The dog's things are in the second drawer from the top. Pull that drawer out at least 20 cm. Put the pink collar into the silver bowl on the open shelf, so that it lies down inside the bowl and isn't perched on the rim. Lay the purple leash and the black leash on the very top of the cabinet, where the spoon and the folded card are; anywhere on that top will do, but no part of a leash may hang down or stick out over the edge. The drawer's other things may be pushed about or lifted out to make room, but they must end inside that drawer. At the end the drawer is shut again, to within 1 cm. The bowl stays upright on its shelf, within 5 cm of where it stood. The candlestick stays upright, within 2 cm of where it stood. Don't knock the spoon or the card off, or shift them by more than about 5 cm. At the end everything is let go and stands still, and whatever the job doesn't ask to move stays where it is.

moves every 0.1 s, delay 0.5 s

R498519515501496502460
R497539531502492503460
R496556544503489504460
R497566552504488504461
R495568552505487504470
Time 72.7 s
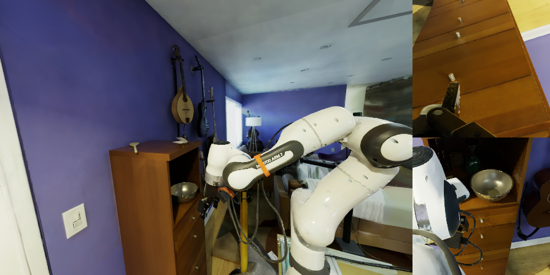C507 R494610400481597515434498425087e616519355

R492568549506487505479
R488567546507487504488
R486567544508488504500
R483567543509489504500
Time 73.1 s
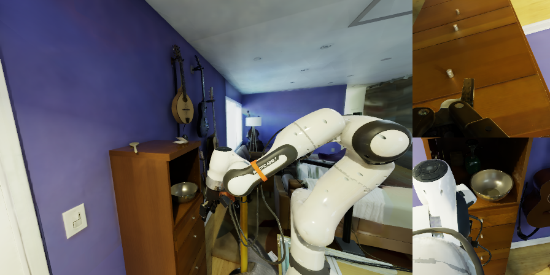C507 R493622409475596515440497420057e610517359

R480568543509490504500
R479569543509491503500
R475569545510491503500
R473569548510491503500
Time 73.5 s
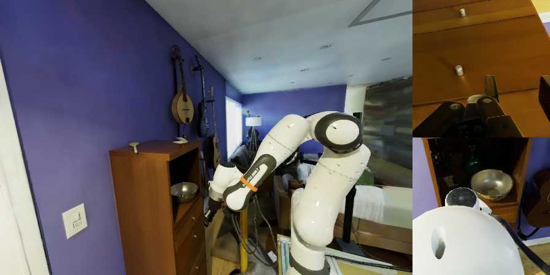C507 R491641421468593517449498414036e592513370

R471570549510492504500
R477552538508493503500
R483534527505495502500
R488516517503496501500
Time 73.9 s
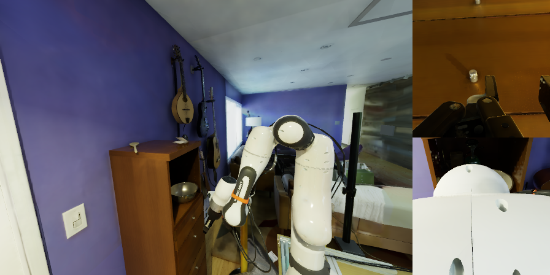C507 R488659431462590522456504410036e569517386

R490502511503497501500
R492496509502498501500
R494495507502498501500
R497496505
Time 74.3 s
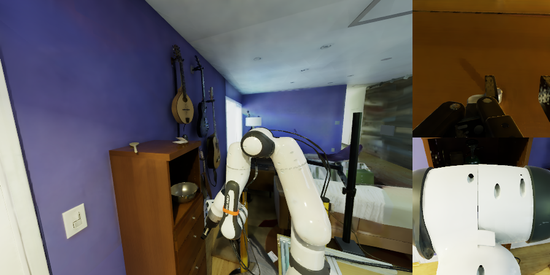C507 R483676441459588526460509409036e550528398

R499498503
hold
hold
hold
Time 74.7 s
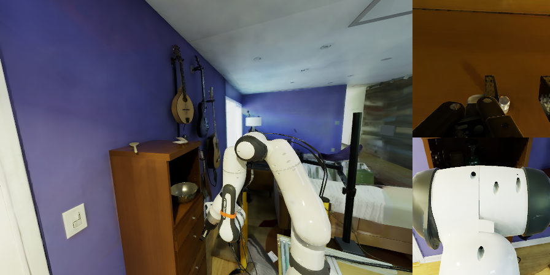C507 R481677443459587527462510408036e546531401

hold
R494506504
R487512507
R480518511
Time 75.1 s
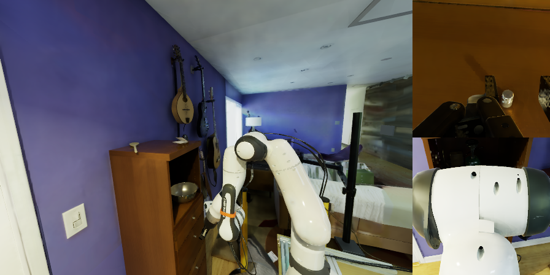C507 R481676444458587527463511408036e546531401

R477523512
R478523511
R480521508
R482517506
R483515504
R487511501
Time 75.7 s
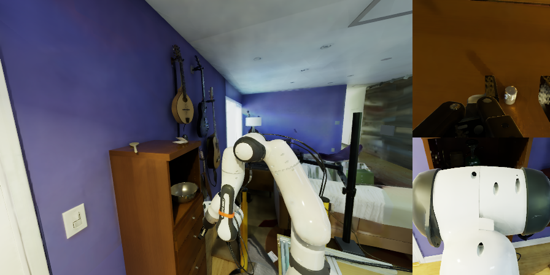C507 R477678446457586528463511408036e544534403

R491509499
R494507497
R496506495
R497506495
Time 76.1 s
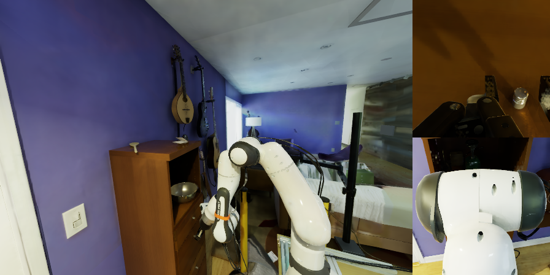C507 R473682449457586528463512408036e540538405

R497505495
R497505495
R497503496
R498502498
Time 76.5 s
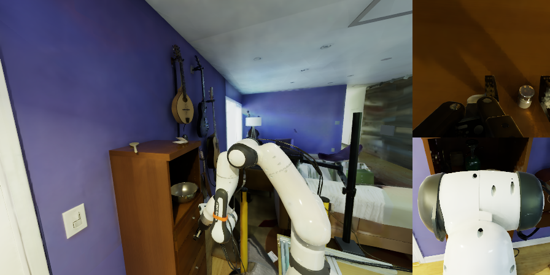C507 R471683450457586528463512408036e539539406

hold
hold
hold
R500499500501501500464
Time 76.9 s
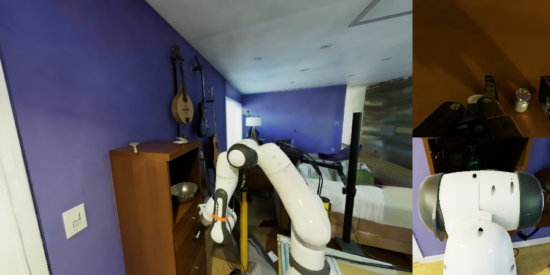C507 R470684449458587527464511408036e538540406

R501499500501501500464
R501499500501500500466
R501499501501500500476
R501498502501499500484
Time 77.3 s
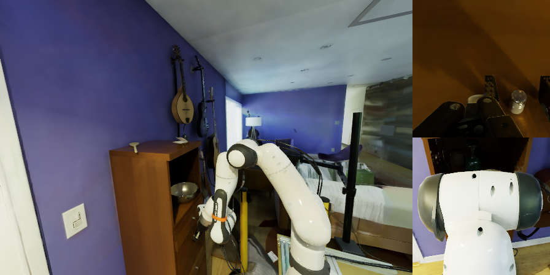C507 R470684449458587527463511408036e538540405

R500499500501499500488
R500499500501499500488
R500499500501499500488
hold
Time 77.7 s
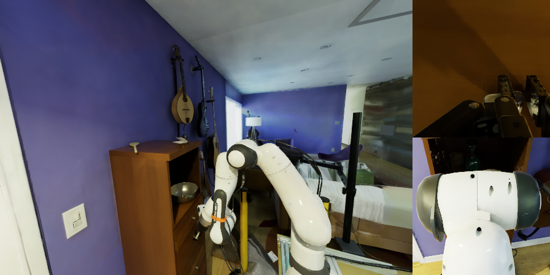C507 R470684449459587527462511408012e538540405

hold
hold
hold
hold
hold
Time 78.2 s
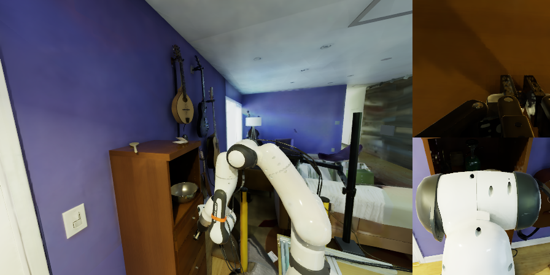C507 R470684449459587527462511408012e538540405

R509499496
R518499493
R532499487499500498490
R545499482497500495490
R547499481496500494490
R554499478494501491490
R559499476493501490490
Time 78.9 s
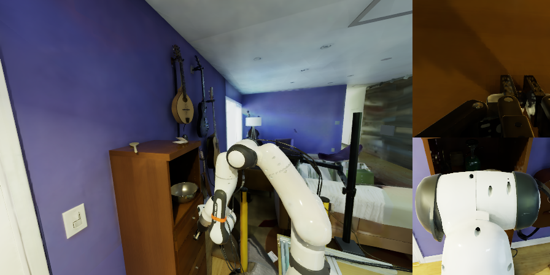C507 R471684449458587528463511408012e538540405

R562499475492501488490
R565499474491501487490
R567499473490501487490
R567499473490501487490
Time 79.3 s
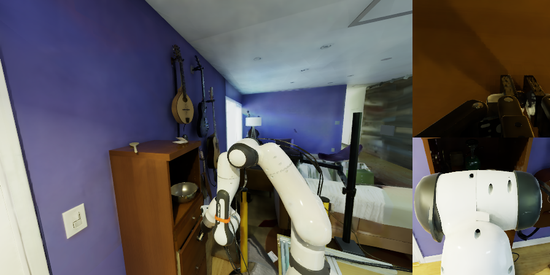C507 R478685446460588527463512408012e540538404

R568499473490501487490
R568498473491502487490
R567498473491502487490
R568498473491502487490
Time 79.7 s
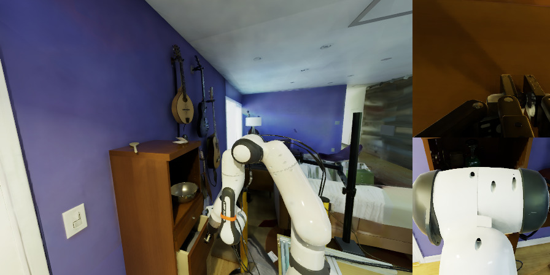C507 R490685441468592523463511408012e545533402

R565498474491501487490
R560498476492501488490
R553498479493501490490
R545498482494501492490
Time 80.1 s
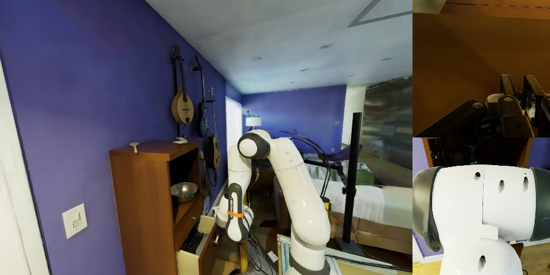C507 R504685435477596518463508407012e551527400

R539498485494501493490
R533498487495501494490
R527498489495501495490
R525497490496501496490
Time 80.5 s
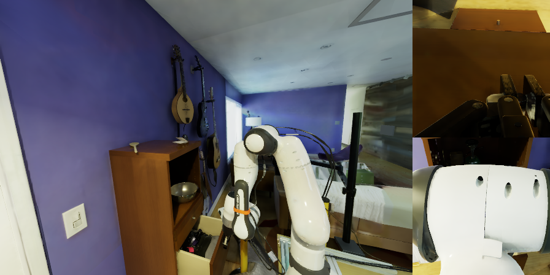C507 R518685430486598512463507407012e557524398

R524497491496501496490
R524497491496501496490
R524497491496501496490
R524497491496501496490
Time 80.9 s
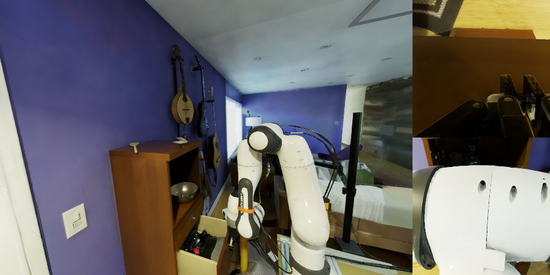C507 R524685427490599510463505407012e560522396

R521497492496501496490
R519497493497501497490
R516497494497501497490
R514497495498501498490
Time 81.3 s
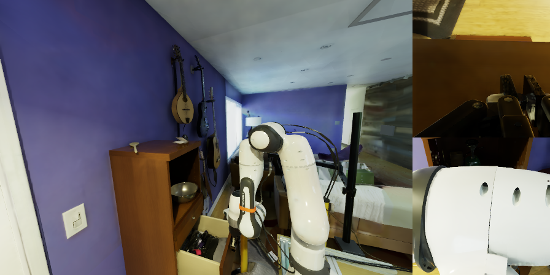C507 R527685426492599508463505407012e561521396

R513497495498501498490
R513497495498500498490
R513497495
R510497497
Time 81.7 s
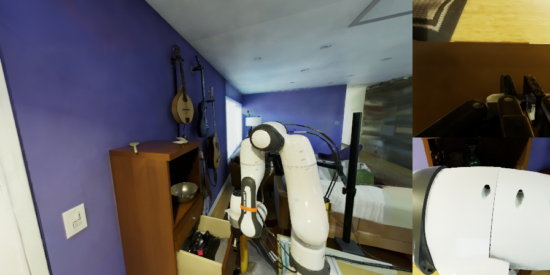C507 R529685425493599507463504407012e563521396

R505497498
R500497501
R499498501
R499498501
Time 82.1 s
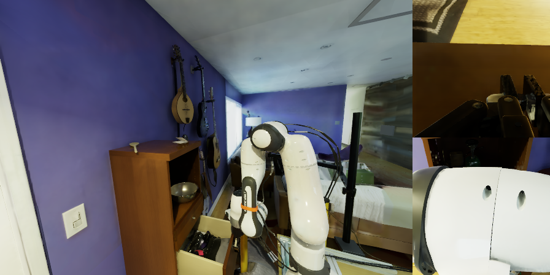C507 R531685424494600506464504407012e563520396

R499498501
R499498501
R499498501
R499498501
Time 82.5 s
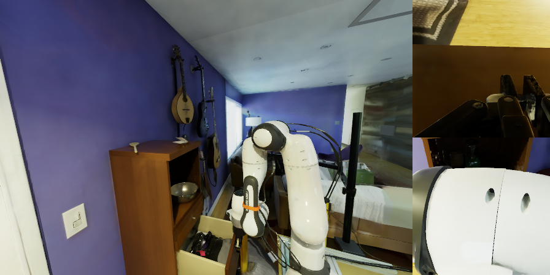C507 R532685424495600505464503407012e565520396

R499498501
R499498501
R499498501
R499498501500501500540
R499498501500501500540
R499498501500501500540
R496498501500501501531
R495500501500500501522
R495502500500500501513
R496503500500501500505
R496503500
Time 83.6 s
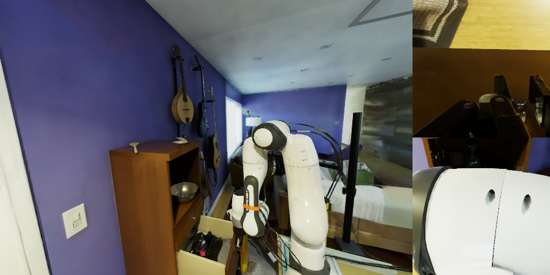C507 R533684424496600505463503407030e566519395

R496503500
R496503500
R496503500
R496503500
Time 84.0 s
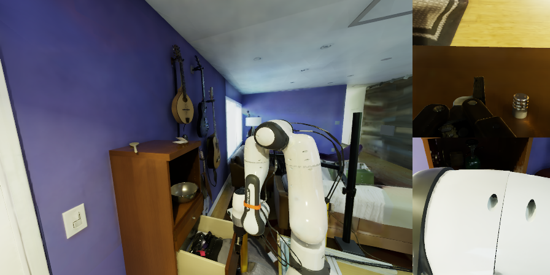C507 R533684424495600505463503407052e567519395

R497503501
R499502502
R503490503499500499500
R506478503498500498500
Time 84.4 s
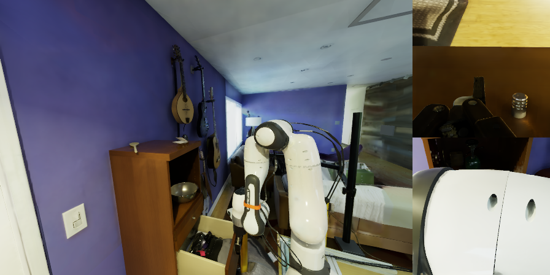C507 R533684424495600505462503407052e567519395

R508463507497500496500
R510449512496500494500
R507437514495499493500
R503430512495499493500
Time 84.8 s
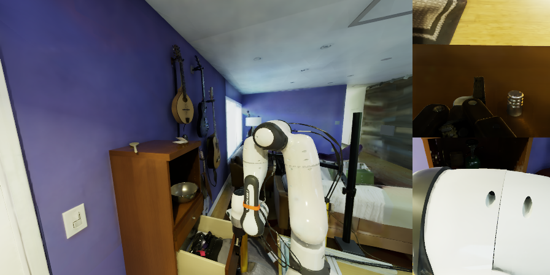C507 R531684423495600505463503407052e567518394

R486434510497504496500
R469440509499509498500
R452456508502516501500
R443471506502521502500
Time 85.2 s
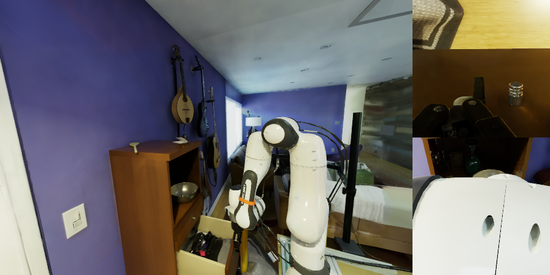C507 R532676425502600499461500408052e575515387

R440488501503524503500
R439499499502525504500
R437507497502526505500
R435511498502526506500
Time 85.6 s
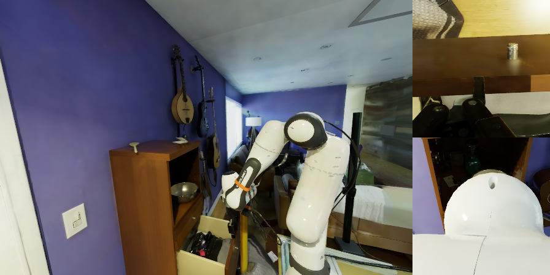C507 R524659429504600498455500411052e584513376

R454510500501518504500
R474508503501510502500
R490504506501504500500
R499501507
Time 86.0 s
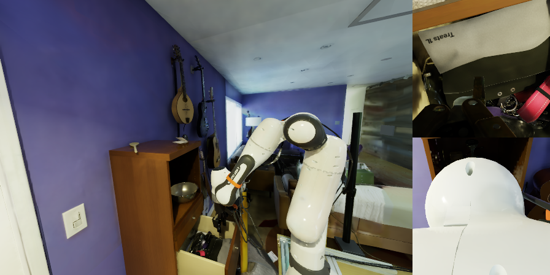C507 R506655428499600502435501424052e580513377

R501499507
R503498506
R503498506
R503499505
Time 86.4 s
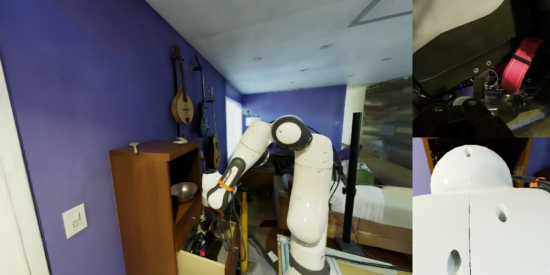C507 R494658427496600502424498435052e573515382

R503499504
R502499502
hold
hold
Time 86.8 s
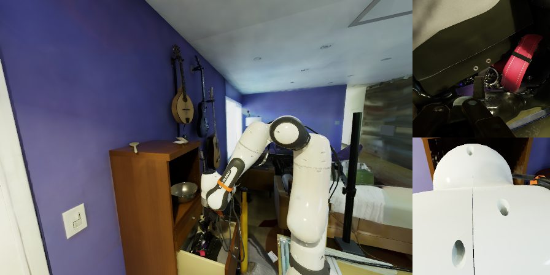C507 R494658428496600503423499436052e572515383

hold
hold
hold
hold
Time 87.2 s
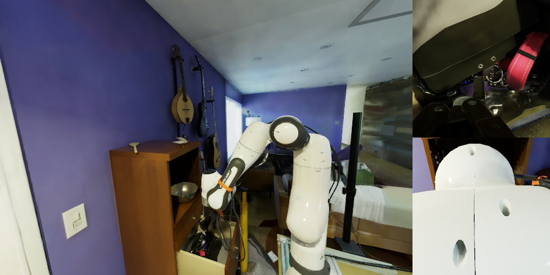C507 R494658429496600503423499436052e572515383

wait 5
R496510499499508501494
R491519498498517501494
R485529497498523502495
R481537495497526502500
R477541494497527501500
R473541493496528501500
R471541494497529501500
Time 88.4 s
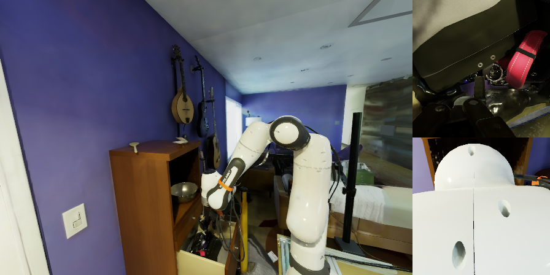C507 R494658429496600504420499440046e571515384

R471542496497529501500
R473547499498529500500
R474552502499528500500
R478560504499522499500
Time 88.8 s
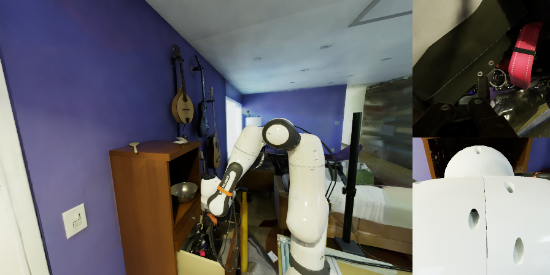C507 R490666427494600503407496464046e565518390

R482567505500515499500
R486563506500508499500
R490556507501504499500
R492547508
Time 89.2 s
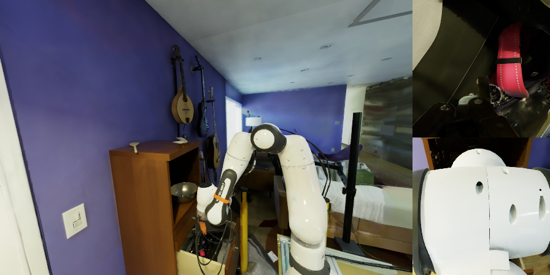C507 R484676425493600503401493492046e555524396

R493539508
R494527507
R495519506
R499515505
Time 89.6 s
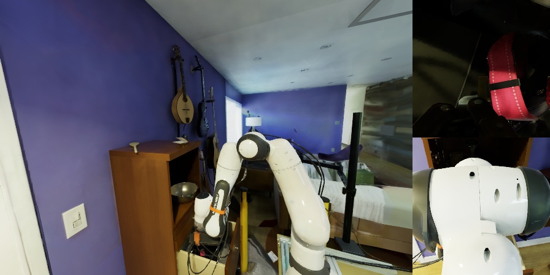C507 R480691425493600502400493504046e544532400

R501513504
R501512504
R501511504
R501511503
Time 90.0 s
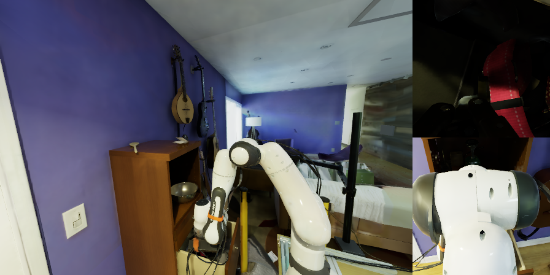C507 R478698426492600502400492505046e539538403

R502509502
R503507501
R504505500
R505503499
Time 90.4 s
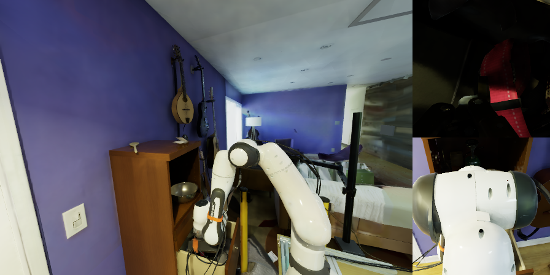C507 R478699427493600503400493505046e537539403

R505502498
R504501498
R504501498
R504501498
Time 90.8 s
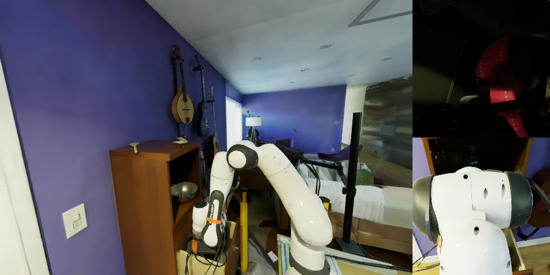C507 R477700428493600504400493505046e536540403

R503501498
R503501498
R503500498
R503500498
R503500498
R503500498
R503500498
R503500498
R502500498
R502500498
R502500498
R502502498499500499460
R502503498499500499460
R502503498499500499460
R501502499499500500466
R499499499500500500475
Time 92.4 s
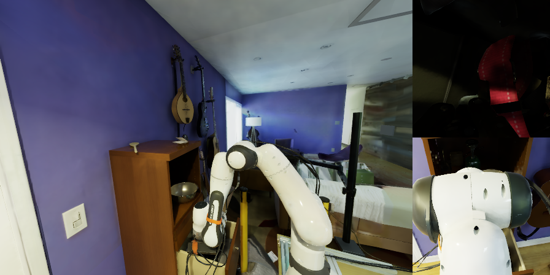C507 R478701428494600504400494505046e535541403

R497497500500500501481
R496496501500500501481
R496496501500500501481
R496496501
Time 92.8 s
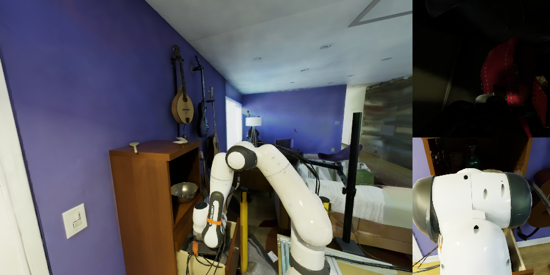C507 R479703427495600503400495505020e535542403

R496496501
R496496501
R496496501
R496496501
R497496501
R497496501
R497496500
R498497500
R498497500
R499498500
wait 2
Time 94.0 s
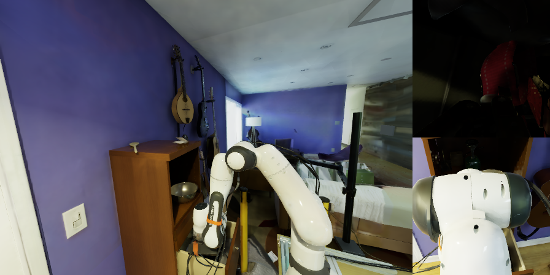C507 R479703427495600503400495505020e535542403

hold
hold
R502486499
R503473499
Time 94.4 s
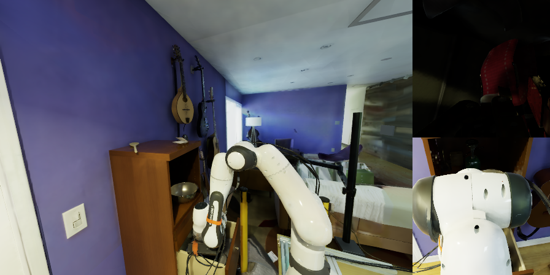C507 R478702427494600503400494505020e535541403

R507460499500499500490
R512452499501498500490
R520442501503494501490
R526435502505491502490
R531430504506488503490
R534426505507487503490
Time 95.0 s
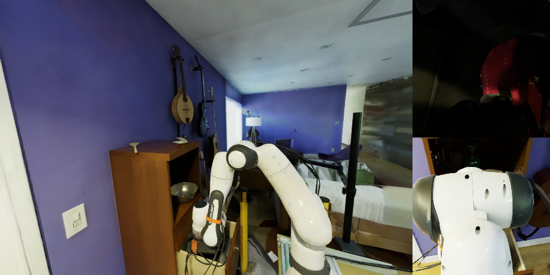C507 R477698428493600504400493505020e538538402

R536424506508486504490
R536424506509485504490
R534424506510484504490
R532425506509484503490
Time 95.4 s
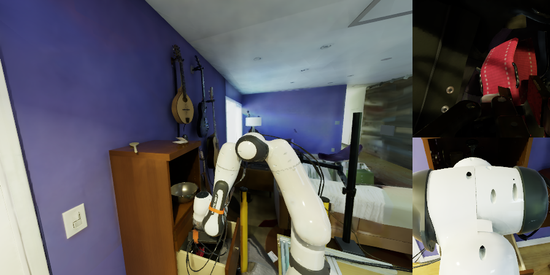C507 R478681430488599507401488499020e549528397

R528425507510483503490
R525425508510482503490
R521426510510481502490
R518427511510480502490
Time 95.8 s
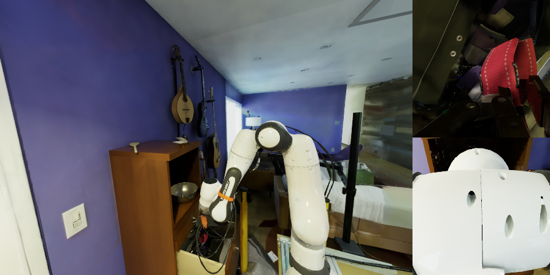C507 R485660434481597514403484483019e567518387

R513428510510478502490
R509430508510477502490
R506431507510476502490
R503431508510476502490
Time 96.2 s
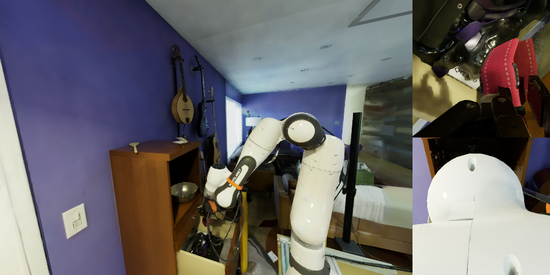C507 R490638439476595521408484465019e586513375

R501450505506482502490
R499471501503489501490
R498489498500494500490
R496499497499496499490
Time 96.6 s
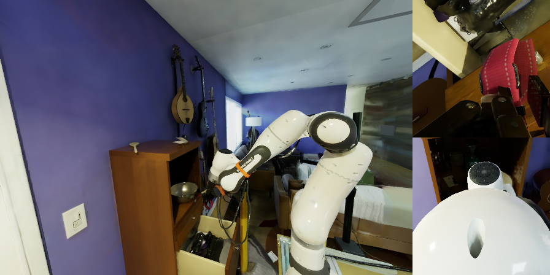C507 R493617444469591527418488445019e601514366

R496502497498497499490
R496501498
R496501499
R496500501
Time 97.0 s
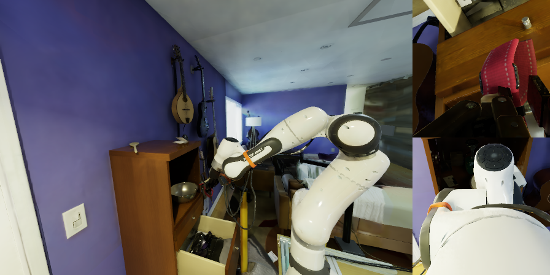C507 R494605445463588529426491434019e610516362

R497499502
R498499502
hold
hold
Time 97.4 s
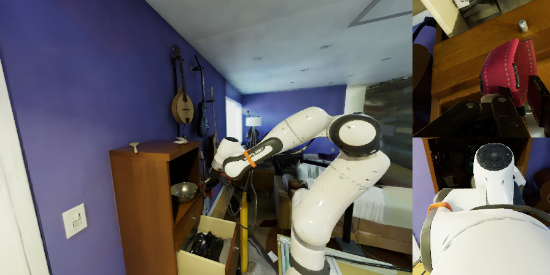C507 R494605444463589527427491432019e611516363

hold
hold
hold
R484500511
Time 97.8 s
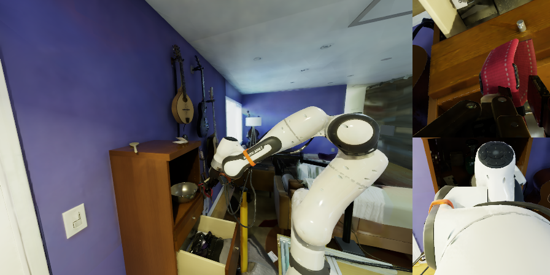C507 R493605445463589527427491432019e611516364

R467500522
R451500533
R440502541
R435504545
R433504547
R439509543
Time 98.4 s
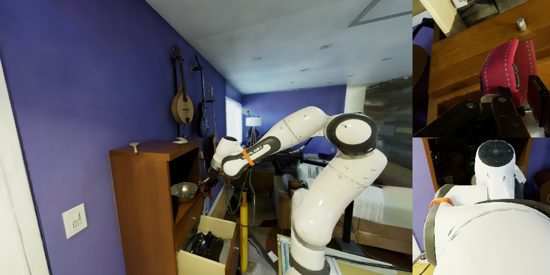C507 R492604446464589527427491432019e607515366

R445512538
R458519530
R468523523
R478526516
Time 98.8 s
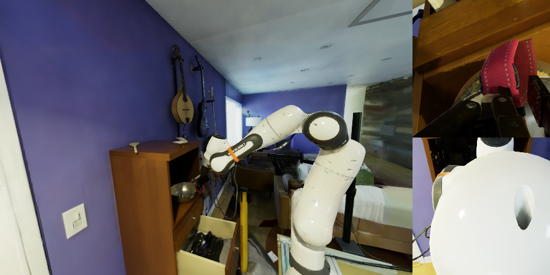C507 R477604456464590526427491432019e593513375

R483527512
R487527509
R488527508
R489527508
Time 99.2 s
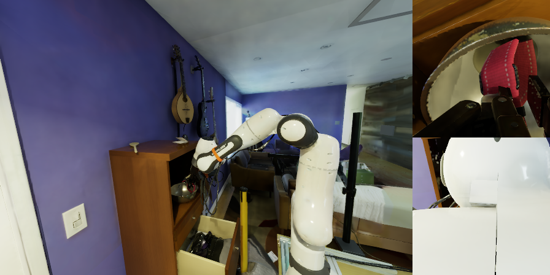C507 R464609465465590526427491432019e578514383

R489528508
R490519507
R492510505
R494502504502501503490
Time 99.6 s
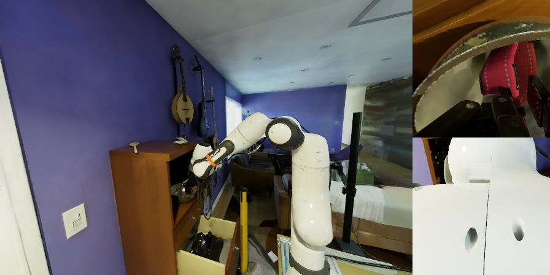C507 R461618468465590526427491432019e571516387

R495498502502501503490
R497498501
R498498501
hold
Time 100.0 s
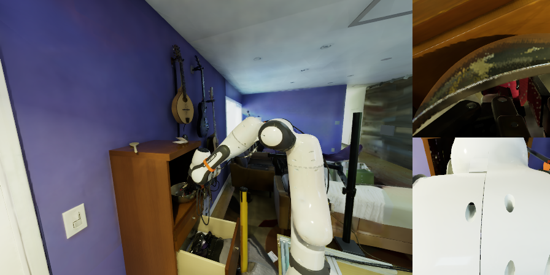C507 R460625469465590526427492432019e566518389

hold
R501501499
R502502498
R502501498
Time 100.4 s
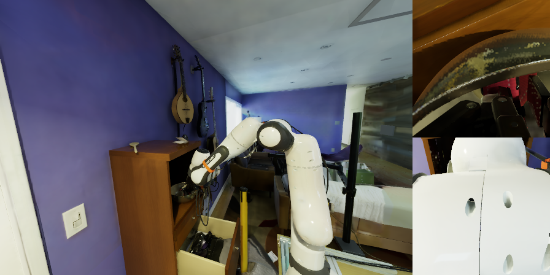C507 R458624470464589527427491432019e565518390

R502501498
R502500499
hold
R501498500
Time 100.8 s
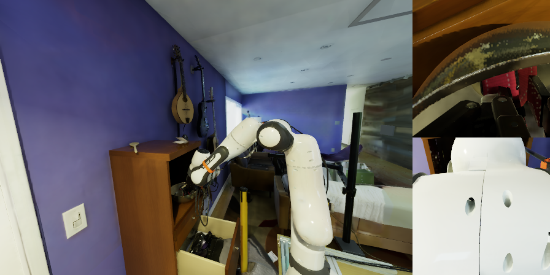C507 R458624470463589528427491432019e565518390

R501498500
R501498500500499499522
R501498500500499499522
R501498500500499499522
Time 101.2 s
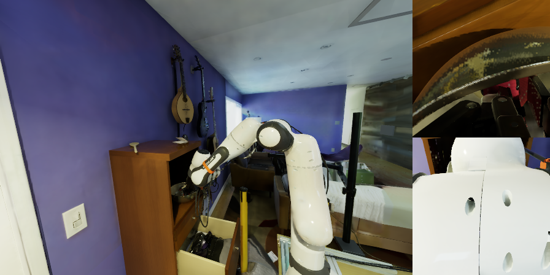C507 R458625470463589527427491433019e565518390

R501499500500499499514
R501500500500499499505
R502502499
R502502499
R502502499
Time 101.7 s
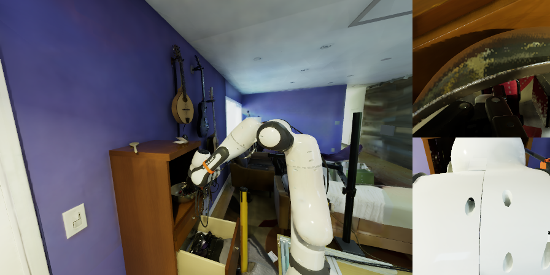C507 R458624470463589528427491433035e565518390

R502502500
hold
hold
hold
hold
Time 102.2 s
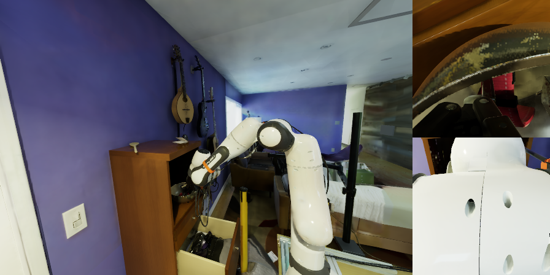C507 R458624470463589528427491432040e565518390

hold
R504485498
R508469495
R513456491499501500500
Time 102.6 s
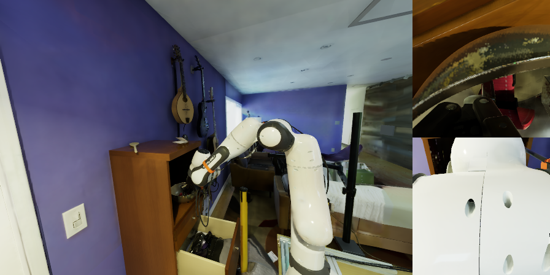C507 R458624470463589527427491432040e566518390

R517447487
R531456477497503498500
R543470467495505496500
R556486459492507494500
R562497454491508493500
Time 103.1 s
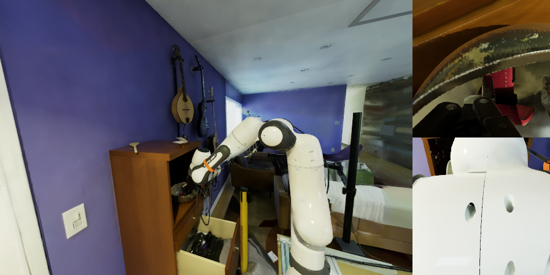C507 R460620469464590527428492431040e569517388

R562511454489513494500
R559522456489518495500
R548538462489525497500
R537549468490530498500
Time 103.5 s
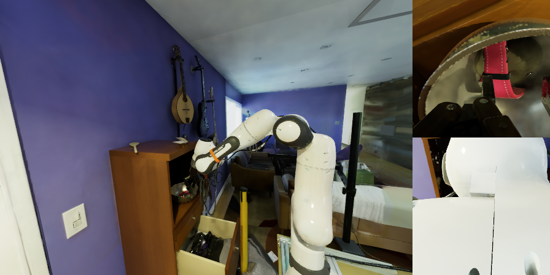C507 R470609462469592523426492433040e581514382

R526556474491533499500
R516559480493535500500
R509563486494536501500
R504568489494537502500
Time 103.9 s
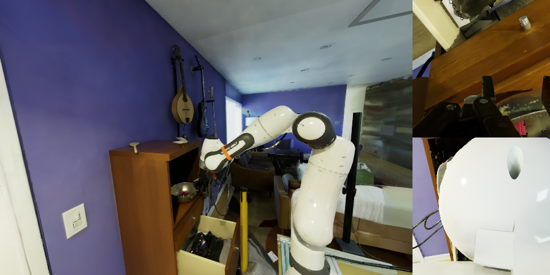C507 R487614450479597515417490445040e591512376

R498573494494535502500
R493576497495534503500
R486577502496532504500
R481579505496530505500
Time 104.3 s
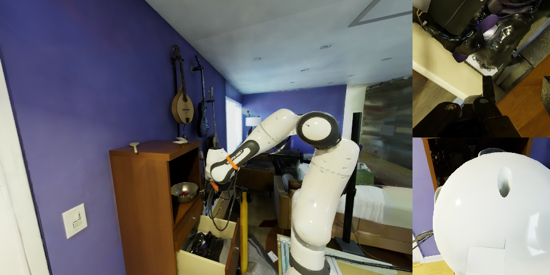C507 R496631442486598511404489475040e590513375

R477579508497528506500
R475580510497527506500
R477558510497520505500
R479537509498513504500
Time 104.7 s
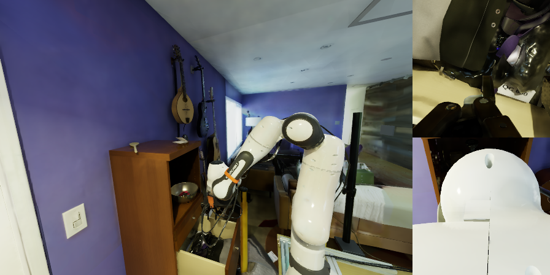C507 R497651439489599510401489507040e579514382

R481517507499509503500
R483505506500506504500
R486500504500505504500
R488500503500505504500
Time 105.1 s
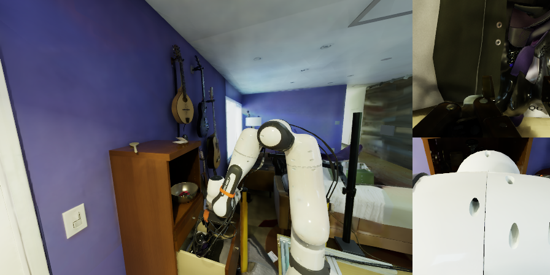C507 R495672440489599510406486530040e563519392

R491501501500504503500
R494503501500503502500
R498503501
R500502501
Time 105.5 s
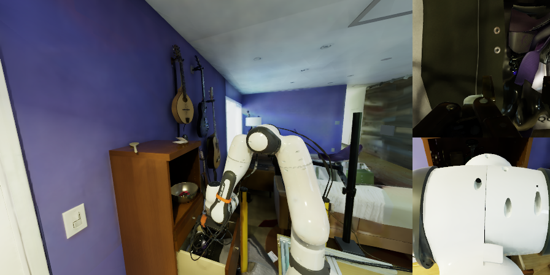C507 R493676442488599510407486534040e557523396

hold
hold
hold
hold
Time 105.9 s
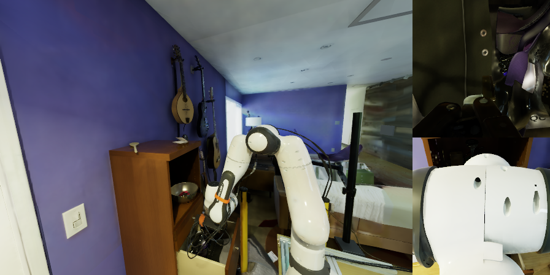C507 R491676442486599510409483537040e556523397

hold
R494513503500499499486
R489526506500499499486
R484536508500499499488
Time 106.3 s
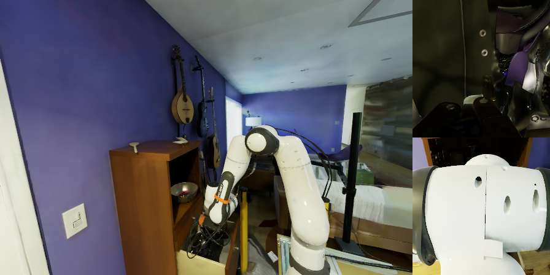C507 R491676442486599510409483537040e555524397

R481546509
R480551510
R482545508
R482546508
R482546507
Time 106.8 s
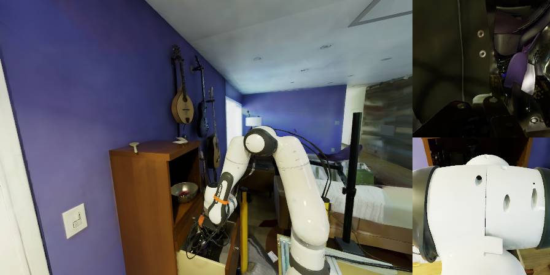C507 R489680443486599510409484537026e552527399

R485535505
R490529503
R495523501
R498518500
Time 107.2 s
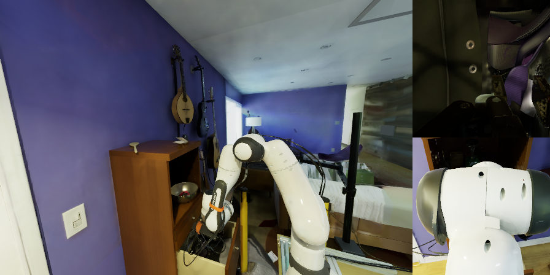C507 R485692445487599509409484537026e543536406

R500515499
R504511497
R508509496
R512508494
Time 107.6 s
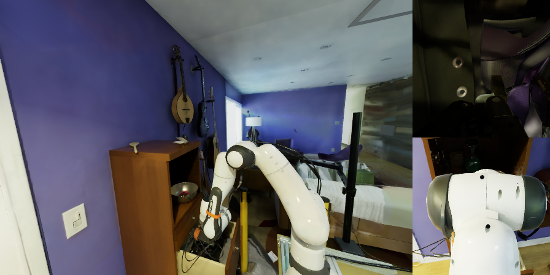C507 R482702447487599509409484537026e537543409

R515508493
R519508491
R522507490
R525507489
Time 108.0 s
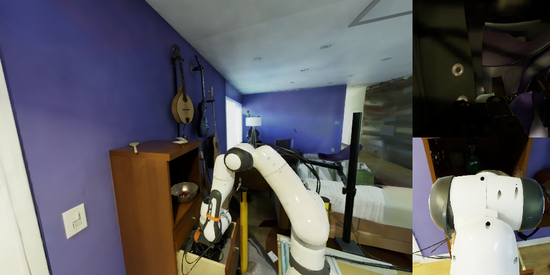C507 R482704447486599510409483537026e536545410

R527507488
R529507488499499497500
R531507487498499497500
R529506488498499496500
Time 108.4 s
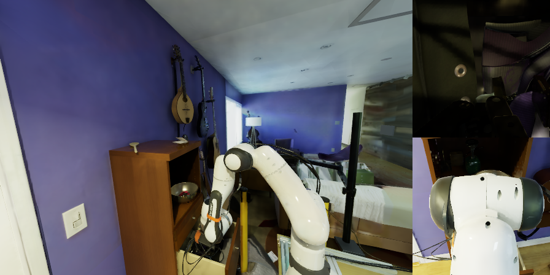C507 R483704446484598511409482537026e536545411

R527506488498499496500
R525506488498498495500
R523506489498498496500
R519502490498498496500
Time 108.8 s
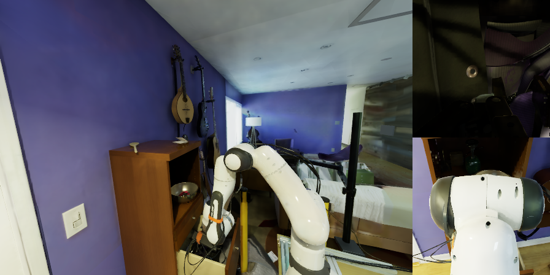C507 R485704446483598512410480538026e536545411

R516498492498498496500
R511493493498498496500
R507488495498498496500
R505484496498498496500
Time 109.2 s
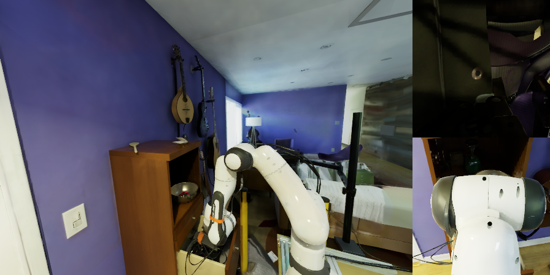C507 R486704446483598512410480538026e536545411

R503481497498498496500
R501483498499498497500
R500485499499498498500
R497489500
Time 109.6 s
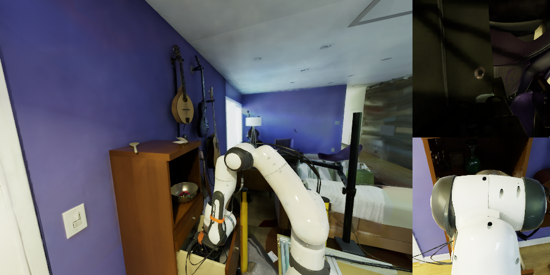C507 R486704445483598511410480538026e537544411

R495493501
R493495502
R490496503
R490496504
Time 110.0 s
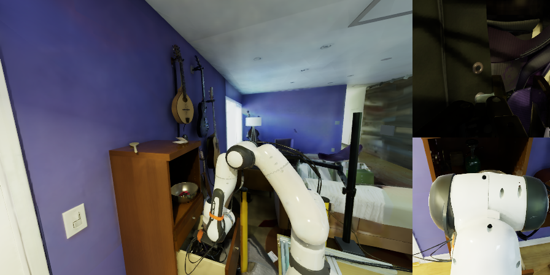C507 R486701445485598510409483538026e538543410

R490496504
R492497504
R493497503
R494497503
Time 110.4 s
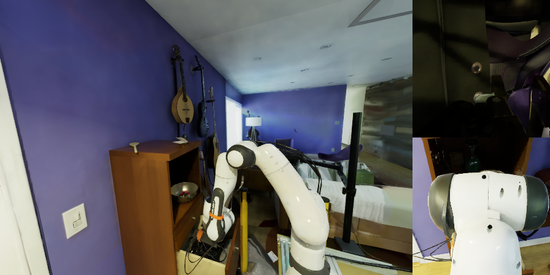C507 R486701445486599510409483538026e538542410

R494497503
R494497502
R496498501
R498499500
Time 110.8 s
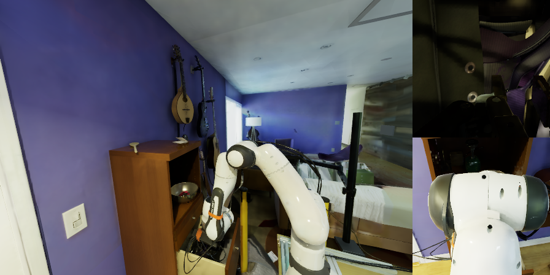C507 R485701445486599509409483538026e538542410

hold
hold
hold
hold
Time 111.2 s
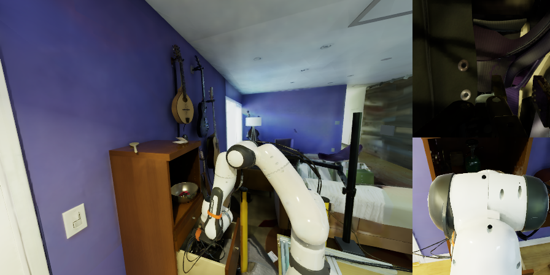C507 R484700446486599509409483537026e538542409

R502500501
hold
hold
hold
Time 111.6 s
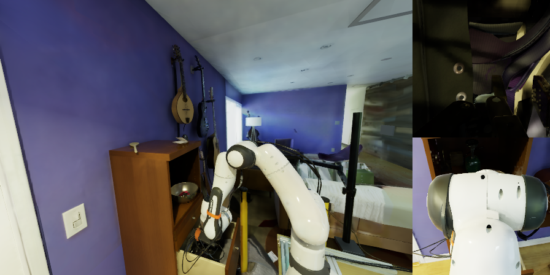C507 R483700446486599509408484537026e538542409

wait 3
R504505498500500500514
R507511497500500500514
R507516497500500500512
R505520498
R501521500
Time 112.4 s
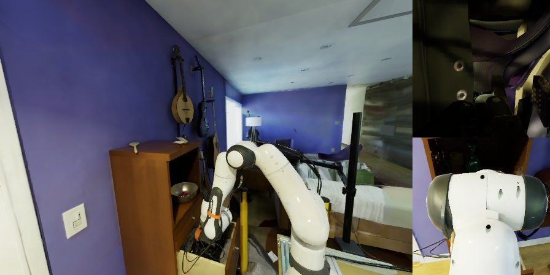C507 R483700446486599509408484537026e538542409

R501523500
R501521500
R501518500
R502515499
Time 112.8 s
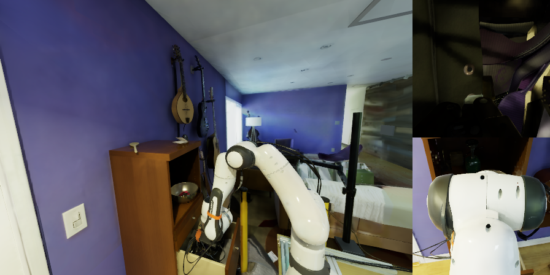C507 R485702445487599509408484537040e537543410

R502513499
R502512499
R502512499
R502512499
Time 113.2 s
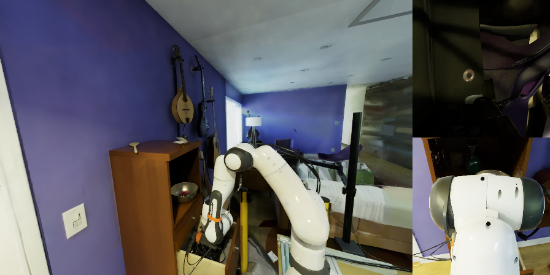C507 R485705446486599510408484537040e536545411

R502511499
R502510499
R502509499
R503508499
R503508499
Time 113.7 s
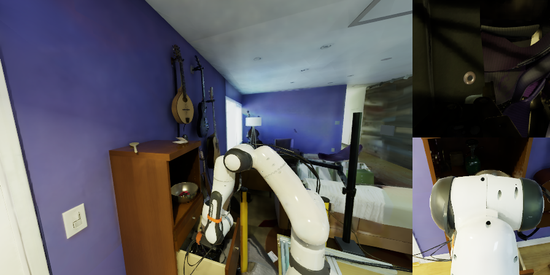C507 R484706446486598510408483536040e535546411

R503508499
R503508499
R502508499
R502508499
R503508499
R502508499
R502508499
R503510498500500499460
R504512498500500499460
R504511498500500499462
R504510498500500499471
R504509498499500499473
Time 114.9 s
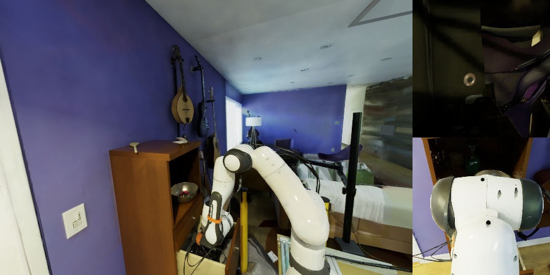C507 R484706446486598510408483536040e535547411

R504508498499500499473
R504508498499500499473
R504508498
R504508498
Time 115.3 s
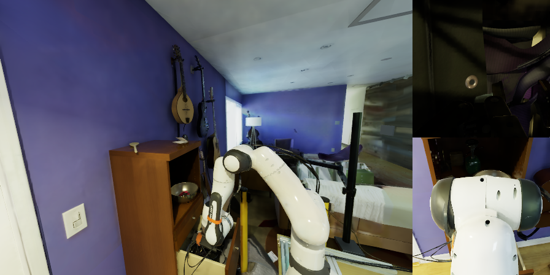C507 R485707446486598510408483537028e535547411

R504508498
R504508498
R504508498
R504508498
R504508498
R504508498
R503494498
R503479499
R503464499
R502450499
R503435497500500500474
R506425494501500500475
R512412490501500500475
R517402485
R522394483501501501490
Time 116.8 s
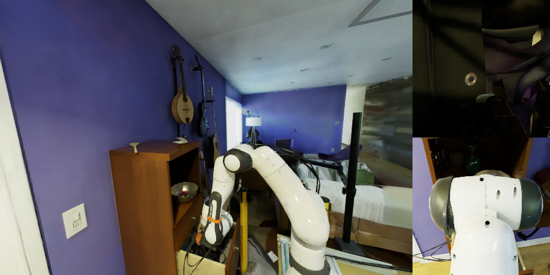C507 R484704446487599510408484537026e537544409

R525390482
R526390481
R526391482501502502490
R524391484502503502490
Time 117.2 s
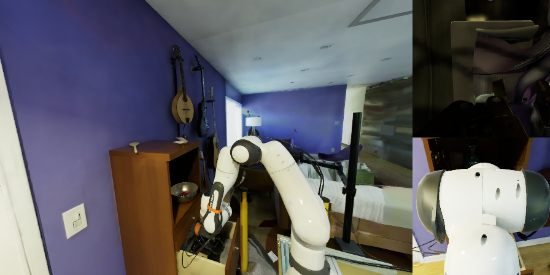C507 R484686446487599510408484536026e547532401

R522390487503503503490
R519390489503504503490
R517389492503505504490
R514389494504505504490
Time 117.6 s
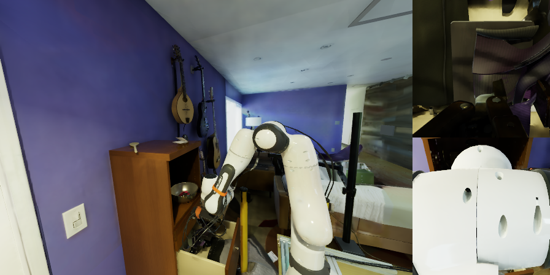C507 R488658443487599510408484536026e567518388

R511388497504506504490
R508389500504507504490
R507390502504507504490
R506391504504508503490
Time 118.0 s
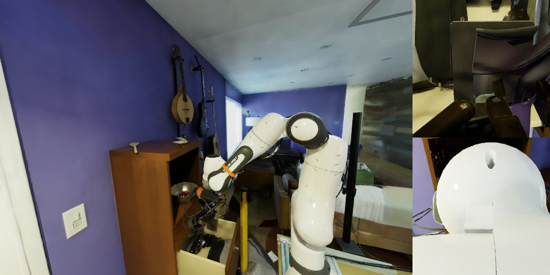C507 R491629439484598509409481537026e590513376

R504392505504509503490
R503392506503511503490
R501392507503512504490
R500392508503512504490
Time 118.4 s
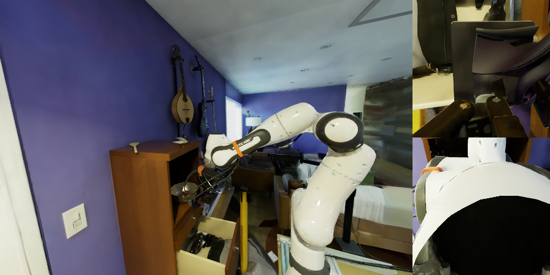C507 R492598437479597511411476540026e605514367

R499392508503512504490
R492394510502513504490
R483396512502514504490
R463413520501515504490
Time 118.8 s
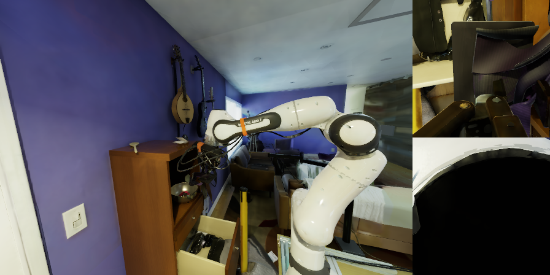C507 R492568437475596514415471544026e610516364

R445429526501516504490
R429455533500516503490
R420474538500515503490
R417487541500515502490
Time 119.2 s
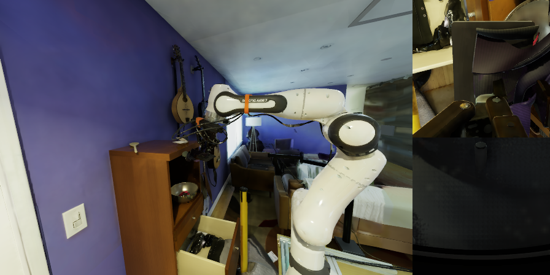C507 R491539437471594518420465549026e606515365

R417491543501515502490
R426490541503514503490
R435489538503514503490
R453489532503512502490
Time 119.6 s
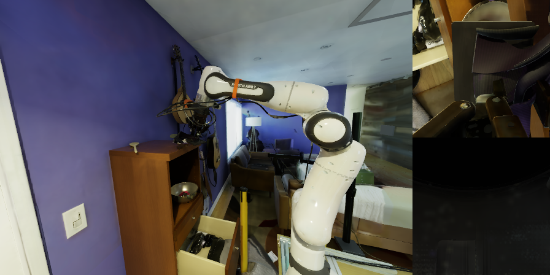C507 R473524442468592521427462557026e590513373

R467490526503510501490
R479494521502508500490
R486497518502507500490
R491501516502507499490
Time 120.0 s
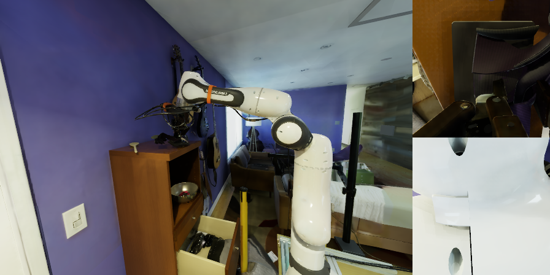C507 R450527450468592523433461563025e569516384

R494504516502507499490
R498502513502507499490
R501501511502506499490
R503500510502506499490
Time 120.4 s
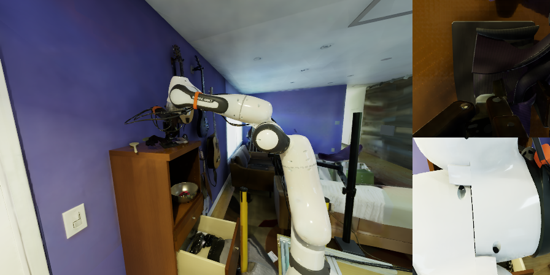C507 R439530455470593523434462565025e557521391

R503500510502506499490
R504500510502506499490
R504500510501506499490
R504500509501505498490
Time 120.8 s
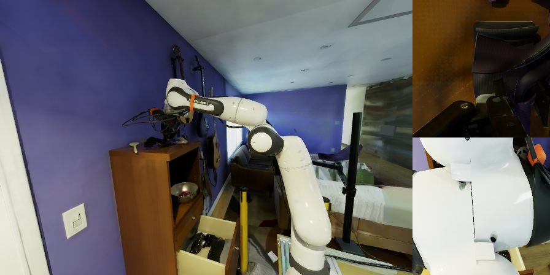C507 R437531456470592523435462566025e554523392

R504500508501504499490
R504500506
R504500504
R503500502
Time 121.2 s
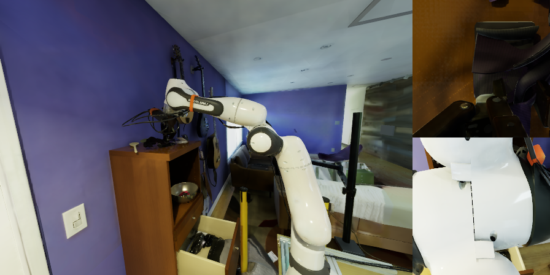C507 R437531457470592525436462567025e553524393

R503500501
R502500500
hold
R501500498
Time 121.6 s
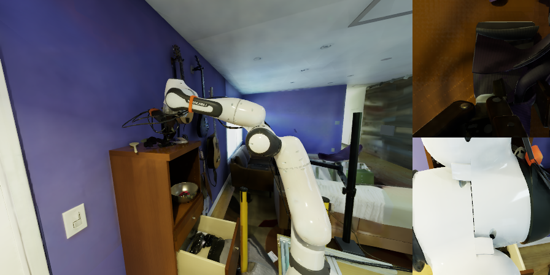C507 R437531458472592527439461569025e552524393

R501500498
R501500498
R501500498
R500500498
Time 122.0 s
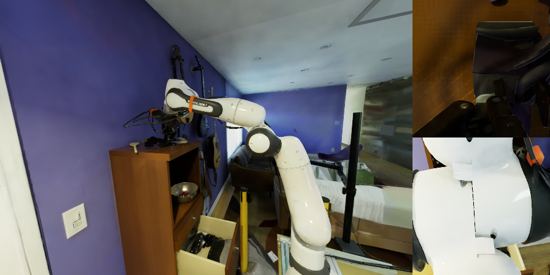C507 R438531459472592527439461569025e553524393

R500500498
R500500498
hold
R500500498500499500515
R500500498500499500515
R500500498500499500515
R500499499500499500509
R500495500
R500494500
R500494500
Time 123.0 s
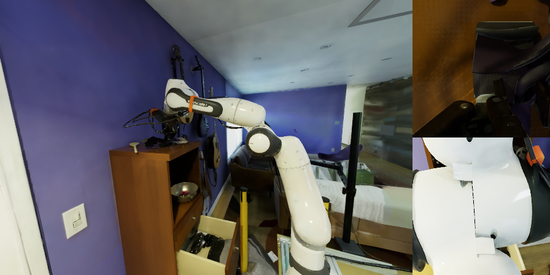C507 R438532459472592526438462569031e553524393

R500495500
R499496500
R499498501
hold
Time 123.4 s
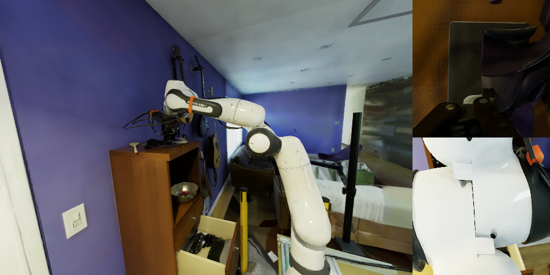C507 R438533459473593526438463569040e553524393

hold
hold
R507487495
R515473490501499502500
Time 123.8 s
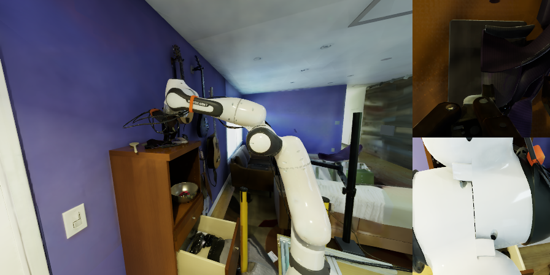C507 R438532458472592526438462568040e553524393

R536473484501493500500
R556478479502487498500
R578493475504480494500
R594507473506476490500
R601519472508473488500
R604529472509472487500
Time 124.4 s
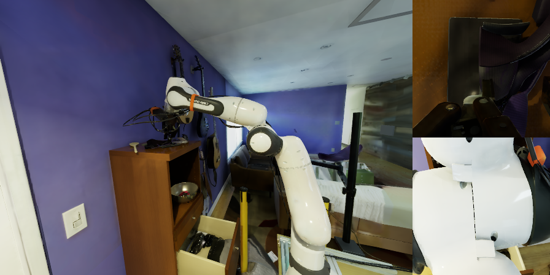C507 R440526458471592527437460567040e557522391

R595545475509470486500
R586558479509469485500
R568577486508469484500
R554590493508469483500
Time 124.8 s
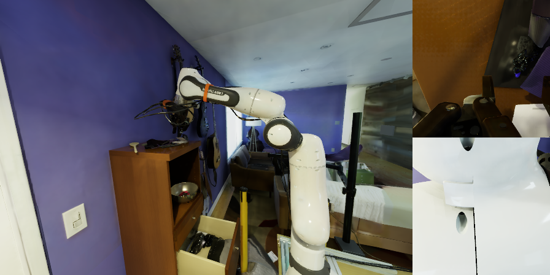C507 R461521452472592527421462548040e573516382

R539601500508470482500
R529606504509470481500
R523606506508470482500
R520605506507470482500
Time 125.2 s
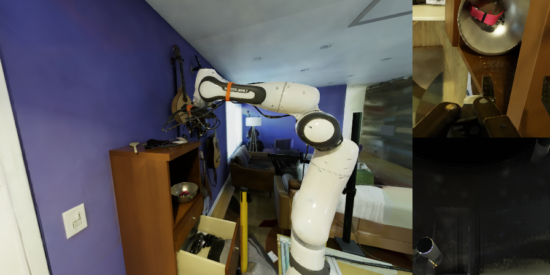C507 R485531446479594526405473518040e593513370

R520602506506470483500
R519600507505470484500
R517599507504470485500
R515599508503470486500
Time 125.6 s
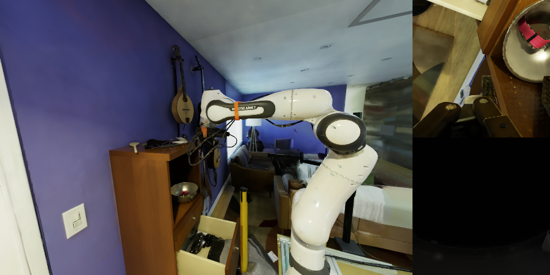C507 R494560446489596527401492488040e602514365

R512599509502471487500
R509599509501471487500
R507599509500472488500
R504599509500472490500
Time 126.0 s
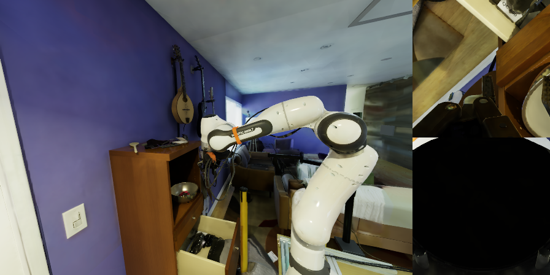C507 R499589448498596529409510461040e602514366

R502597509500474492500
R501596509500475493500
R500590510500478495500
R499586510500480497500
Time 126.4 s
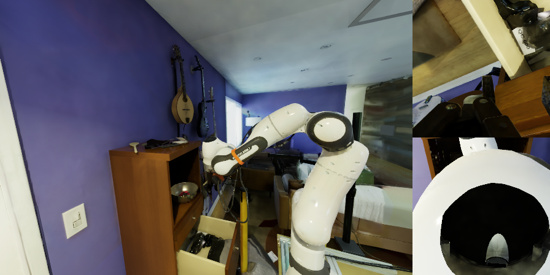C507 R503618451503596529425522437040e595513372

R498583511501482499500
R497582511501483500500
R497559508501489501500
R495537506500494501500
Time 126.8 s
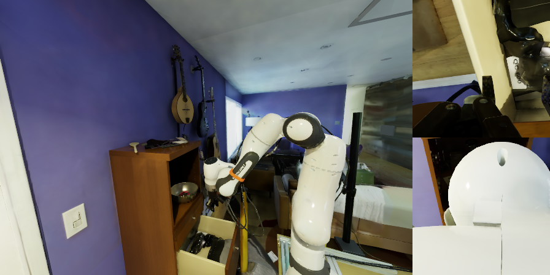C507 R503645453503595530445526421040e580514382

R493516505
R492504504
R494499502
R496499500
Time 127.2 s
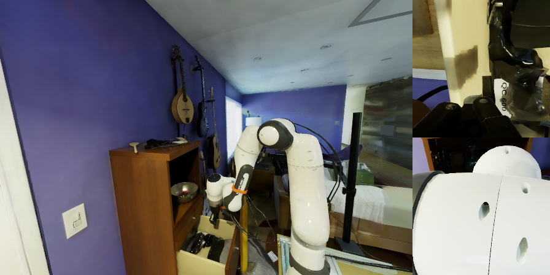C507 R505668455499595530460527413040e567519393

R498501499
hold
hold
hold
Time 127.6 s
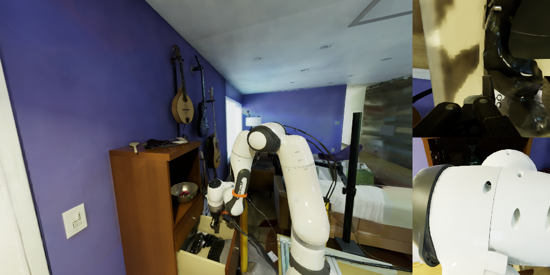C507 R503672456499595530462527412040e561522398

hold
hold
hold
hold
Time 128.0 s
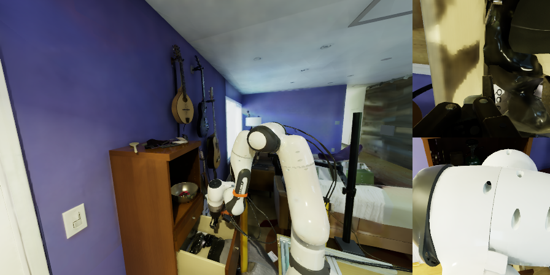C507 R503672456498595531461527412040e561522398

hold
hold
hold
R501520502502500498513
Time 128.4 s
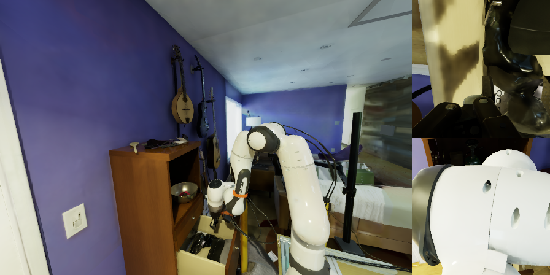C507 R503672456498595531461527412040e561522398

R501540504504499496513
R499558507505499495511
R495568511504499494500
R488567516503499493500
R482562520502500493500
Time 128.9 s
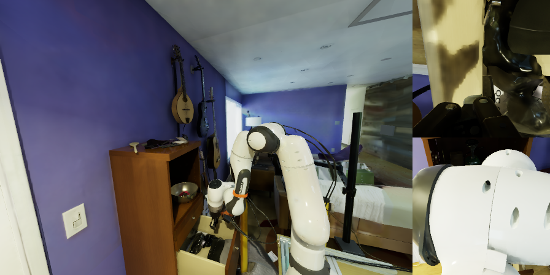C507 R503672456498595531461528412042e558523398

R478556522501501494500
R477552522500502494500
R483543516499502495500
R493537510498502496500
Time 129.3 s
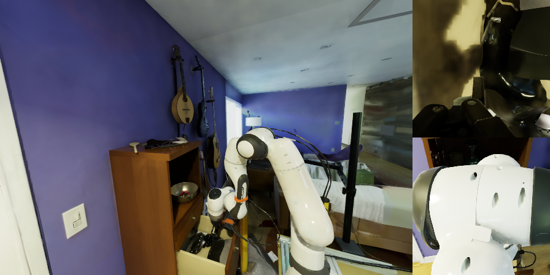C507 R505688457503594535464534413053e547531402

R502531504498501496500
R502523503498501498500
R500514500
R499509497
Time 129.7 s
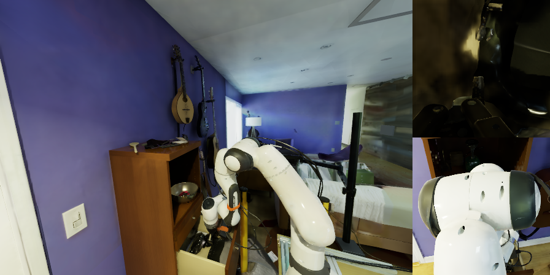C507 R498701463507593537465537414053e535543406

R498507492
R497506489
R496506485
R495506482
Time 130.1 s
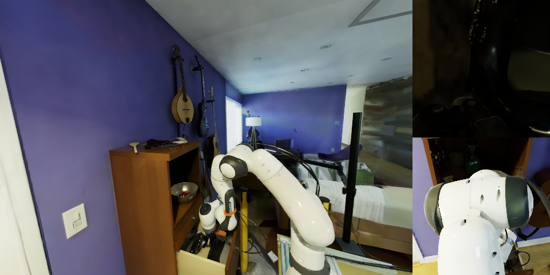C507 R498708464510593537467538414053e531549408

R494506480
R495506478
R496505477
R497505477498502499500
R499505479498502499500
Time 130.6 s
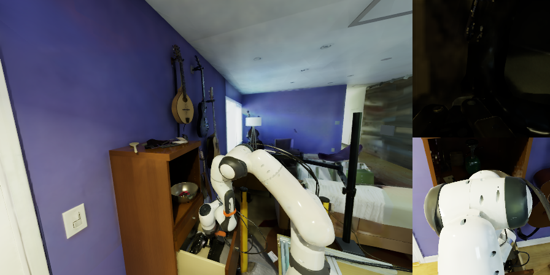C507 R497708463510593537467538414053e531550408

R502505483498503499500
R504505486498503498500
R505504488498503498500
R505504489498503498500
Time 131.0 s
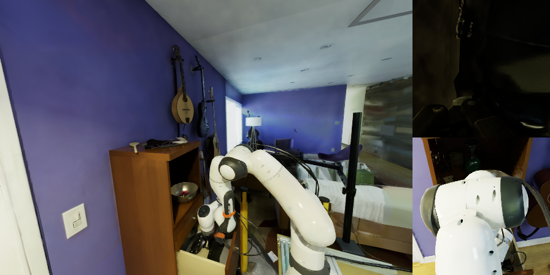C507 R495708460509593537467537413053e530550406

R505504489498503498500
R505504490498502499500
R505503492
R505503492
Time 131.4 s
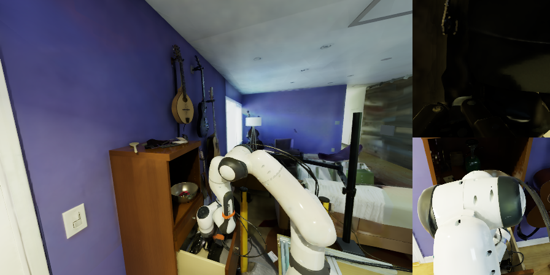C507 R494708459508593537467537413053e529550405

R505503493
R505503493
R505503493
R505503493
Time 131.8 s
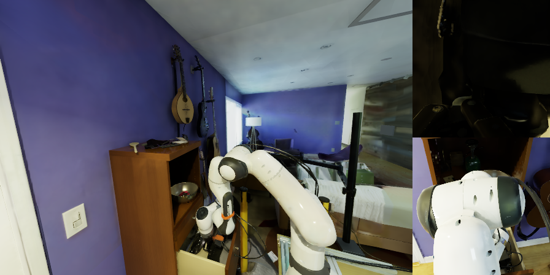C507 R494709458510592537465538414053e529550405

R505503493
R505503493
R505503493
R505503493
R506499494
R506495496
R507490498
R508484502
R508480504
R508477507
R506477508
R505479509
R506483513
R508487518
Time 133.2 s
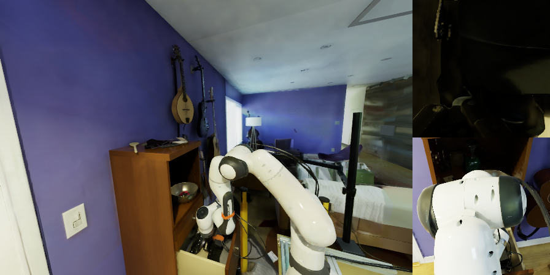C507 R495708457510593535465536414053e530548406

R509490522
R509493524
R507497521
R505501517
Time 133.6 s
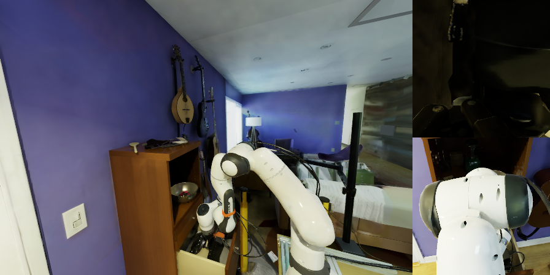C507 R496705459510593535464536414053e533546407

R503501513
R502501511
R501501511
R501500511
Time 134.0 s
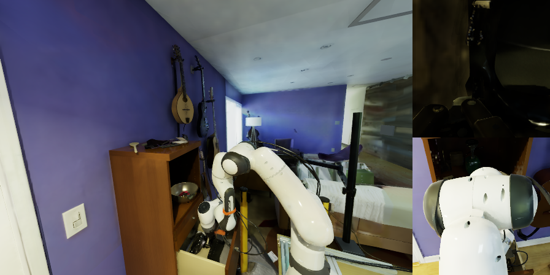C507 R498704462511593535464536414053e534546408

R500500511
R500500511
R500500511
R500500509
R500499505
R500499503
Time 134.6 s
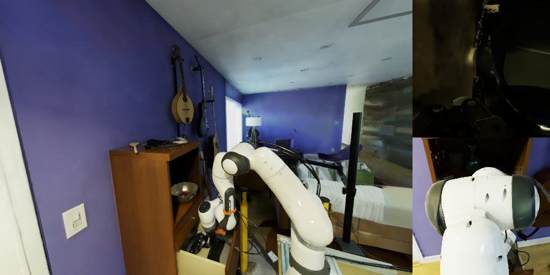C507 R499704463511593535464536414053e534546409

R500499503
R500498503
R500498503
R500499503
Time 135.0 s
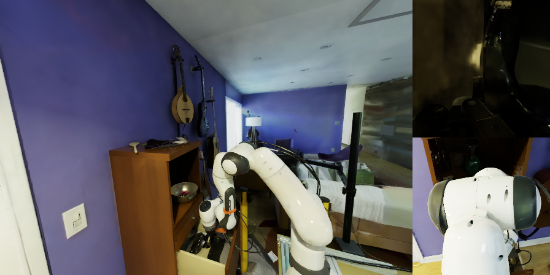C507 R499705465510593534465536413053e534547410

R500499503
R500499503
R500498503
R500499503
R500499503
R500503503
R500507503
R500510503
R501514503
R501517503
R501518503
R502515503
R502511503
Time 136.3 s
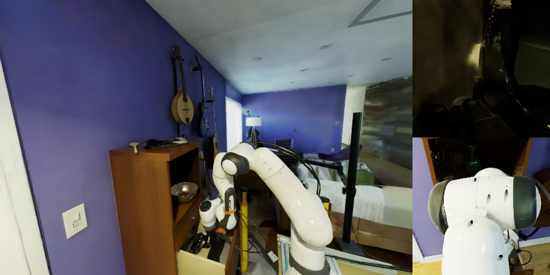C507 R498705465510594534465535413053e534547410

R502510502
R502509502
R502509502
R502509502
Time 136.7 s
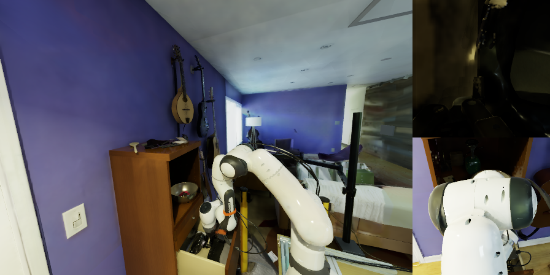C507 R498708465509594534466535413053e532550410

R502509502
R502509502
R502509502
R502509502
R502509502
R502509502
R502509502
R501508499
R499508496
R498507493499502500500
R496507489
R495507485498502501500
R493507481497502501500
R492507478497502501500
R491507475497502501500
R491507475497502501500
R491506475497502501500
R492506476497502501500
R492506476497502501500
R492506476497502501500
R492506476497502501500
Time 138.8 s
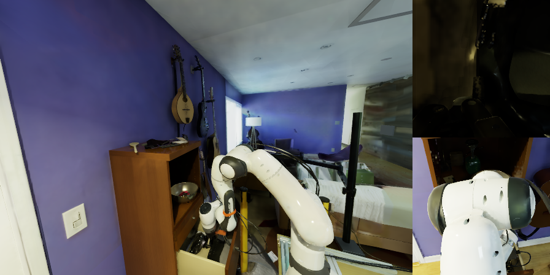C507 R498708465509593534466535413053e532550410

R494506478498502500500
R495506479498502500500
R496506480498502500500
R496506480498502500500
R496506481498502500500
R496506481498502500500
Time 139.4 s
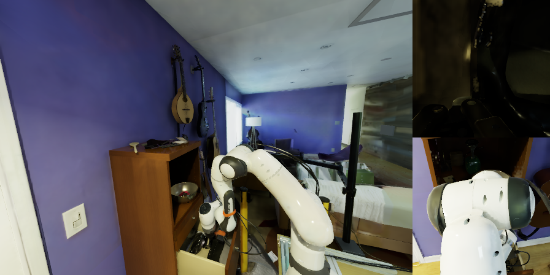C507 R497708463509594534467535412053e531550410

R496506481498502500500
R496506481498502500500
R496506481498502500500
R496506481498502500500
R497506481498502500500
R497506481498502500500
R497506481498502500500
R498500484498502500500
R499495488
R500490489499502500500
R500485491
R502483493500502499500
R505482495
R508484500
R511487503500502498500
R511490503
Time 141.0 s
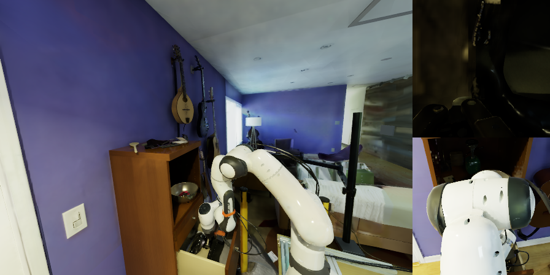C507 R496708463509594534467535413053e532549409

R510493501
R510496500
R510499500
R510502500
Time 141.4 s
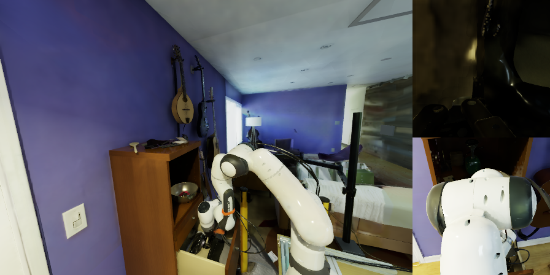C507 R496705466509593535466536413053e533548409

R510505500
R510509500
R509512500
R506514501
R503514501
R502511502
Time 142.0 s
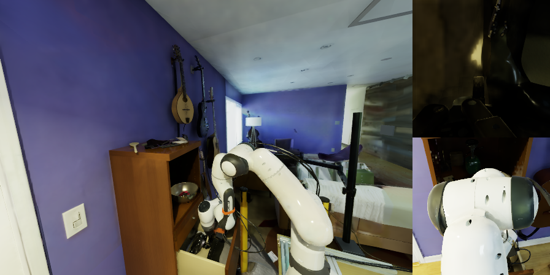C507 R496706466509593535466536413053e533548410

R502509502
R503507502
R503507502
R503507502
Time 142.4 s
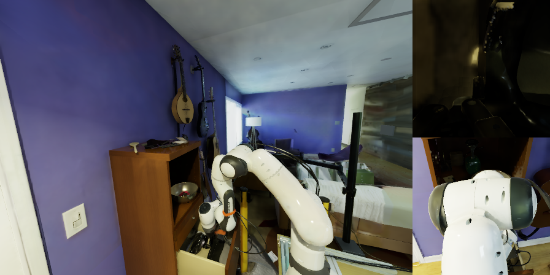C507 R498708465510593534466536413053e532550410

R503507502
R503507502
R503507502
R503507502
R503507502
R503507502
R503507502
R503507502
R502508501501501500460
R502508500501501500460
R502508500501501500460
R502508496500501500460
R501508496500501500460
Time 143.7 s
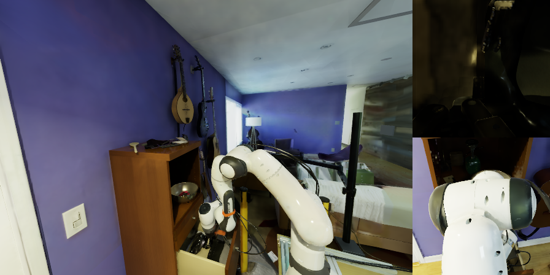C507 R498709465510593534466536413053e532550410

R501508496500501500460
R501508496
R501508496
R501508496
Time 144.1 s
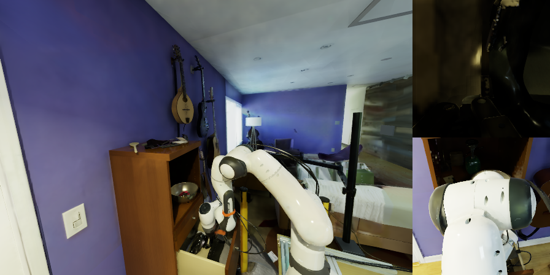C507 R498709466510593535466536413042e531551410

R501508496
R501508496
R501508496
R501508496
R501508496
R501508496
R502496496500500501490
R502484495501500502490
R503473495501499503490
R503462494501499504490
R504447490500499507490
R505435486499498509490
R507424480498497511490
R510417474496497512490
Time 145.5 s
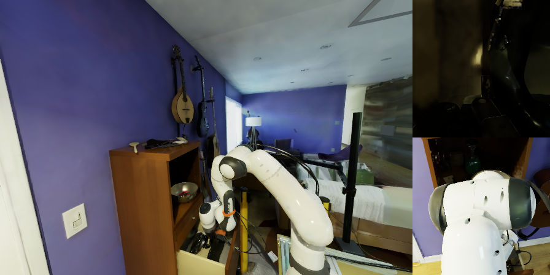C507 R498708466510593535466536413041e532549410

R512410470497496509490
R515405468499496505490
R516400467500496501490
R519397467502496498490
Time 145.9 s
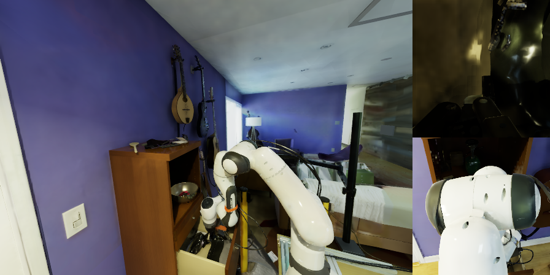C507 R497697466502594535465534413040e539541407

R519396467502494496490
R520397467503492495490
R518396467503489494490
R515396466503487494490
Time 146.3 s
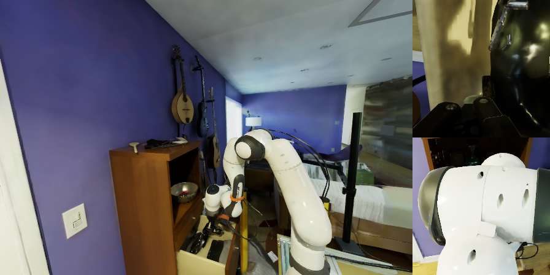C507 R497674462494594534465530411040e555526400

R510397465502485494490
R507398464501483494490
R504399464501481494490
R500399466500480494490
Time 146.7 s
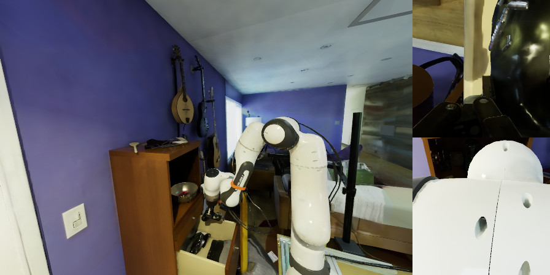C507 R498646457495593537471535411040e577515386

R496400467499478495490
R492401468499477495490
R489402468499475496490
R486403467499474496490
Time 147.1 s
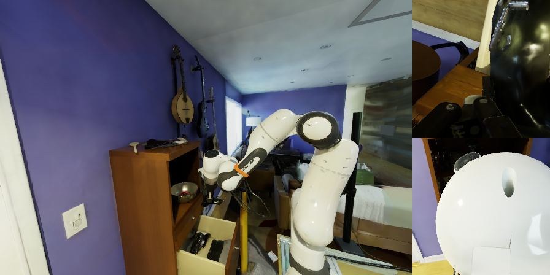C507 R498617451495592540486539409040e597513373

R483404466499472496490
R481404466499470495490
R480404466499469495490
R479404467499469495490
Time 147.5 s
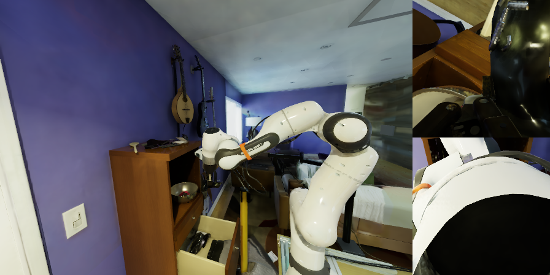C507 R495588444490591539507540409040e609515369

R471407470499469496490
R462411473499469496490
R447427480499471497490
R435441486499474498490
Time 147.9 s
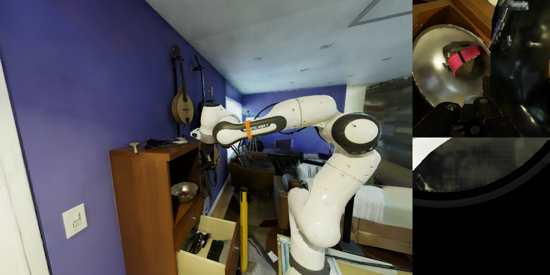C507 R490560436482591537532541415040e612516369

R424463494498478498490
R417479500497482499490
R419491503497485499490
R423496504497487500490
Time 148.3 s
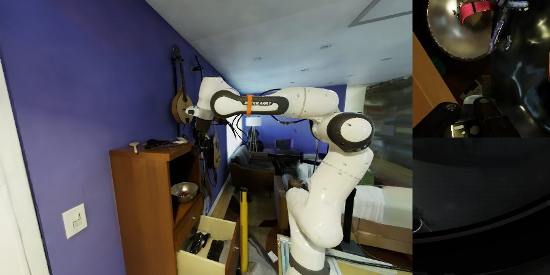C507 R482534429473591532556542428040e605514373

R439499502498490500490
R454499500498492501490
R470502498498494500490
R480505497498495500490
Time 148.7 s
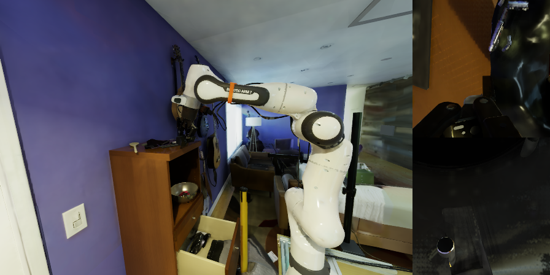C507 R461527430468591526568541439040e587513377

R487509497498496500490
R489512497498496500490
R492507497498497501490
R495502496498497501490
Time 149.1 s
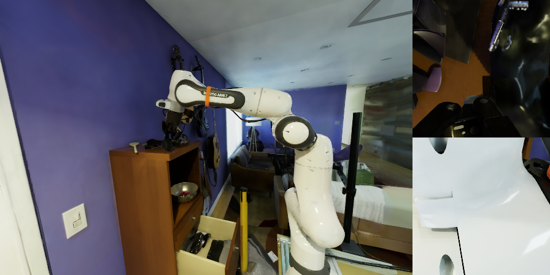C507 R445531432468592523572539443040e571515380

R498500495498497501490
R498500495498497501490
R498500495498497501490
R498499495498497501490
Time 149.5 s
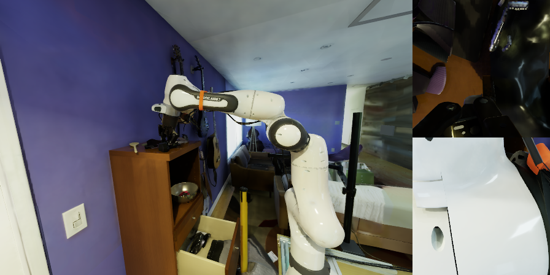C507 R442535433469592522573538444040e567516381

R498500495498497501490
R499500495
R500500496
R500500497
R501500498
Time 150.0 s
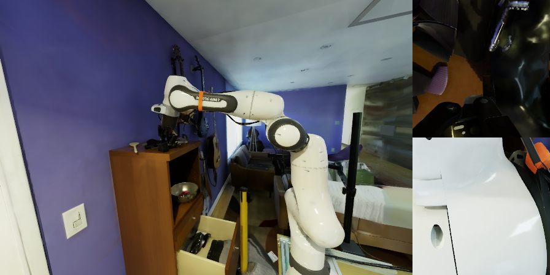C507 R441535433469592522574538444040e567516381

hold
hold
hold
hold
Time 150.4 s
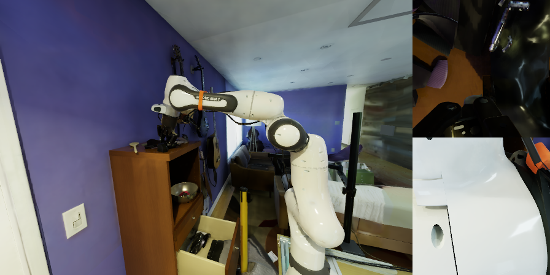C507 R441535432468592520575538445040e567516381

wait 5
R501500500500501500517
R501500500500501500517
R501500500500501500517
R501500500500501500512
hold
hold
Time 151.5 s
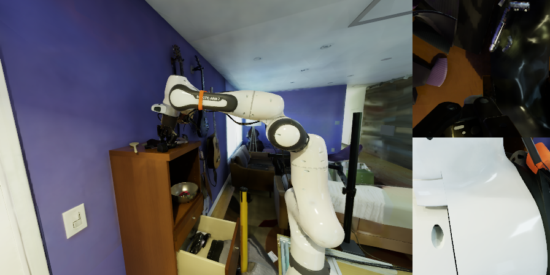C507 R441535432467592520575538445040e567516381

hold
hold
hold
hold
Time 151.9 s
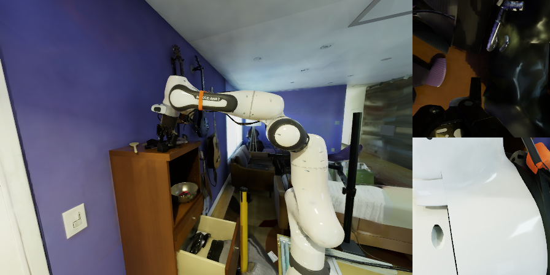C507 R441535432468593519575538445057e567516381

hold
hold
hold
hold
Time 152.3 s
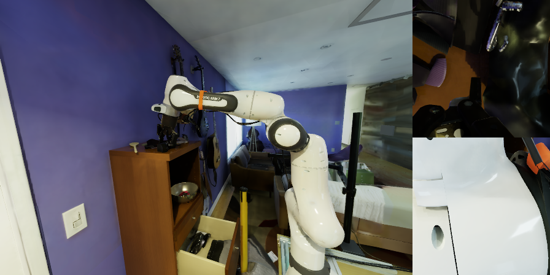C507 R441535432467592519574538445057e568516381

R506485497
R512470493
R531466490499505500500
R547467489498511501500
R569482492491516502500
R586498494485519504500
R596520497480522504500
R600535496476523505500
R592555496475524504500
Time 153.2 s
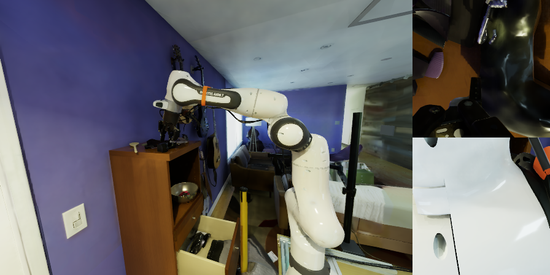C507 R447527429467592519572538441057e573515380

R582569498476524504500
R566582501479523503500
R555589503481523502500
R546592503484523500500
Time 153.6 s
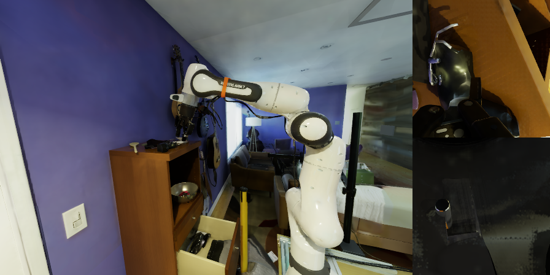C507 R471526429467594513555530422057e591513377

R542592504487524499500
R539590504490525498500
R538587504492525497500
R537586505495525496500
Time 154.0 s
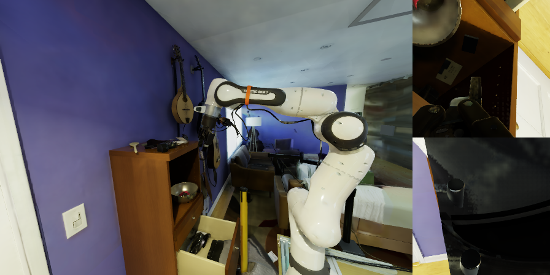C507 R493547430469595501534512407057e612516371

R537586506497524494500
R535585507500522492500
R534583507502520491500
R531581507503517491500
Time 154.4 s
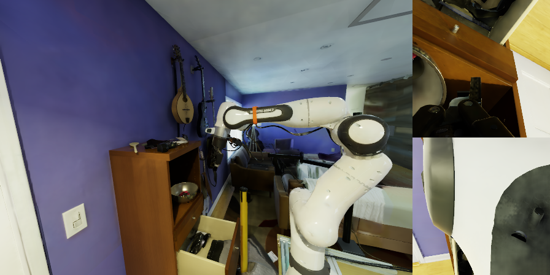C507 R506574432473596497510500400057e621519366

R530580507503515491500
R529581509503512491500
R528582510502510491500
R528583512501509491500
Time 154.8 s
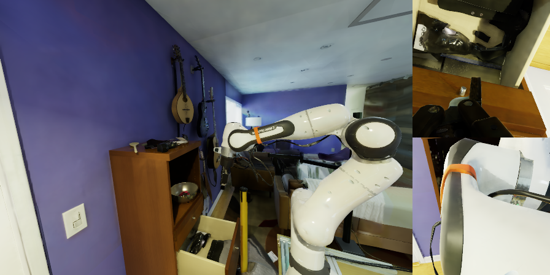C507 R516601432480598499486496401057e623520361

R529584513500508491500
R529583515499507492500
R530583516499506493500
R526578519499504495500
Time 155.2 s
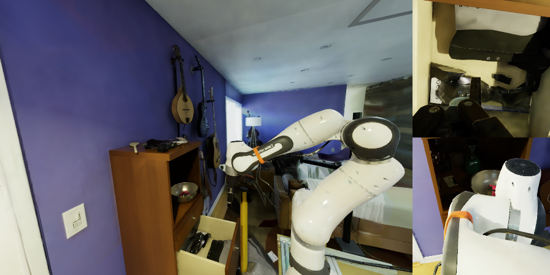C507 R526626432489599502472499404057e618519360

R523574520500503496500
R515570519501501497500
R508570517502499498500
R503552514
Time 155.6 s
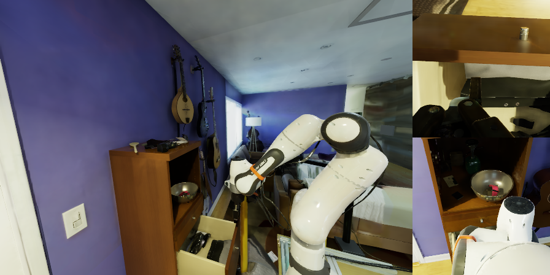C507 R535650433496600502465500406057e605515368

R500534513502497498500
R497518513502497498500
R493506514
R492501513
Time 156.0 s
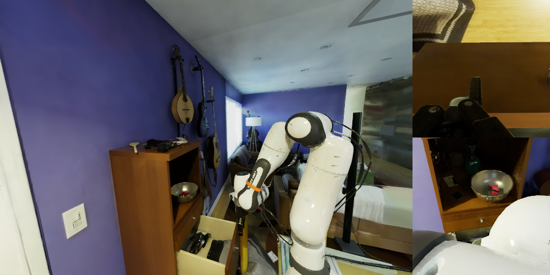C507 R540670435496600502461500408057e588513382

R492500512
R493501510
R497502506
R500503503
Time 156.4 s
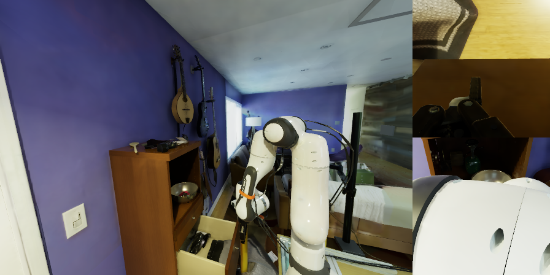C507 R542678435498600503461502408057e575516390

R502502501
R502501501
hold
hold
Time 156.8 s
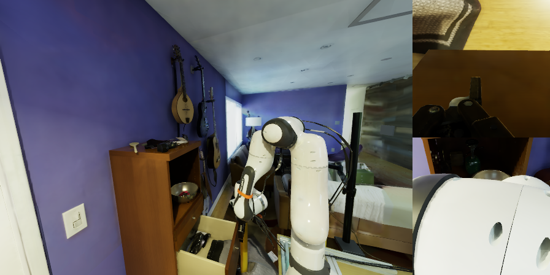C507 R540678437497600504463503407057e574516391

hold
hold
hold
hold
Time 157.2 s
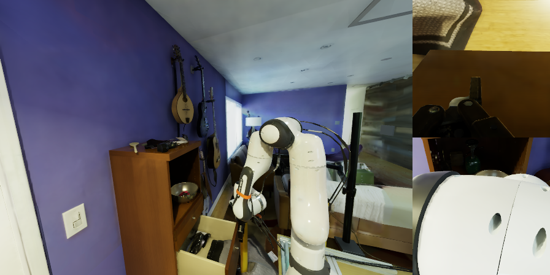C507 R540679438498600504463503407057e573516392

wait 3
R496498500
R493498502501500501500
R490498503502500502500
R488499504502500502500
R486500504502500502500
R486501504
R485502505502500502500
R483503507503499502500
R477503510503499503500
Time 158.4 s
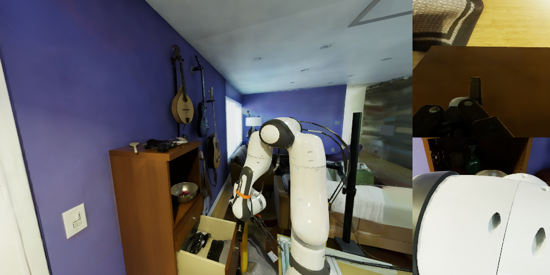C507 R539678439497600505463504407057e572517392

R474503512504499503500
R469503515504499504500
R465503517505499505500
R458503520506499507500
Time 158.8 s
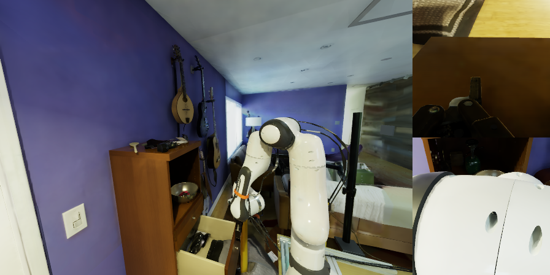C507 R536678439495600507462504408057e571517392

R453503523507499508500
R445503526508498509500
R439503528508498510500
R434504528508499511500
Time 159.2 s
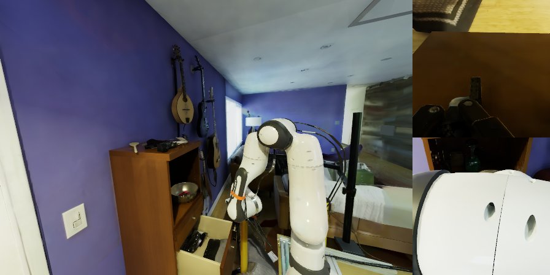C507 R529678441491599511462507408057e568518394

R430504529508499512500
R429504529507500513500
R429505528507499514500
R429505528507499514500
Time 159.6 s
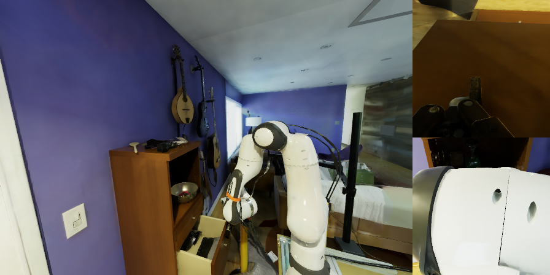C507 R518677447484597518464511407057e564521398

R429505527507499514500
R434505524505499512500
R439505521503499510500
R449505516501499507500
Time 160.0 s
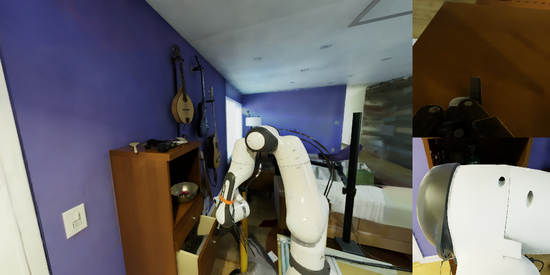C507 R501677454474593526464516408057e557526404

R457504512500499505500
R469504507499500504500
R479504503498500503500
R487505501
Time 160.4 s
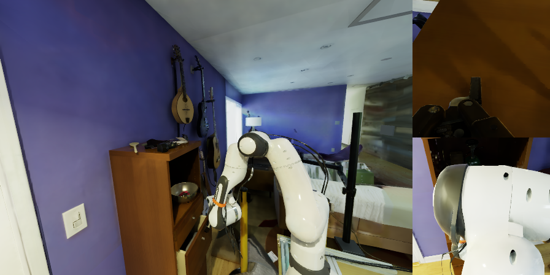C507 R486677461465588532463519409057e551532409

R491505499
R492505498
R492504498
R492504499
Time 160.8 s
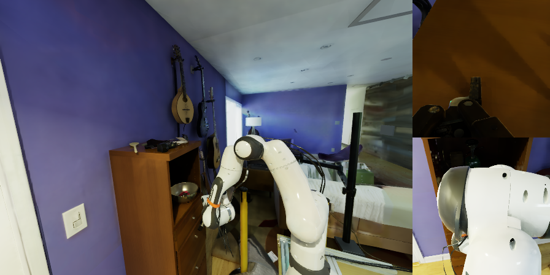C507 R478677465462586533463519409057e548535411

R494503500
R496502501
R497500501
R497498501
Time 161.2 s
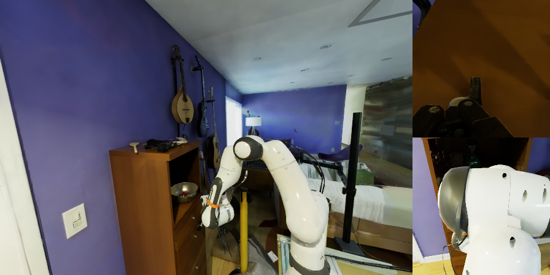C507 R477677464462586533463518409057e547536412

R497498501
R497498501
R497497501
R497497501
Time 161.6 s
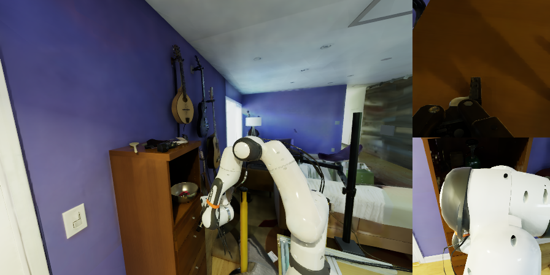C507 R476679464461587531463516409057e547537413

R497497501
R497497501
R497497501
R513489492500500499500
R530480482499500498500
R547471473498500496500
R563465464498501495500
R558471467498501495500
R547479473498501496500
R534488479498501497500
R526495485498501497500
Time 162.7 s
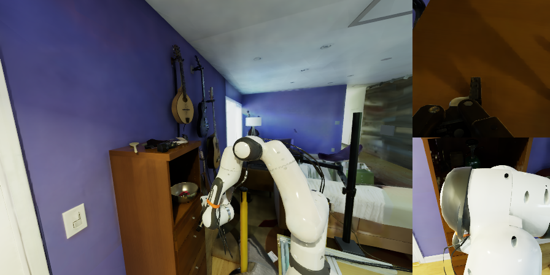C507 R477677463461587531463516409057e549534411

R522499488498501497500
R519500489499501498500
R517499491
R513498493
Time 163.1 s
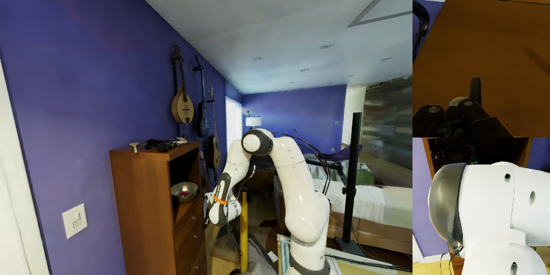C507 R486670458463588531463517408057e556527406

R507498496
R502498499
hold
R497500502
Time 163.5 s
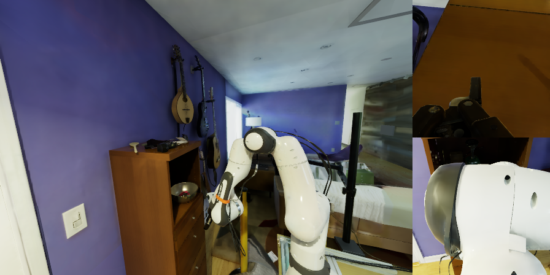C507 R490670456465589530463516408057e558526404

R498501502
R498501502
R498501502
R498501502
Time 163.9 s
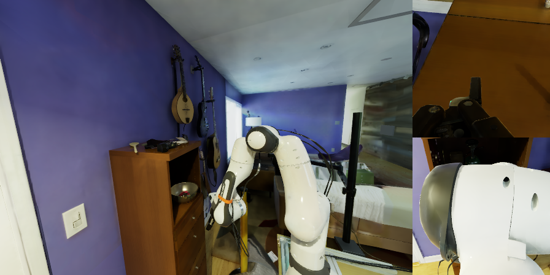C507 R492669455465589530463516408057e559524403

R498501502
R498501502
R498501502
R498502501
R498502501
R498502501
R498502501
R498502501
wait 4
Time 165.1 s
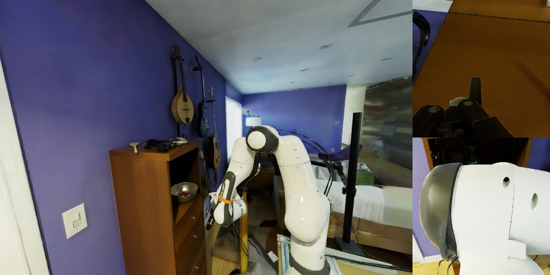C507 R492669455465589530463516409057e559524403

hold
hold
hold
hold
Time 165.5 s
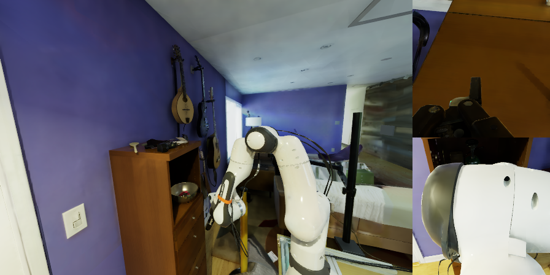C507 R492670455465589530463516409057e559525403

done
